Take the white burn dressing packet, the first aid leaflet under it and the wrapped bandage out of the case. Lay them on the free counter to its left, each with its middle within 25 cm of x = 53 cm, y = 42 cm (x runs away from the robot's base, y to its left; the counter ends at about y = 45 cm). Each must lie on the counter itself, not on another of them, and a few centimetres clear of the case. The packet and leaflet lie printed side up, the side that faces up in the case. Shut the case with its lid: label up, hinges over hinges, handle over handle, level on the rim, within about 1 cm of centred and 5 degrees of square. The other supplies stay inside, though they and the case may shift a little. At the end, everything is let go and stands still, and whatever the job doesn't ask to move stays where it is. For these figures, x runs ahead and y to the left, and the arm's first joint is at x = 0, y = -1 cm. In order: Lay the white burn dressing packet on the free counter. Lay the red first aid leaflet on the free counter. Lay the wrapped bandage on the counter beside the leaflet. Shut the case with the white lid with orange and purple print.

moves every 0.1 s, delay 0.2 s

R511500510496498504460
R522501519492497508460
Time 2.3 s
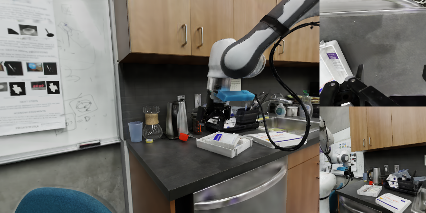C507 R550550405490599510408495461088e639436327

R527501524490496509460
R533503526488495511460
R534504524487494511460
R529503519487494511461
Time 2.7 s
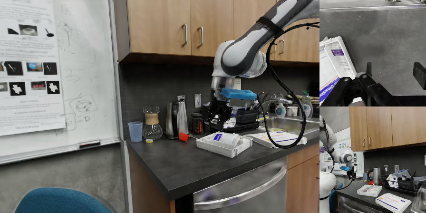C507 R557550413482598503410484460056e640436330

R527501520487493511471
R526500522486493512481
R523499522487493511491
R525499526487493512500
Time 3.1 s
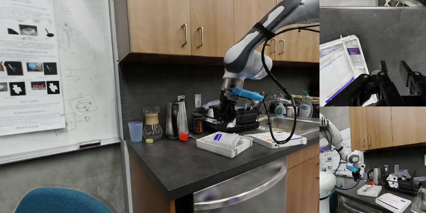C507 R567551420471595490414470458017e642436335

R527500528487493512500
R525500527488494511500
R527500530487494512500
R527500531486493513500
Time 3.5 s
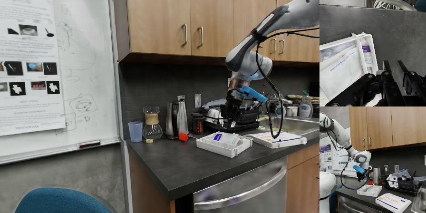C507 R576551427462590477420456459017e640436344

R525500530487494512500
R527501533487494512500
R527502534487494512500
R524502531488494512500
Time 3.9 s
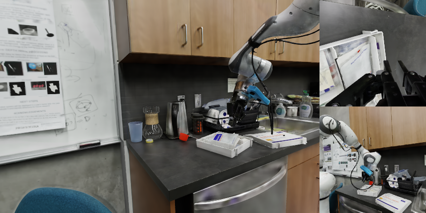C507 R586551435454581464428442461017e636438356

R521508529488494512500
R517512524489494511500
R513515520490495510500
R508512515492496507500
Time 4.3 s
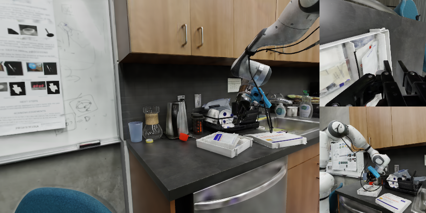C507 R593553442448571453437431465017e632443371

R504511510494497506500
R500509507496497505500
R499507504497498504500
R499506503498499504500
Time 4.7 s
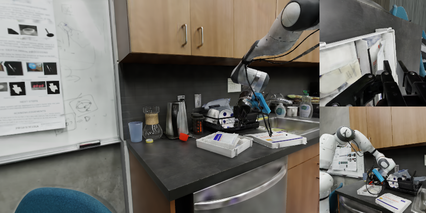C507 R595558446446565447441425468017e630448381

R499505502498499504500
R499505501498499504500
R499505501497499504500
R499504501498499504500
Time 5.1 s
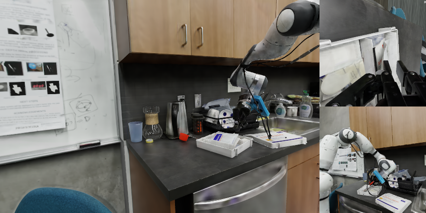C507 R595561446446564445443424469017e629451384

R499501501498500503500
R498499501499500503500
R498497501
R498496501
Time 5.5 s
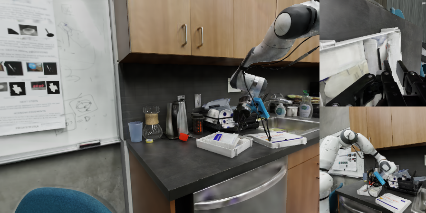C507 R596563446446563444443424469017e628452386

R498496501
R499497500
hold
hold
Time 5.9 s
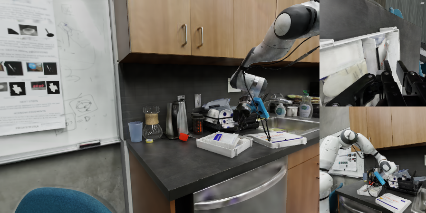C507 R595562446444562444445422470017e629452386

hold
hold
hold
hold
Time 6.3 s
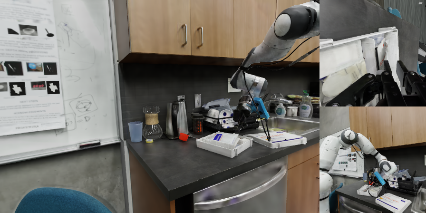C507 R595562446444561444445422470017e629452386

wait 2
R501501502
R502503504500499500500
R499506500
R495509496
R492510492
R489511490
R488511488
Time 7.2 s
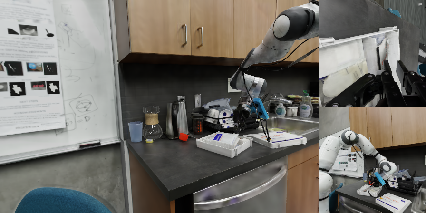C507 R594563446444560443446421470017e628453387

R488512487
R492510490
R495508493
R497506495502501498482
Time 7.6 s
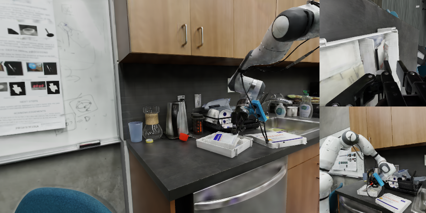C507 R591565444444559441447420470017e628453388

R498505496502501498482
R499505497502501498485
R499503496502501499495
R499503497
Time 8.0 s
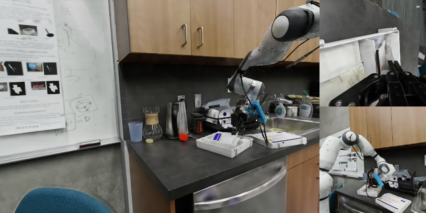C507 R591566443445559442447421470003e627453387

R500502497
R500502497
R500502498
R501502498
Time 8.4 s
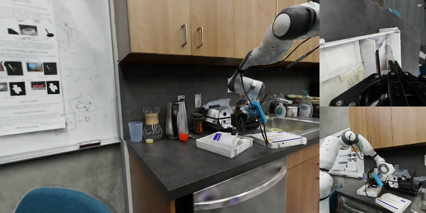C507 R590566443444560443446421469003e627453386

R501502499
R501502499
R502496500
R503490501
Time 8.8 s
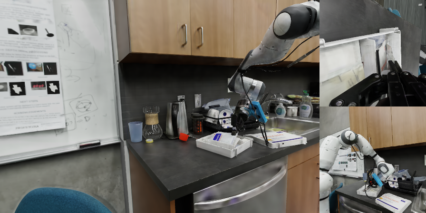C507 R590566442444561443446422469003e628452385

R504474502
R506459503
R507442503
R509430503
R509442502
R509460502498499498497
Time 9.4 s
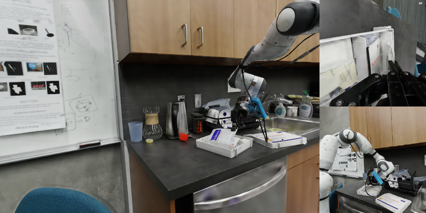C507 R590557443443561445447422468003e629449382

R508477500497498498497
R507488499496498498497
R507491499496498498497
R507491500496498498497
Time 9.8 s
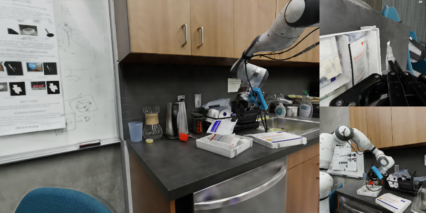C507 R591549444443562446446422467003e631446377

R506492502497499499497
R504493504
R503497504
R501500503
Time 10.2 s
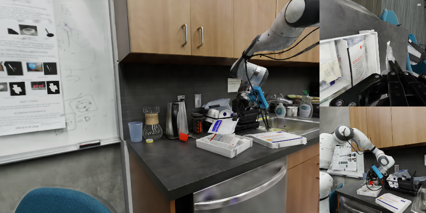C507 R592546443444561444446422469003e631446378

R500502501
R499502500
hold
hold
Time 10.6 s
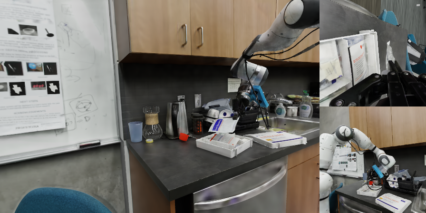C507 R593546444445561443445422470003e631447379

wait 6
R485499500502500501497
R470499501503500502497
R456499502504501503497
R460500503504502502497
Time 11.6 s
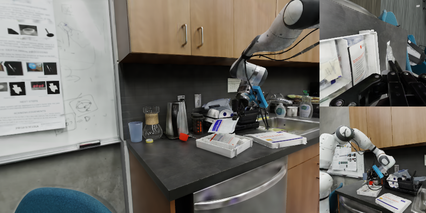C507 R590546443445560442446422469003e630447379

R458501503504502502497
R456501504505503502497
R452501504505504503497
R461501503504504502497
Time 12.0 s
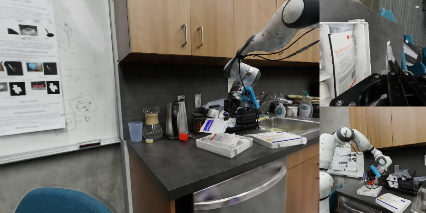C507 R578546444444561443449421466003e628447378

R460502502504504502497
R458502503505504503497
R453503504505504503497
R462504502504504502497
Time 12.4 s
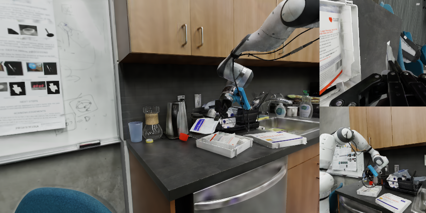C507 R566546444442561446451421463003e626447378

R461507502504504502497
R459510503504504503497
R454513504505504503497
R463513504504504502497
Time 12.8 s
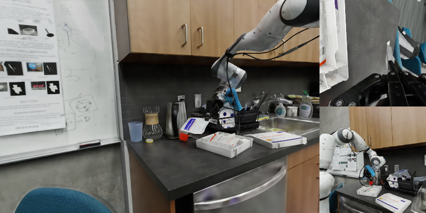C507 R554546444440561448454421460003e623447377

R462518504502503501497
R461521505501503501497
R461523507501503501497
R459529508501503500497
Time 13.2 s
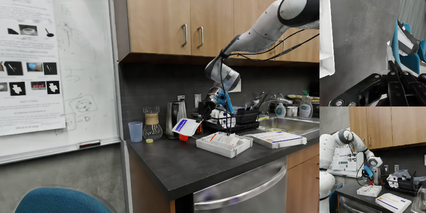C507 R543548443439561450455421458003e620449378

R458533509500503500497
R462533509500503499497
R462536509500503499497
R462539510500503499497
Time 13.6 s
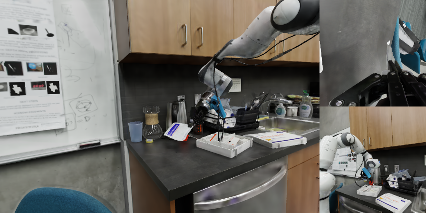C507 R532555442438561450456421458003e615452381

R464537509500503500497
R472537509500503500497
R481537509501503500497
R489528509501503500497
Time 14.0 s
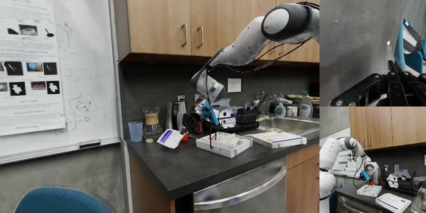C507 R523564443438561450455421458003e610458386

R493519508501503500497
R495511507502502500519
R496507506502502501519
R496506506502502501518
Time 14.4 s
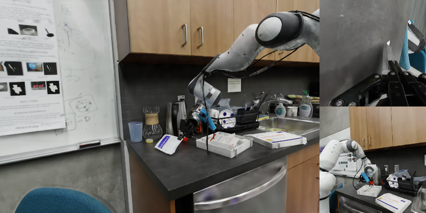C507 R521569443438561450454421460004e608461388

R497507505502502500508
R497508503
R498507501
R499505500
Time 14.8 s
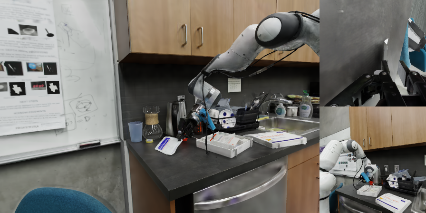C507 R520569445438561452454421460022e608461389

R501502500
R502500501
R502499501
hold
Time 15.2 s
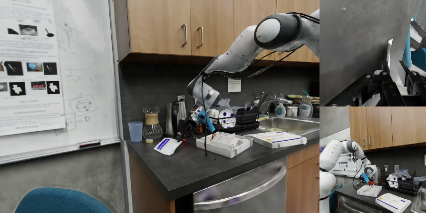C507 R519571445437562452454421459021e607462389

R503510501501500496500
R504519501501500492500
R504520501501500491500
R506522502501500491500
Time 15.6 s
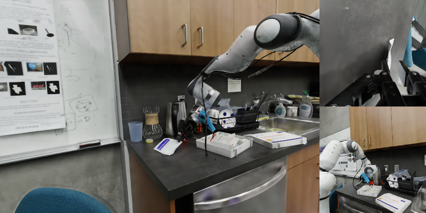C507 R520572445438563453453422458021e606462389

R508520504501500492500
R509516506501500493500
R510510507500500494500
R510505507500500495500
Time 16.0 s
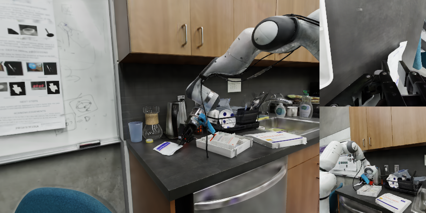C507 R521578446441567455449426456021e605463389

R510502507499500496500
R510500507499500496500
R511499506499500497500
R511499506498500497500
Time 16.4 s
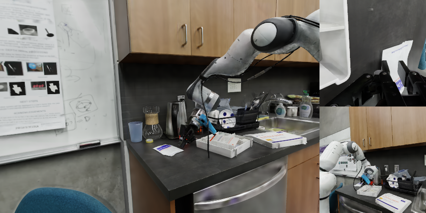C507 R523579448442569456448427455021e605464390

R509499503498500497500
R508499501498499497500
R506500499497499497500
R505500498497499497500
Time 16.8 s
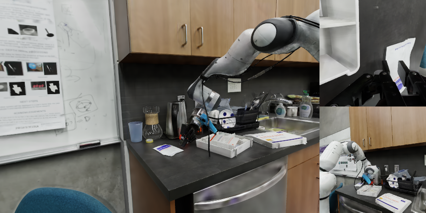C507 R525578450442569457447428455021e605464390

R505499498497499498500
R505499498497499498500
R504499498497499498500
R502499498
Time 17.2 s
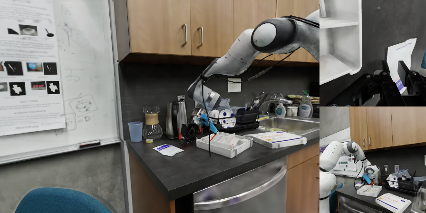C507 R526579450443570456446428455021e606464390

hold
R498500499
R498500499
hold
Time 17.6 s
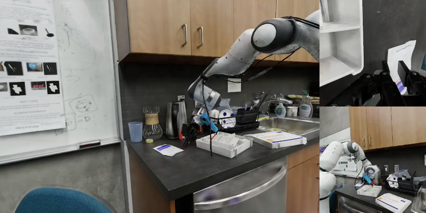C507 R526578450444570455446428456021e606464390

hold
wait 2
R501476500
R503453500499500501500
R520441499498501502500
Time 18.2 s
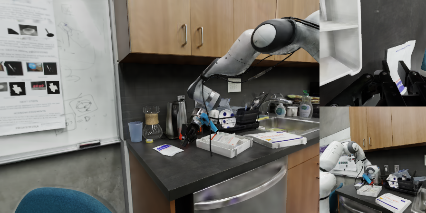C507 R526578450444569454446428457021e607463390

R539437498498501503500
R552455496498501502500
R558475493498502502500
R557491489
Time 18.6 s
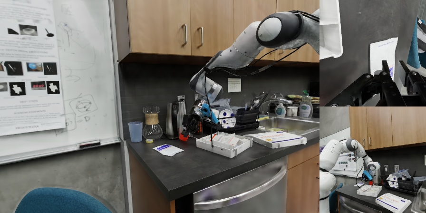C507 R532562452443567452448426458021e611459388

R541499487
R539500486500499502500
R540498487500499503500
R546496488501499503500
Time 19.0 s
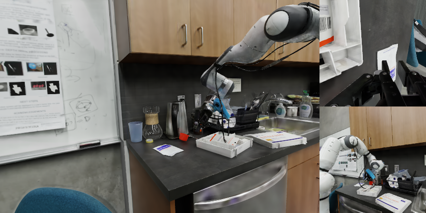C507 R547561453442566451446425462021e618455387

R539495490501499503500
R541494490501500503500
R542494490501499504500
R546494489501499504500
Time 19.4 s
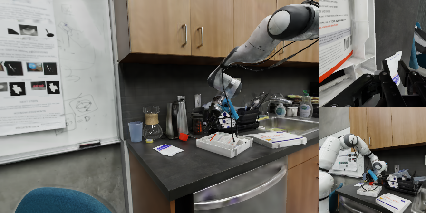C507 R559561452442564450447423464021e622454387

R537495490502500503500
R538495491502500503500
R539494490501499503500
R543494490501499504500
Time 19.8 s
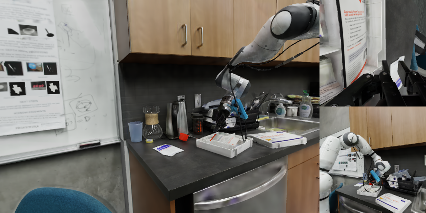C507 R571561452441563449448422465021e626453387

R535494491501500504500
R534499491501500504500
R532503490502500504500
R530506490502499503500
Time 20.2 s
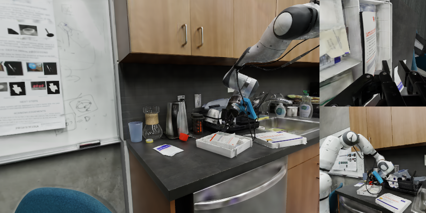C507 R583561452440561448449421467021e629453387

R527506491501499503500
R518504493502499503500
R509508494502499503500
R503511494502499503500
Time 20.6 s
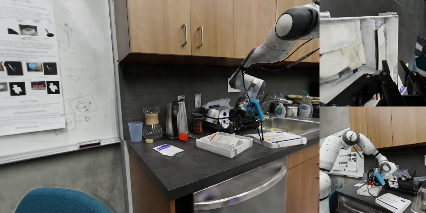C507 R592562451439560448449420468021e631453388

R500513493502499503500
R500514494502499503500
R500513496502499502500
R500512497503500502500
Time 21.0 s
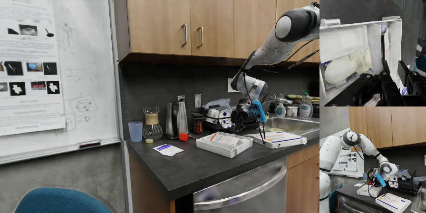C507 R593565450439559447450419468021e632454389

R500512498503500502500
R500510499504500502500
R499508500504500502500
R499506501504501502500
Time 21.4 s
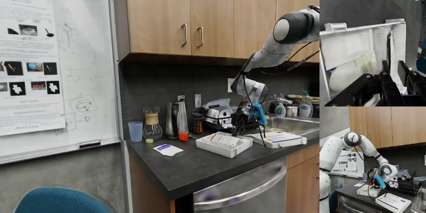C507 R593568449439558446451419469021e631456391

R499504502504501502500
R499504502505501502500
R499503502505501502500
R498503501504501502500
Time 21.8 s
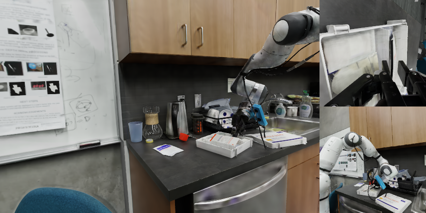C507 R593569449439558446451419468021e631456391

R498501500502501502500
R498499499
R499498500
R499498500
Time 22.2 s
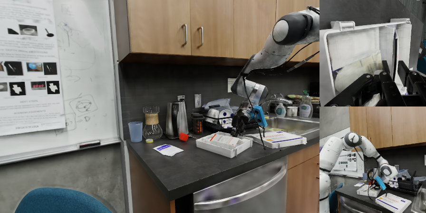C507 R593570449438558447453419466021e631456391

R499498499
R499498499
R499498499
hold
hold
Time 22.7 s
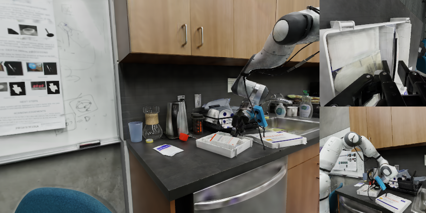C507 R593570449438558448453419466021e631456391

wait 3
R497502498
R493504495
R489503493
R487501491
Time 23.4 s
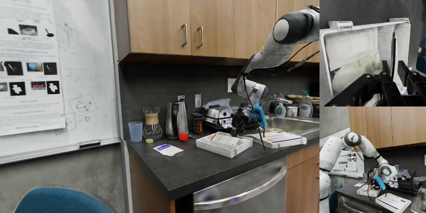C507 R592570449438558448453419466021e631455390

R489496493
R493492495
R494490496
R495489497
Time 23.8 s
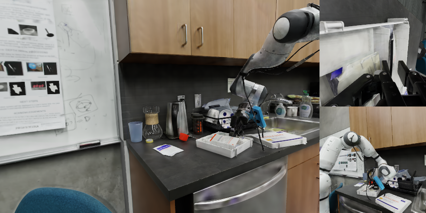C507 R589569446438558447453419465021e630454389

R495489497
R494489496
R492491495
R490493494
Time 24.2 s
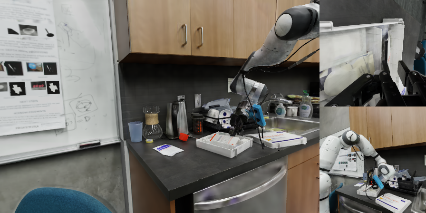C507 R589567446438558448454419465021e630453387

R489495493
R488497493
R490498495
R493498497
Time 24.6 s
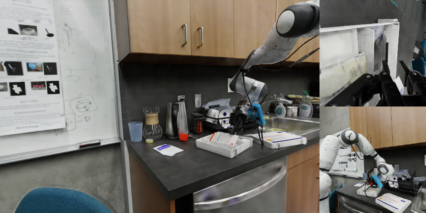C507 R587565444438558448454419465021e630452386

R495498499499501499478
R496498500499501499478
R497498501499501499481
R499498501499500499491
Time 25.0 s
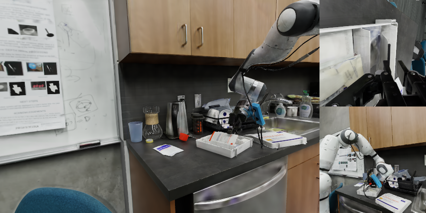C507 R585565443438558448453419465009e630451385

hold
hold
hold
hold
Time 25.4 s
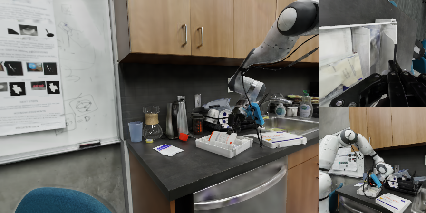C507 R585565443438559448452419466002e630451384

hold
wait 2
R504491502
R506481504
R507459505
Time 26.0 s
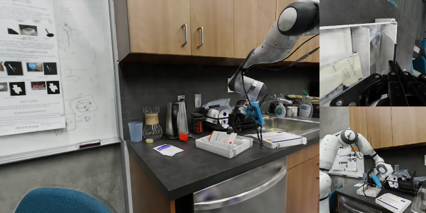C507 R585565443438559448452419466002e630450384

R508440505
R506450503
R505467501
R503487499
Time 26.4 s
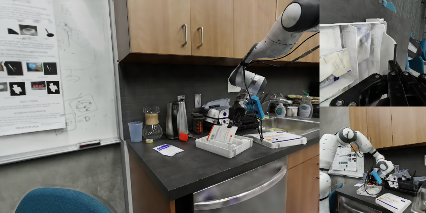C507 R586552445438559448452419466002e632448381

R502499497
R501504497
R501504498
R501504500
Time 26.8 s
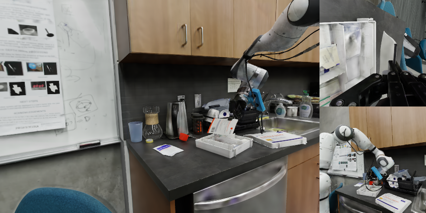C507 R587548445438559448452419465002e633446378

R501502501
hold
R500499502
R500498502
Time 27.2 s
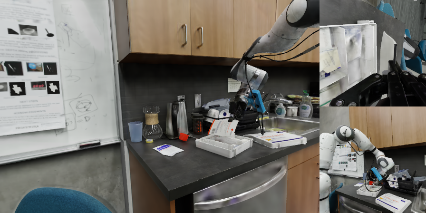C507 R587549444439558447452419466002e633447379

R499498502
R499498502
hold
hold
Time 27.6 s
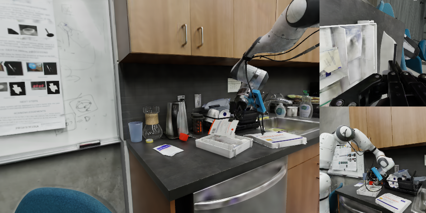C507 R587549445439559447452419466002e633447379

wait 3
R488501491501500501498
R475501482502500501498
R464501474503501501498
R457501469504502501498
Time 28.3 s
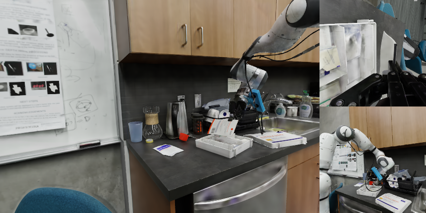C507 R586549444439558446453419465002e632446378

R456500466505503501498
R458498465505504501498
R459497465504505500498
R460497465504505500498
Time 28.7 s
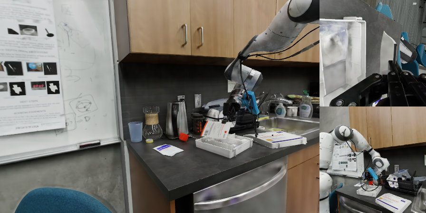C507 R573549436440558446456419462002e630444374

R461498466504505499498
R461499466504506499498
R461500466504506499498
R462501466504506499498
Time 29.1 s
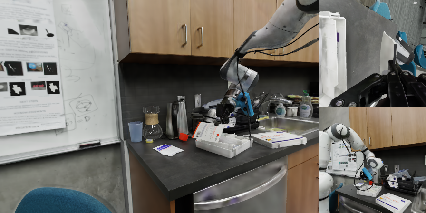C507 R561549427439559447457419460002e629442367

R463504467503506499498
R464506467503506499498
R466507469503506499498
R466510470503505498498
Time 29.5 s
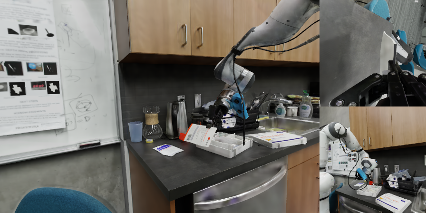C507 R548550417438559449458420458002e628440362

R467513470502505498498
R473512475501505498498
R474517476501505498498
R474521477501506497498
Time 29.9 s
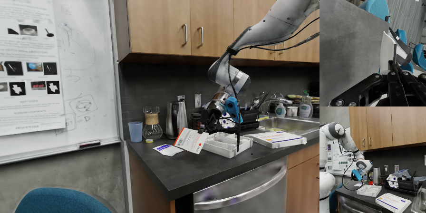C507 R537553408437560450459420456002e626440360

R476522481501505497498
R475527479501505498498
R473530480501504498498
R477528482501504498498
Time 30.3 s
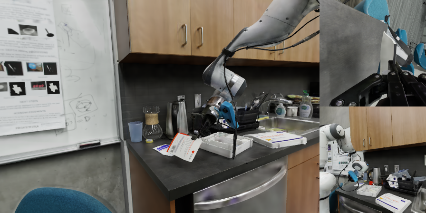C507 R529558402437560451458420457002e623440360

R485529488501503498498
R492529494501503499498
R497521500502503500498
R499514503502503500498
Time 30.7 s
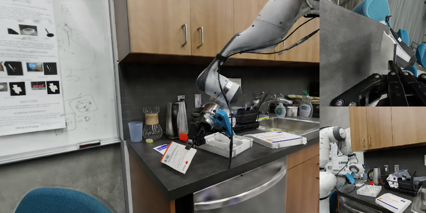C507 R523565396438561450456421458002e619442362

R499508504502503499520
R498503504502503499520
R498502504502504500518
R498502504502503499509
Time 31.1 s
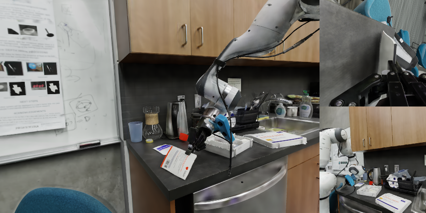C507 R523568396438560450457420458013e617443364

R499502502
hold
hold
R502500499
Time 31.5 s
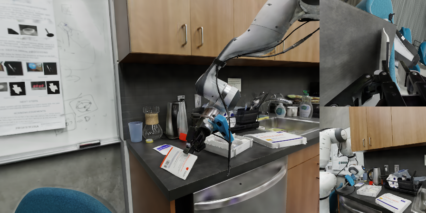C507 R522568397437562453456421457022e617443364

R503500499
R503500499
R502500498
R504510500497501498500
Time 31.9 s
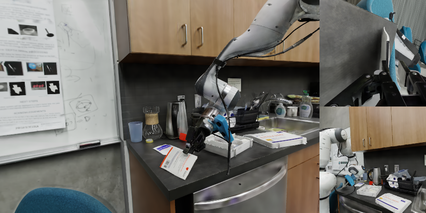C507 R522569397437562453455421457022e617443364

R506519502495500496500
R507526504495500496500
R507529506496500497500
R504523506497499498500
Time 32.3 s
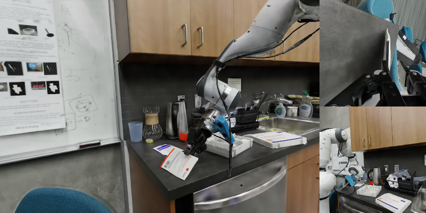C507 R524572397437562452453421460022e616444365

R504518510
R504513512
R504510512
R506506512
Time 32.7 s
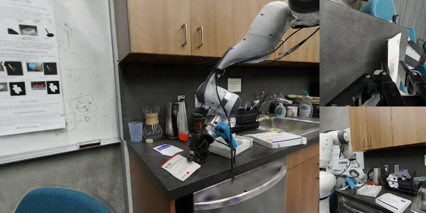C507 R526578397438561451451421463022e615446369

R507504512501497500500
R507501512501497500500
R507500511501497501500
R508499510500497501500
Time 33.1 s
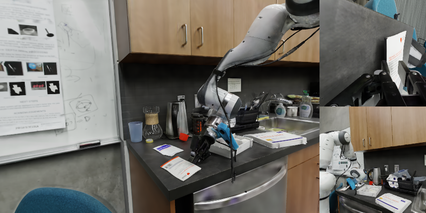C507 R528579400438562452450421463022e615446371

R507499508500496501500
R505499506500496501500
R503498503499496501500
R501498502499496501500
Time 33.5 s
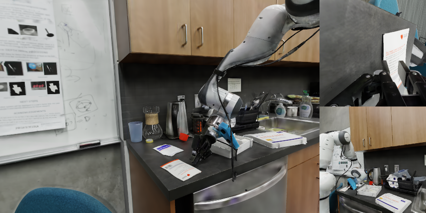C507 R530579402438562453450422463022e615446371

R501498502499496501500
R501498502499496501500
R501499502499497501500
hold
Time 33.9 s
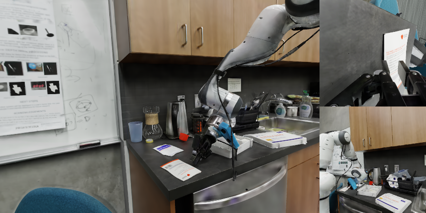C507 R530578402438562452451422462022e615447371

hold
R498502499
R498501499
hold
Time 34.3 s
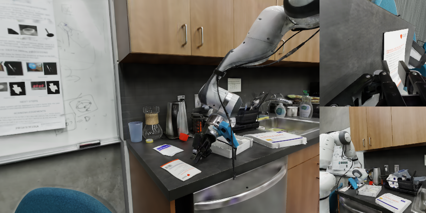C507 R530578403439561450452421462022e615447372

hold
hold
hold
hold
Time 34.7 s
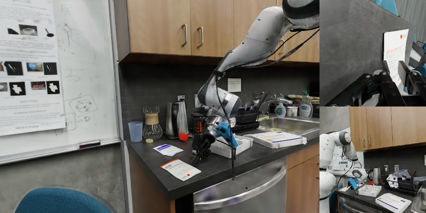C507 R530579403439561450452421462022e615447371

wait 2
R502477500500507495500
R503454501499513491500
R512444506499520487518
R523442508500523484518
R537458511500524483515
R547475514499525482505
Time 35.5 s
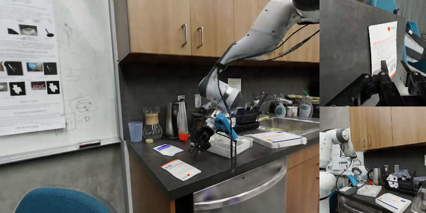C507 R530567406438565457441425470034e620443364

R541490511499520486500
R542498513499519487500
R543502516499519487500
R540503516499518488500
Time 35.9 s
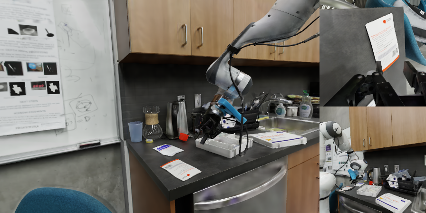C507 R540560411440574468427434483039e628438353

R542501518499519488500
R544500520499520487500
R540499517499518488500
R541498518499519488500
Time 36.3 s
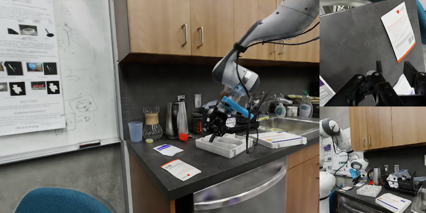C507 R551561418445580476418443497039e631437350

R542499519499520488500
R539499517500518489500
R540499518500519488500
R542499519500520488500
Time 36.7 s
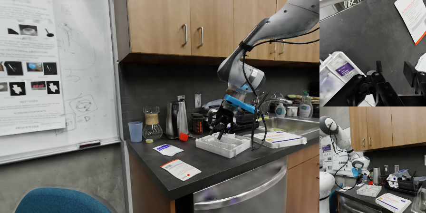C507 R562561425451585483413452511039e633436347

R538499517500518489500
R540499518500519489500
R542499519500520488500
R538499517500518489500
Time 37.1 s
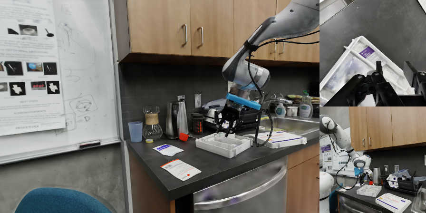C507 R572561431458590489411462526039e635436346

R539499518500518489500
R540499520500519488500
R535498519500518489500
R536497522500519489500
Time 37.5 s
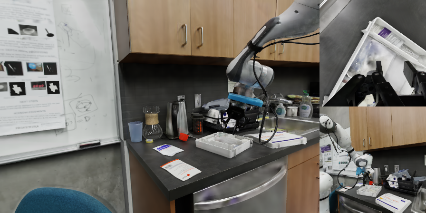C507 R584562437468595494412473540039e636436345

R536497525500520489500
R532497523500518490500
R533500524500518490500
R534503525499519489500
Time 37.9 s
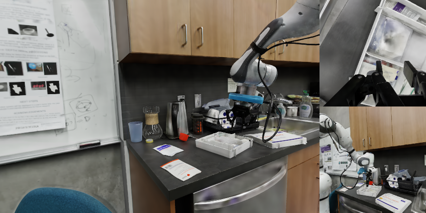C507 R596561443479598498418483555039e636436346

R528504522499517490500
R523512520499516491500
R517518517499515491500
R513521515499514492500
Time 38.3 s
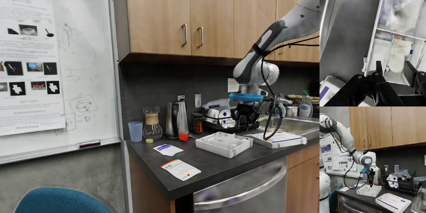C507 R606561449489599500426491567039e636436348

R507522512499512494500
R501521510500509496500
R498518508501507497500
R497515507501506497500
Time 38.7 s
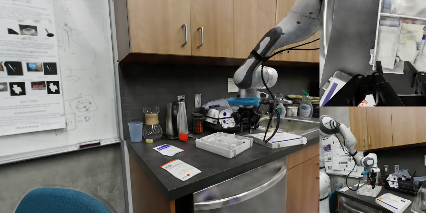C507 R610567451496600499434498575039e635437353

R497513506501505498500
R497512506501505498500
R497511506501505498500
R497511506501505499500
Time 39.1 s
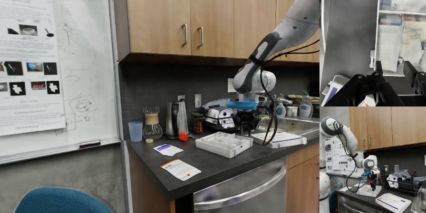C507 R610571451499600499436500577039e634438357

R496508506501504499500
R496505505502503500500
R496503505
R496502505
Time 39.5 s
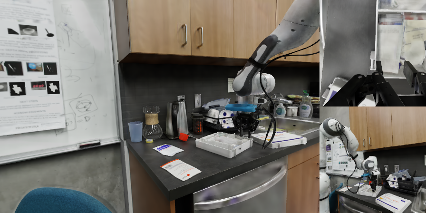C507 R610573452500600498438501579039e634439359

R496502504
R496502504
R497502503
R499502502
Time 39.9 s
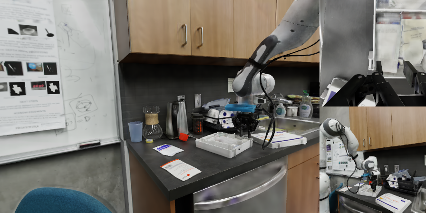C507 R610573452500600500439500579039e634439359

hold
hold
hold
hold
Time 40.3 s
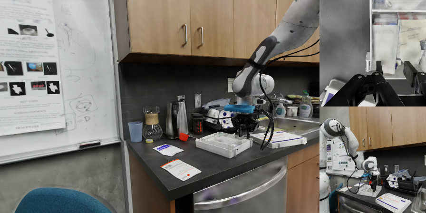C507 R609574453500600500440500580039e633439360

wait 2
R499502499
R498505499
R497508499
R497510499
R497511499
R497511499
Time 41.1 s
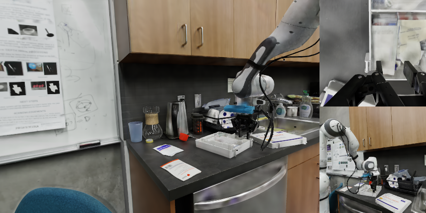C507 R609575453500600500440499580039e633439361

R498508499
R498507499
R496506501
R494506504
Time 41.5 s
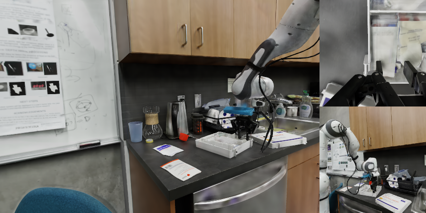C507 R609576453500600501440499580039e633440362

R492506506
R491507509
R490507510
R490507510
R492496506
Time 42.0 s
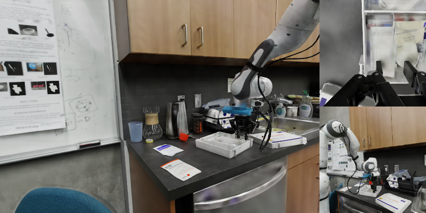C507 R607576455500600501440499580039e633440363

R495485502
R500486494
R504488487
R507490482
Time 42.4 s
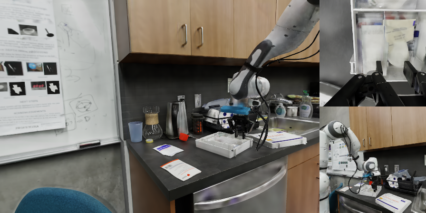C507 R606575458499600502440498580039e632440364

R509492479
R510494478
R510494479
R510497481
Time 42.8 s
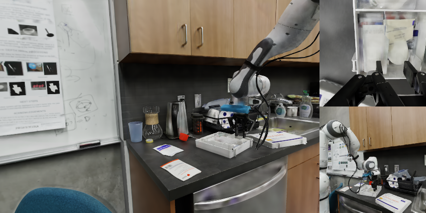C507 R607574456500600502440498580039e633440362

R509500482
R508501484
R507500486
R505498489
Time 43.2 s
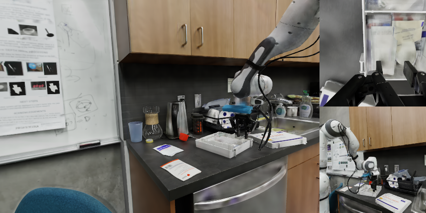C507 R608574454500600501440499580039e633439361

R505497491
R505496492
R504496492
R503496492
R501497494
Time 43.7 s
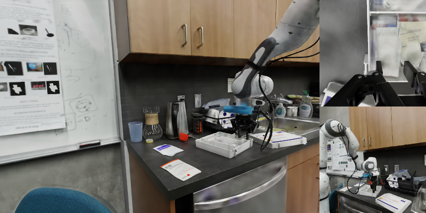C507 R609575453500600500440500580039e633439360

R499498496
R498499498
R498500499
R498501500
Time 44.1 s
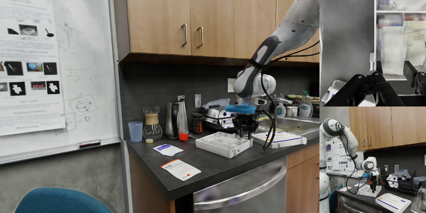C507 R610574451500600501440499580039e634439359

hold
hold
hold
hold
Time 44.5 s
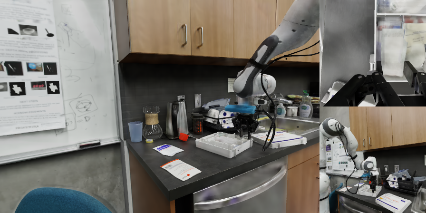C507 R610574451500600500440499580039e634438358

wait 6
R500504501
R500506501
R500509502
R500510502
R499513504
R498516505
R497519506
R497522507
R497522507
R497522507
R497522507500500500461
R497522507500500500461
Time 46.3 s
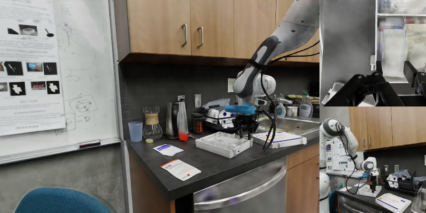C507 R610574451500600500440500580039e633439359

R497522506500500500463
R497516506500500500473
R498514503500500500483e498504513
R497514502500500499492
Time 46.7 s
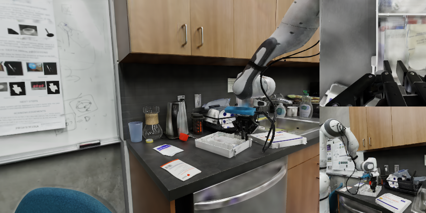C507 R610576451499600500440499580008e633439360

R497513502
R497513502
R497513502
R497513502
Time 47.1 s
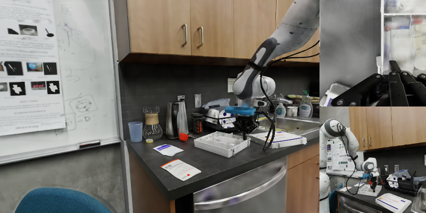C507 R609576452499600500440499580000e633439360

R497513502
R497513502
R497513502
R497502502
R497491502
R497469502
R497448501
R498450501
R499459498
R500475495
R500486493
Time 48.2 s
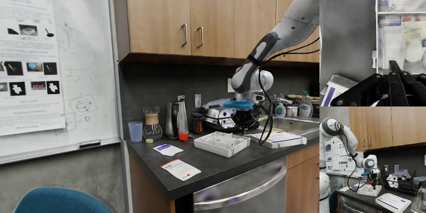C507 R609566454500600501439499580000e634438357

R500491493
R500492494
R500492495
R500493496
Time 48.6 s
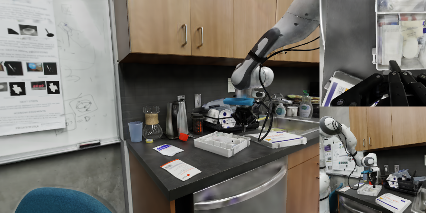C507 R609565453500600500439500580000e634437354

R500495497
R501498498
R501501498
R502502498
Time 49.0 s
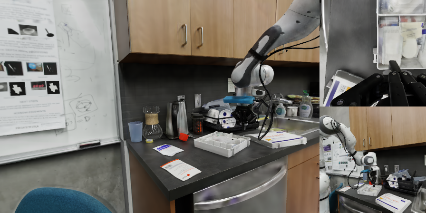C507 R608562452500600500439500579000e635437352

R502503499
R501502500
R500501501
R500500502
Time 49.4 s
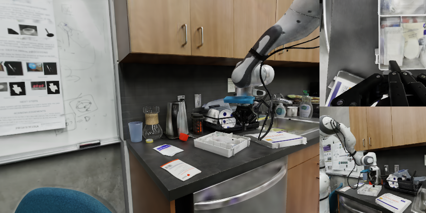C507 R609563451500600500440500580000e635437352

R500500502
R500500502
R499500502
R499500502
R499500502
R500500502
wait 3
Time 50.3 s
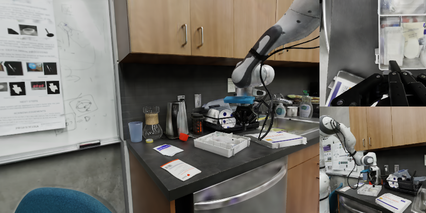C507 R609563452500600500440500580000e635437352

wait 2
R498509503499499500539
R497516506499498500539
R496519507499497500537
R496522507499497500528
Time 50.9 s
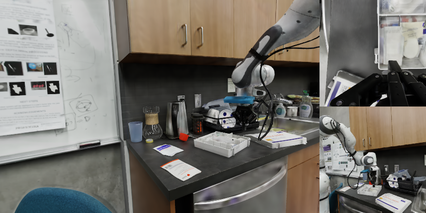C507 R609563452500600501440500580012e634437353

R496521507499497500518
R497519507499497500509
R498515506500497500500
R498513506500497500500
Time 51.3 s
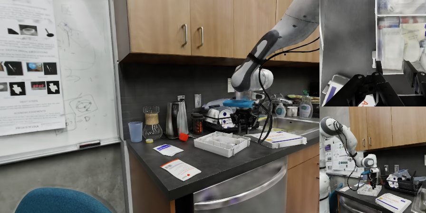C507 R608568453500600500440500580040e634438356

R499513505500497500500
R499513504499497500500
R499514503499497499500
R499512503499497499500
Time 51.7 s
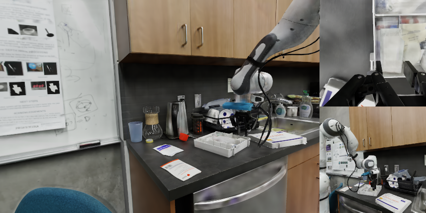C507 R608571454499600501440499580040e633439359

R500509503499497499500
R500506503499497499500
R500504503500497499500
R500503503500497499500
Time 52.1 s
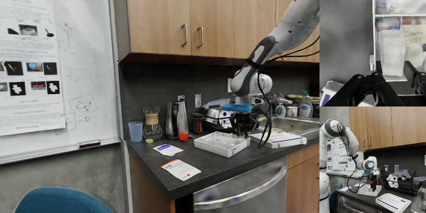C507 R607573454499600500440500580040e633439360

R500504503500497499500
R500504503500497499500
R500503503
R500502503
R499500503
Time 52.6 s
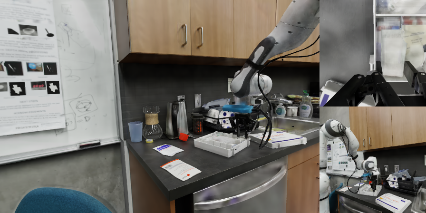C507 R608574454500600500438500578040e633439361

R499499502
hold
hold
hold
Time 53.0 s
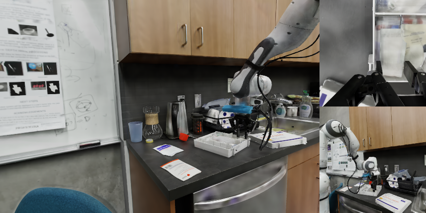C507 R607574455500600501437500578040e633440362

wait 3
R501502499
R502505499
R502507499
R502509499
R501510500
R501511501
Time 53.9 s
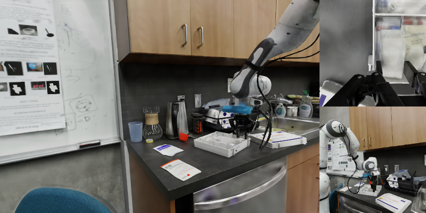C507 R607575454500600500437500578040e633440363

R501510501
R501512500
R501514500
R501514500
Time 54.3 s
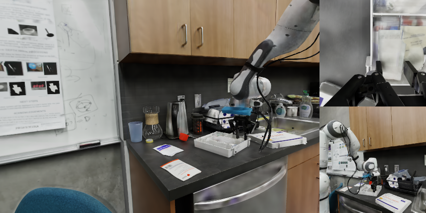C507 R607576455500600501437500578040e632440364

R501514500
R501514499
R501514499
R501513499
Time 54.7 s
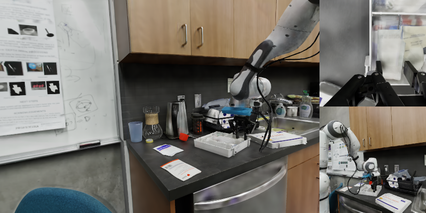C507 R607576455500600501437499578040e632440364

R501513499
R501513499
R501513499
R501513498
R501513498499501500460
R501513498499501500460
R501514498499501500463
R500515497498500500473
R500514497498500500472
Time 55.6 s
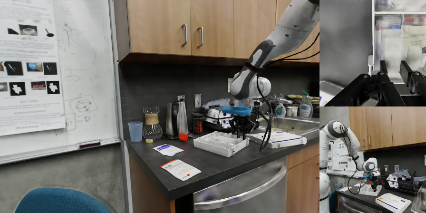C507 R607576456500600501437499578027e632440364

R500514497498500500472
R500514497
R500514497
R500514497
R500514497
R500503497
R500492497
R500470497
R500448497
R500451497
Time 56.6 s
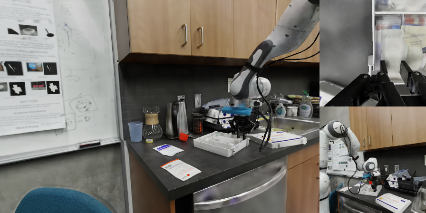C507 R607576456500600500437500578027e633440363

R500462496
R500480492
R500493490
R499499492
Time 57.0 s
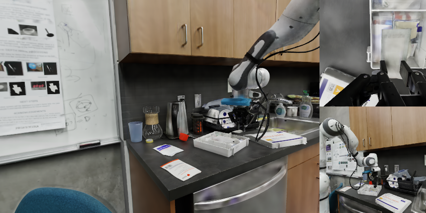C507 R607564457501600501437500577027e634438358

R499501494
R499500496
R500500497
R500499498
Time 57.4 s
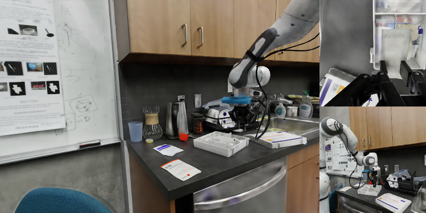C507 R607564455500600499437501578027e634438356

hold
hold
hold
hold
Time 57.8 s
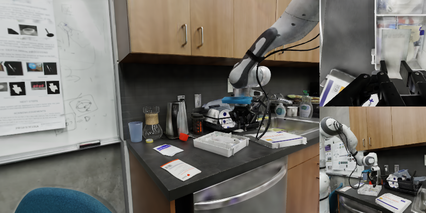C507 R607563455500600499437501578027e634438356

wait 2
R485500496
R471500491
R459500486
R454500484
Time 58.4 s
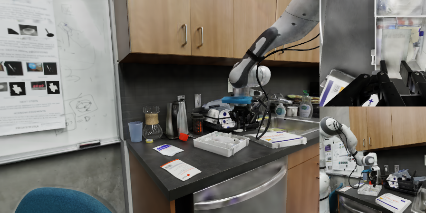C507 R604563454500600499436500577027e633438355

R454500483501503500490
R456500484501504500490
R457500485501504500490
R457500486501504500490
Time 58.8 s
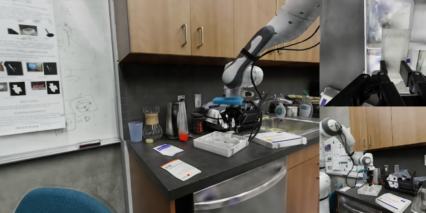C507 R590563448500600499435500576027e631438354

R456500487501504500490
R455500488501504500490
R453500489501504500490
R452500491501504500490
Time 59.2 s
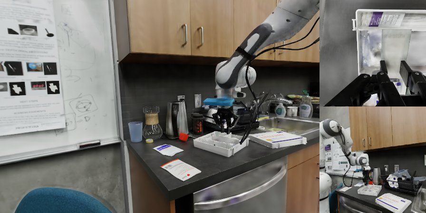C507 R577563441500600499436501577027e629438353

R451501493501504500490
R451502494501503500490
R450504495500503499490
R450508495500503499490
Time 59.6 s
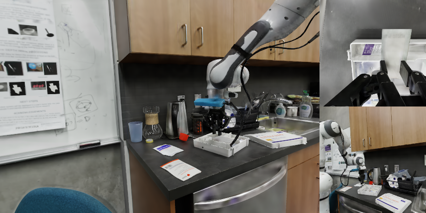C507 R564562435499600500436499577027e627438353

R451512496500503499490
R453514496500503498490
R457523498500503499490
R461530500
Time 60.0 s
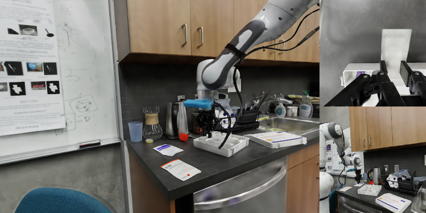C507 R550564430499600500437500577027e623439356

R469529504
R474531507
R478530509
R480528509
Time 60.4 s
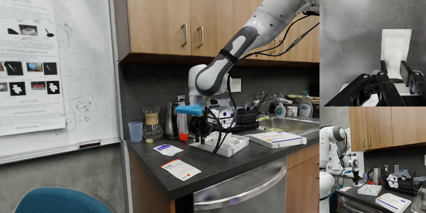C507 R542570426500600499437501578027e619442361

R482526509
R485520509
R487517510
R489515511502502500490
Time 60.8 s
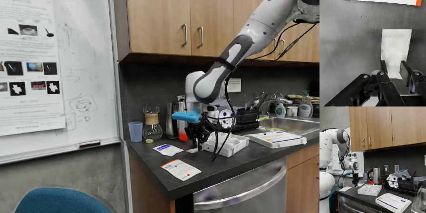C507 R539577426500600498437501578027e616444366

R490515511502502500490
R491515511502502500490
R492516511502502500490
R492517511502503500490
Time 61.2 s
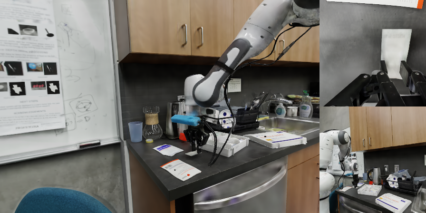C507 R539579425500600498437502578027e615445368

R493514511502503500490
R493511511502502500490
R493508511502502500490
R493507511502502501517
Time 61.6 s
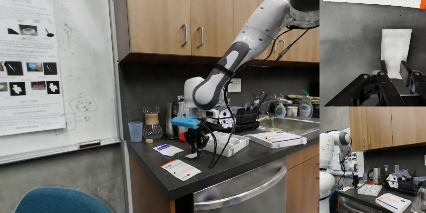C507 R538582425500600498437502578027e614446369

R493506511502502501517
R493507511502502500517
R494507509502502500510
R495506506
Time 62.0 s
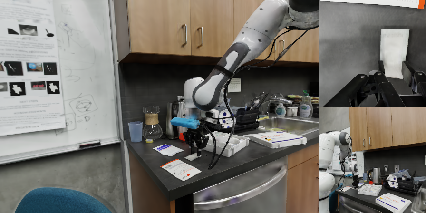C507 R538582427500600499437501578042e614447370

R497503503
hold
hold
R501498499
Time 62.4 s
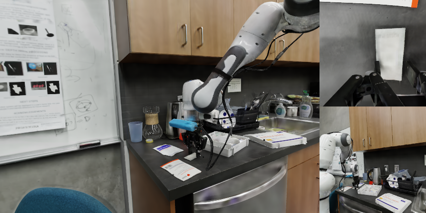C507 R536584428500600500439500579044e612448372

R502498499
R502498498
R502498499
R502498499
R502498499
R502498499
R502498499
R502499499
R502499498
R502499498
R502500498
R502500498
R502500498
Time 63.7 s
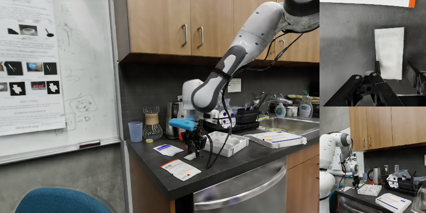C507 R536583429500600500439500579044e612448372

R501500499
hold
hold
hold
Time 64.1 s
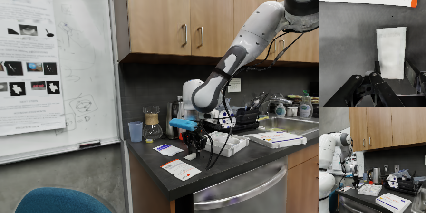C507 R537583428500600500439500579044e613447371

R500477500500502500500
R500455500500503500500
R508437503499505500489
R515427505499506500489
R526443510498505500492
R534463515498504501500
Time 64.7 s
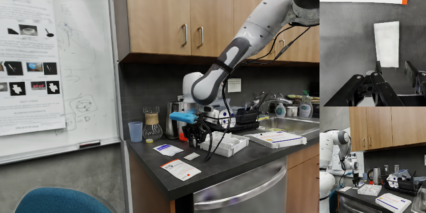C507 R538570430500600502443499582033e617444365

R540483518497503501500
R531497512497501501500
R532502512497501501500
R532502512497501501500
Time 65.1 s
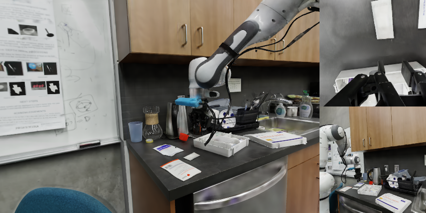C507 R549560436501600503447498585033e622440358

R537501516497501501500
R528500513498501502500
R530499514498501502500
R531499514498501502500
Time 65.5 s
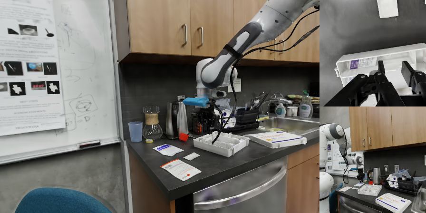C507 R559561441502600502450499587033e625439358

R536499517498501502500
R527499513
R529500514498500502500
R530500515498501502500
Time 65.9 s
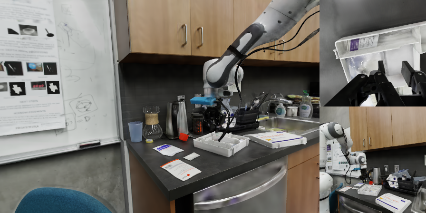C507 R569560446502600501453500588033e627439357

R536500518499501502500
R527500514
R529500515499501503500
R530500516499501503500
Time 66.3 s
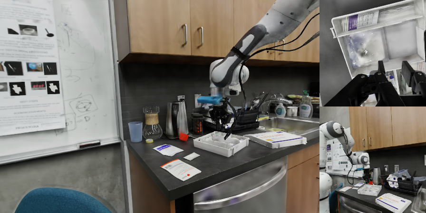C507 R580560451502600501455500590033e629439358

R535500519499501503500
R526500515
R527500517499501503500
R528500519
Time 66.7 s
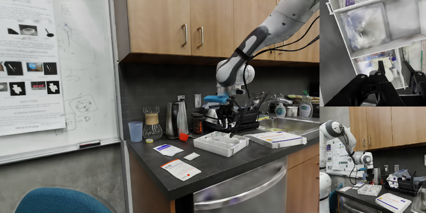C507 R590560456502600501458500591033e630439358

R534500522499501502500
R525500519
R526500522499501502500
R528501524
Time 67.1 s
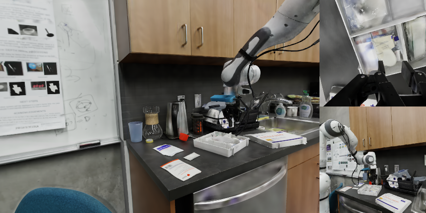C507 R600560460502600501461500592033e632439359

R533502528499501502500
R526503524
R527504526498501502500
R529505527498501502500
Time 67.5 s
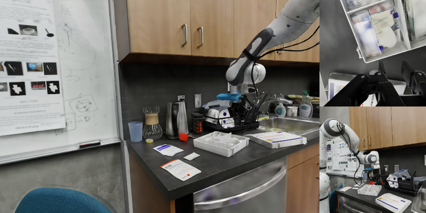C507 R610559465502600502464499593033e634439360

R534505530498501502500
R526505525498500502500
R527505525497500502500
R529505526497500502500
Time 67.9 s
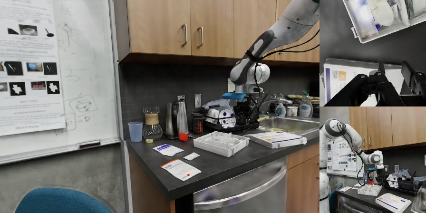C507 R620559470502600502467498595033e635440363

R534505529497501503500
R526505524497500503500
R528506525497500503500
R530506526497500502500
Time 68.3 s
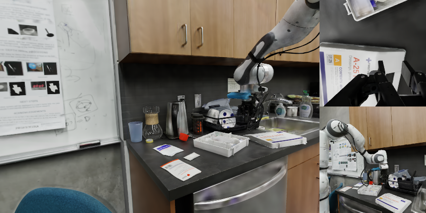C507 R630559476502600502470498595033e637441367

R535506529498501502500
R526506525498500502500
R528508525497501503500
R530511526497501503500
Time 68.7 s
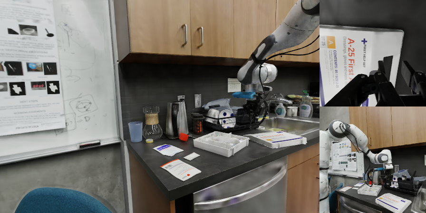C507 R640559481502600503473498596033e638443371

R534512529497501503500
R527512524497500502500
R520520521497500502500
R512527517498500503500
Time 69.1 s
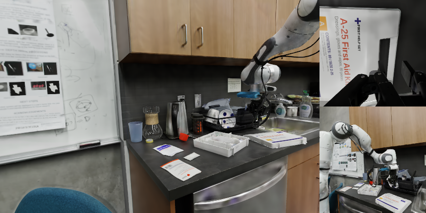C507 R650560486502600502476499597033e640445376

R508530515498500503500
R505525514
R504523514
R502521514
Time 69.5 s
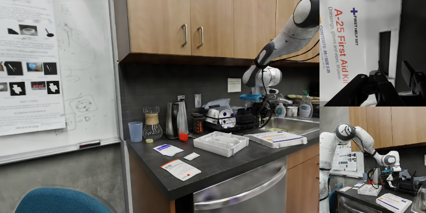C507 R653565487502600500478501598033e641447380

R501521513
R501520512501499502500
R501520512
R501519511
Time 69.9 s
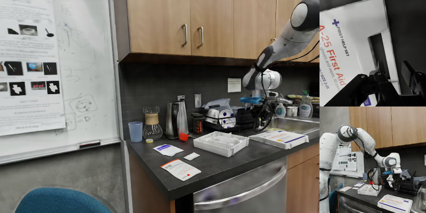C507 R653569488502600500479501598033e641449382

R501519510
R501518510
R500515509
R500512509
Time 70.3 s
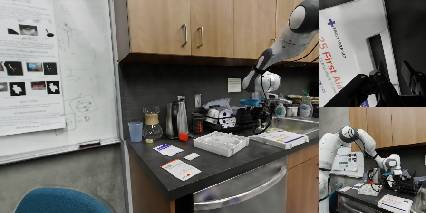C507 R653572489502600500479501598033e641450384

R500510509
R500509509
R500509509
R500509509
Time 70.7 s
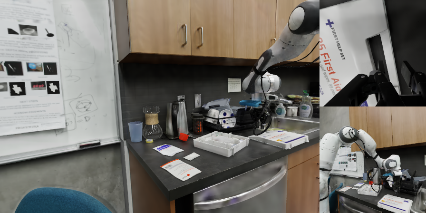C507 R653573489502600500479501598033e641450385

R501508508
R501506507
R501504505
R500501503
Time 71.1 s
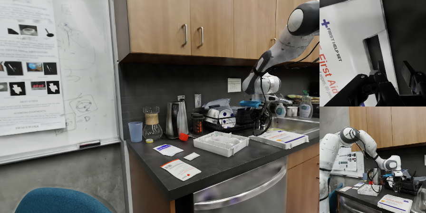C507 R653575490500600500478500598033e641451386

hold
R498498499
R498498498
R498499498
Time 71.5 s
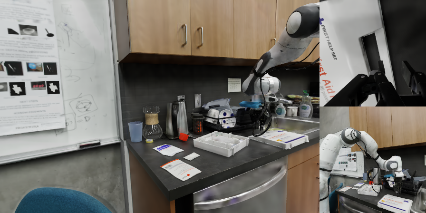C507 R654575491500600500478500597033e641452387

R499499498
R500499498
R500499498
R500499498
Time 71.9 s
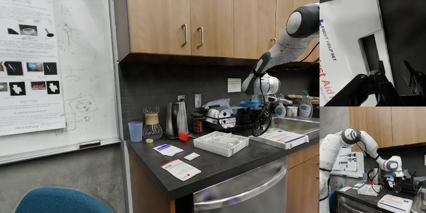C507 R653575492500600501478499597033e642452387

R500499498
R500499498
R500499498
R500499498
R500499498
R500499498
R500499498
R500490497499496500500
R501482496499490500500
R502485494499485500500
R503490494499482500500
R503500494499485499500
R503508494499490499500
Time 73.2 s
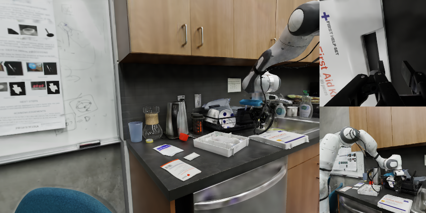C507 R653571491499600501467499594033e642451385

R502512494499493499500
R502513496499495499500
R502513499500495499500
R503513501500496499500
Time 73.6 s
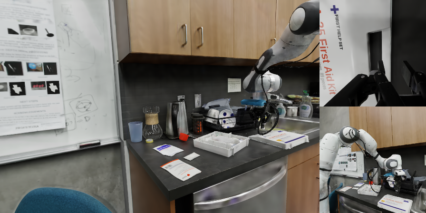C507 R653572490499600500460500592033e642451385

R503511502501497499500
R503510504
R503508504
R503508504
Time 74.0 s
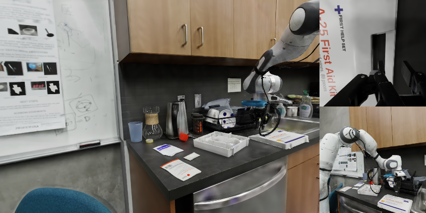C507 R653574489499600499458500591033e643451385

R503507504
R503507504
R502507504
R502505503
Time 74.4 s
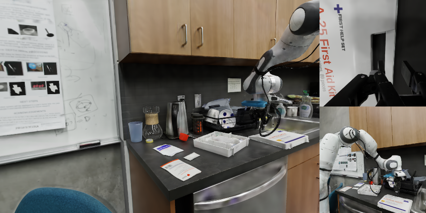C507 R654574489499600500457500590033e643451385

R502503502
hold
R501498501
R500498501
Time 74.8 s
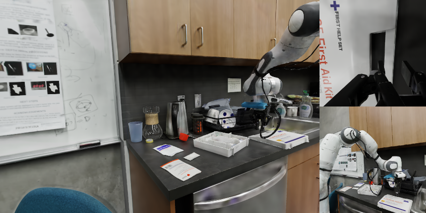C507 R654576490499600500457500590033e643452386

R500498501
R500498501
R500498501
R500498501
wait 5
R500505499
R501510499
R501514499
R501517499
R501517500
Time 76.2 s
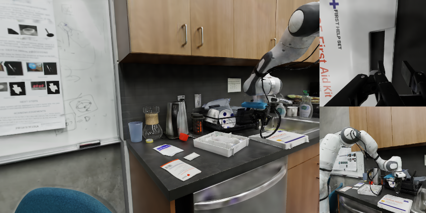C507 R654577490499600500456500590033e643452387

R501516500
R501515500
R501515499
R501513499
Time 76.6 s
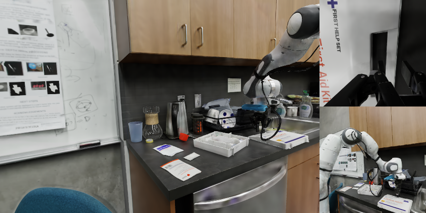C507 R654580489500600499457500590033e643453388

R500510499
R500507499
R500505499
R500505499
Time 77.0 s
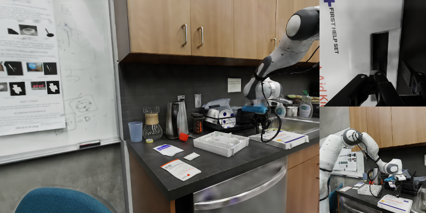C507 R655582490500600499457501590033e643454389

R499505498
R499504498
R499502499
hold
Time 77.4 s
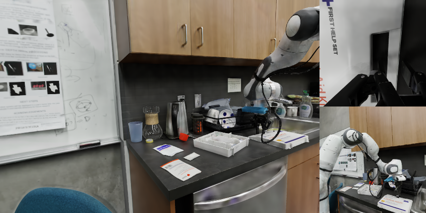C507 R655583489500600500457500590033e643454389

hold
hold
R500499500500500500466
R500499500500500500466
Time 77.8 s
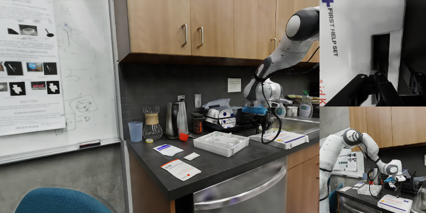C507 R655584489500600500457500590033e643454390

R500499500500500500470
R500499500500500500479
R500499500500500500483
R500499500500500500483
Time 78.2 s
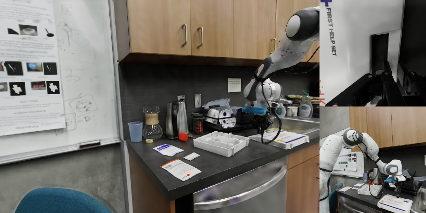C507 R655584489500600500457500590017e643454389

R500499500500500500483
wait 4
R500493500
R500487500
R500470500
R500455499
R500440497
R500432496
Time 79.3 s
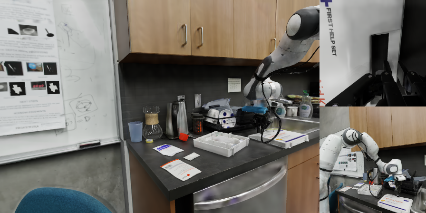C507 R654580490500600502457498590017e643452387

R500448495
R501468495
R501487495
R502498495497500499490
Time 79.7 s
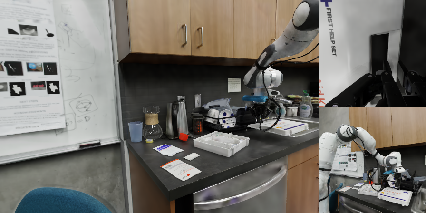C507 R654563490499600503457497590017e642448381

R502501496497500499490
R502501496497500499490
R502500498
R502500500
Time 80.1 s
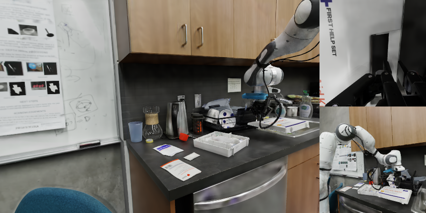C507 R654563489499600501456498590017e642447380

R502499502
R502499503
R501499503
R500500503
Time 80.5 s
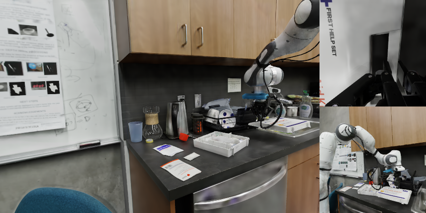C507 R655562489500600500456500590017e642447380

R499501502
hold
hold
hold
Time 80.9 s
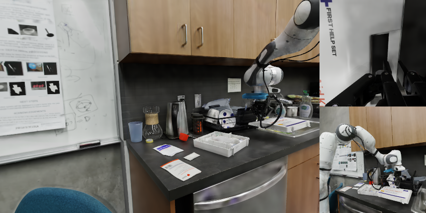C507 R655562489500600500456500590017e642448380

hold
hold
R488499491
R475499482500498500490
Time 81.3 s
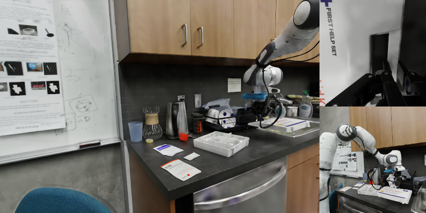C507 R655563489500600500456500590017e642448380

R467499475
R461498467500496500490
R459496463501496501490
R462495463502496501490
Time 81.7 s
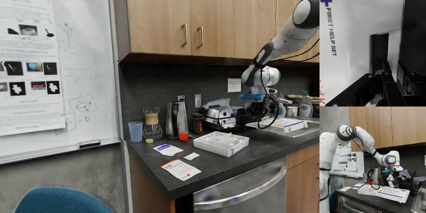C507 R647564486500600498455502589017e640447379

R462495463503496500490
R462495463504496500490
R463496464504497500490
R462497464504497500490
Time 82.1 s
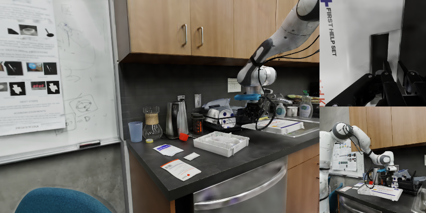C507 R636563478500600497451503587017e638444373

R463497464504496500490
R465497465504496501490
R463497467504496501490
R462497468504496501490
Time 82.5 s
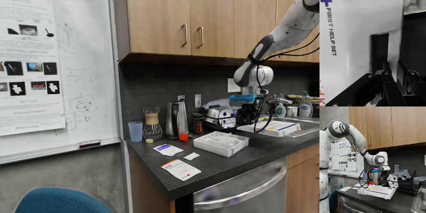C507 R624563469500600497448503585017e636441366

R462497471504497501490
R459497475504496501490
R457497479504496501490
R459497484504496501490
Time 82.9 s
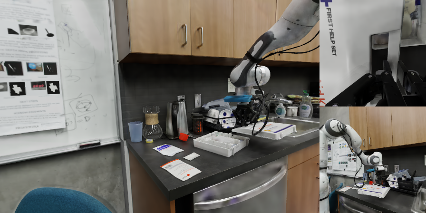C507 R612563462501600497444503583017e634439362

R457498490504497501490
R456499496503497501490
R465499499503498501490
R464499508503498501490
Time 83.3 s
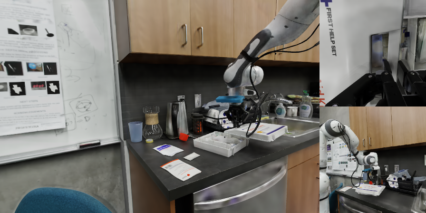C507 R599562458501600498441502581017e632439360

R462501516503498501490
R467502517
R464503521501498501490
R462504524
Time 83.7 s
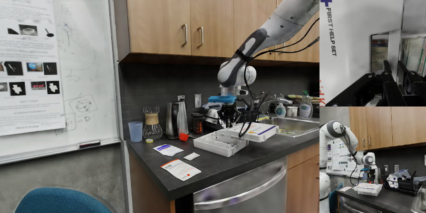C507 R589562459501600500440501580017e630440363

R467503522
R464503523500498501490
R464503522
R467502520500498501490
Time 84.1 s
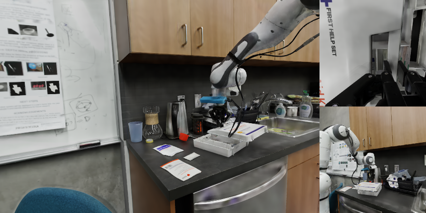C507 R579562465500600501438499579017e627443369

R470504517
R474506515499498500490
R478507512
R481507510
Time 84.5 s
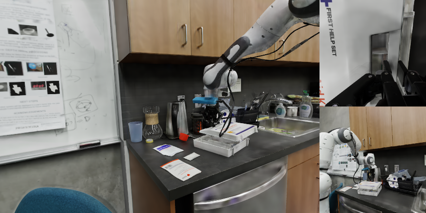C507 R571563470500600501437499578017e624446375

R485505508
R489506505
R492507503
R494508501
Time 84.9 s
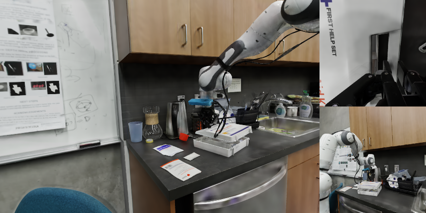C507 R567565473500600501436500577017e622449379

R495509500
R495509500
R495507500
R495504501
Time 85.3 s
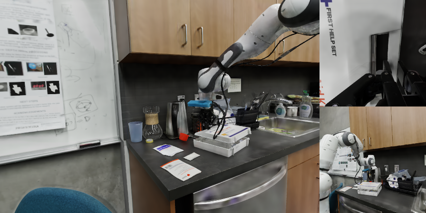C507 R566568473501600500436501577017e621450380

R494502501
R494500501
R495500501
R495500501
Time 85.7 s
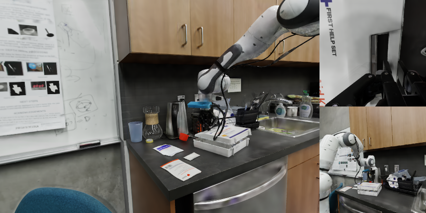C507 R566569473501600499436501577017e621450381

R495500501
R497501501
R498501501
hold
hold
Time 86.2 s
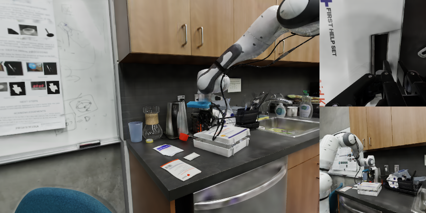C507 R565568473500600500436500577017e621450381

hold
hold
hold
hold
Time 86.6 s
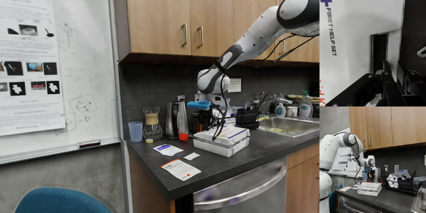C507 R565569474500600500436500577017e621451381

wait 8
R501504499
R502508500
R501507500
R502509501
R501509502
R502509502
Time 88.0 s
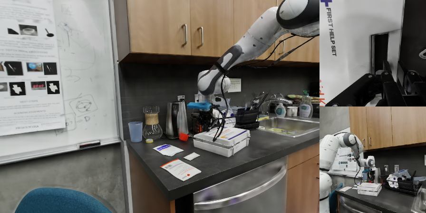C507 R565570473500600500436500577017e621451382

R502509502
R502510503
R502509503
R502507503
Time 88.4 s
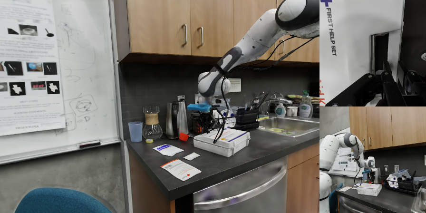C507 R565573473499600500436500577017e621451383

R502506503
R502506503
R502506503
R502505503
R502505503
R502505503
R502505503
R501502501
R500499499
R500499499500499500514
R500499499500499500511
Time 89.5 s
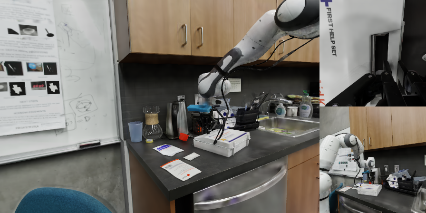C507 R565573473499600500436500577017e621452383

R500499499500499500511
hold
R500498499
R500498499
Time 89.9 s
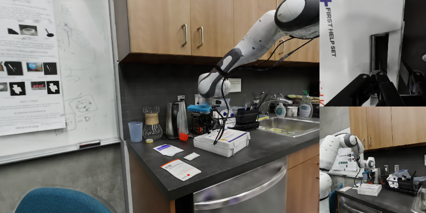C507 R565574473499600500436500577029e621452383

R500498499
R500498499
R500498499
R500498499
R500498499
R500485499
R500472499
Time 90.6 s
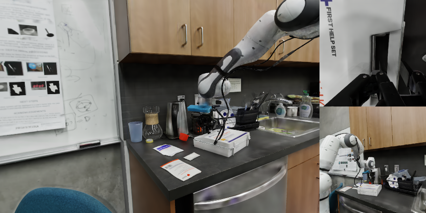C507 R565574473499600500436500577029e621451383

R506460492
R511452484
R520449471
R529450458
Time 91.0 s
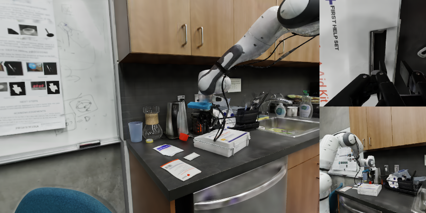C507 R566566473500600502435498576029e622449378

R526465463498501500540
R519480471498501500540
R510492480498501501540
R504500486497501501540
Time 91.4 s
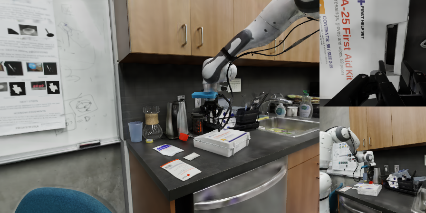C507 R572553466500600503435498576041e625443369

R501502491497501501539
R500501495498501501529
R499498498499500501520
R499497499499500500511
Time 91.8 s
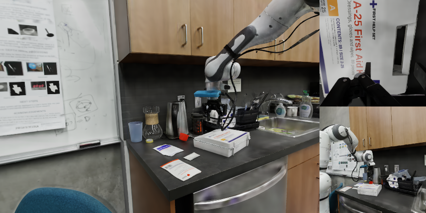C507 R573554463500600501436499577077e627441366

R499497499
R499497500
R499498501
R499499502
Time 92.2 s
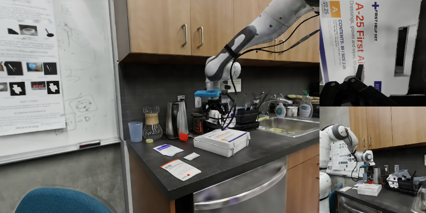C507 R573553463500600500436500577088e627441365

R499500502
R499500502
R499500502
R499500502
R499500502
R499501502
R500501502
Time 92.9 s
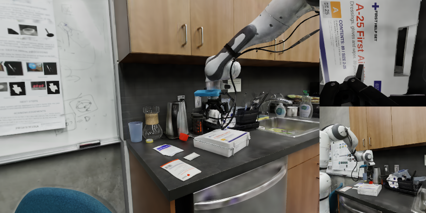C507 R573553463500600500436500576088e627441365

R500502501
R500502501
R500502501
R500502501
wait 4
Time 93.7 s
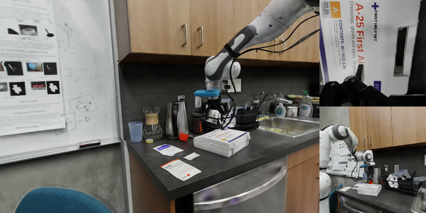C507 R573553463500600500436500577088e627441366

hold
hold
hold
hold
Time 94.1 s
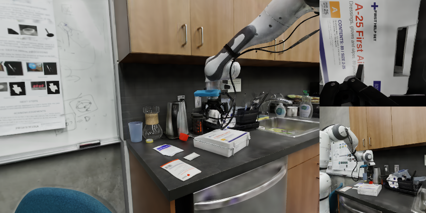C507 R573553463500600500436500577088e627442366

hold
hold
hold
hold
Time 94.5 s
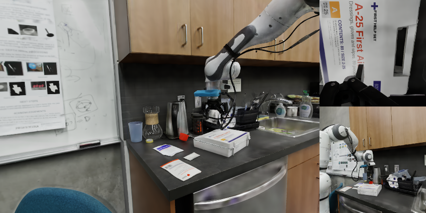C507 R573553463500600500436500577088e627442366

hold
hold
hold
hold
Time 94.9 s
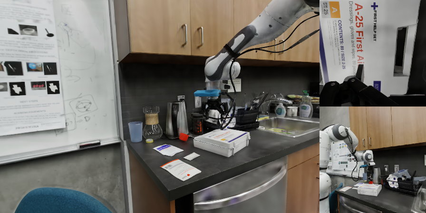C507 R573553463500600500436500577088e627442366

done
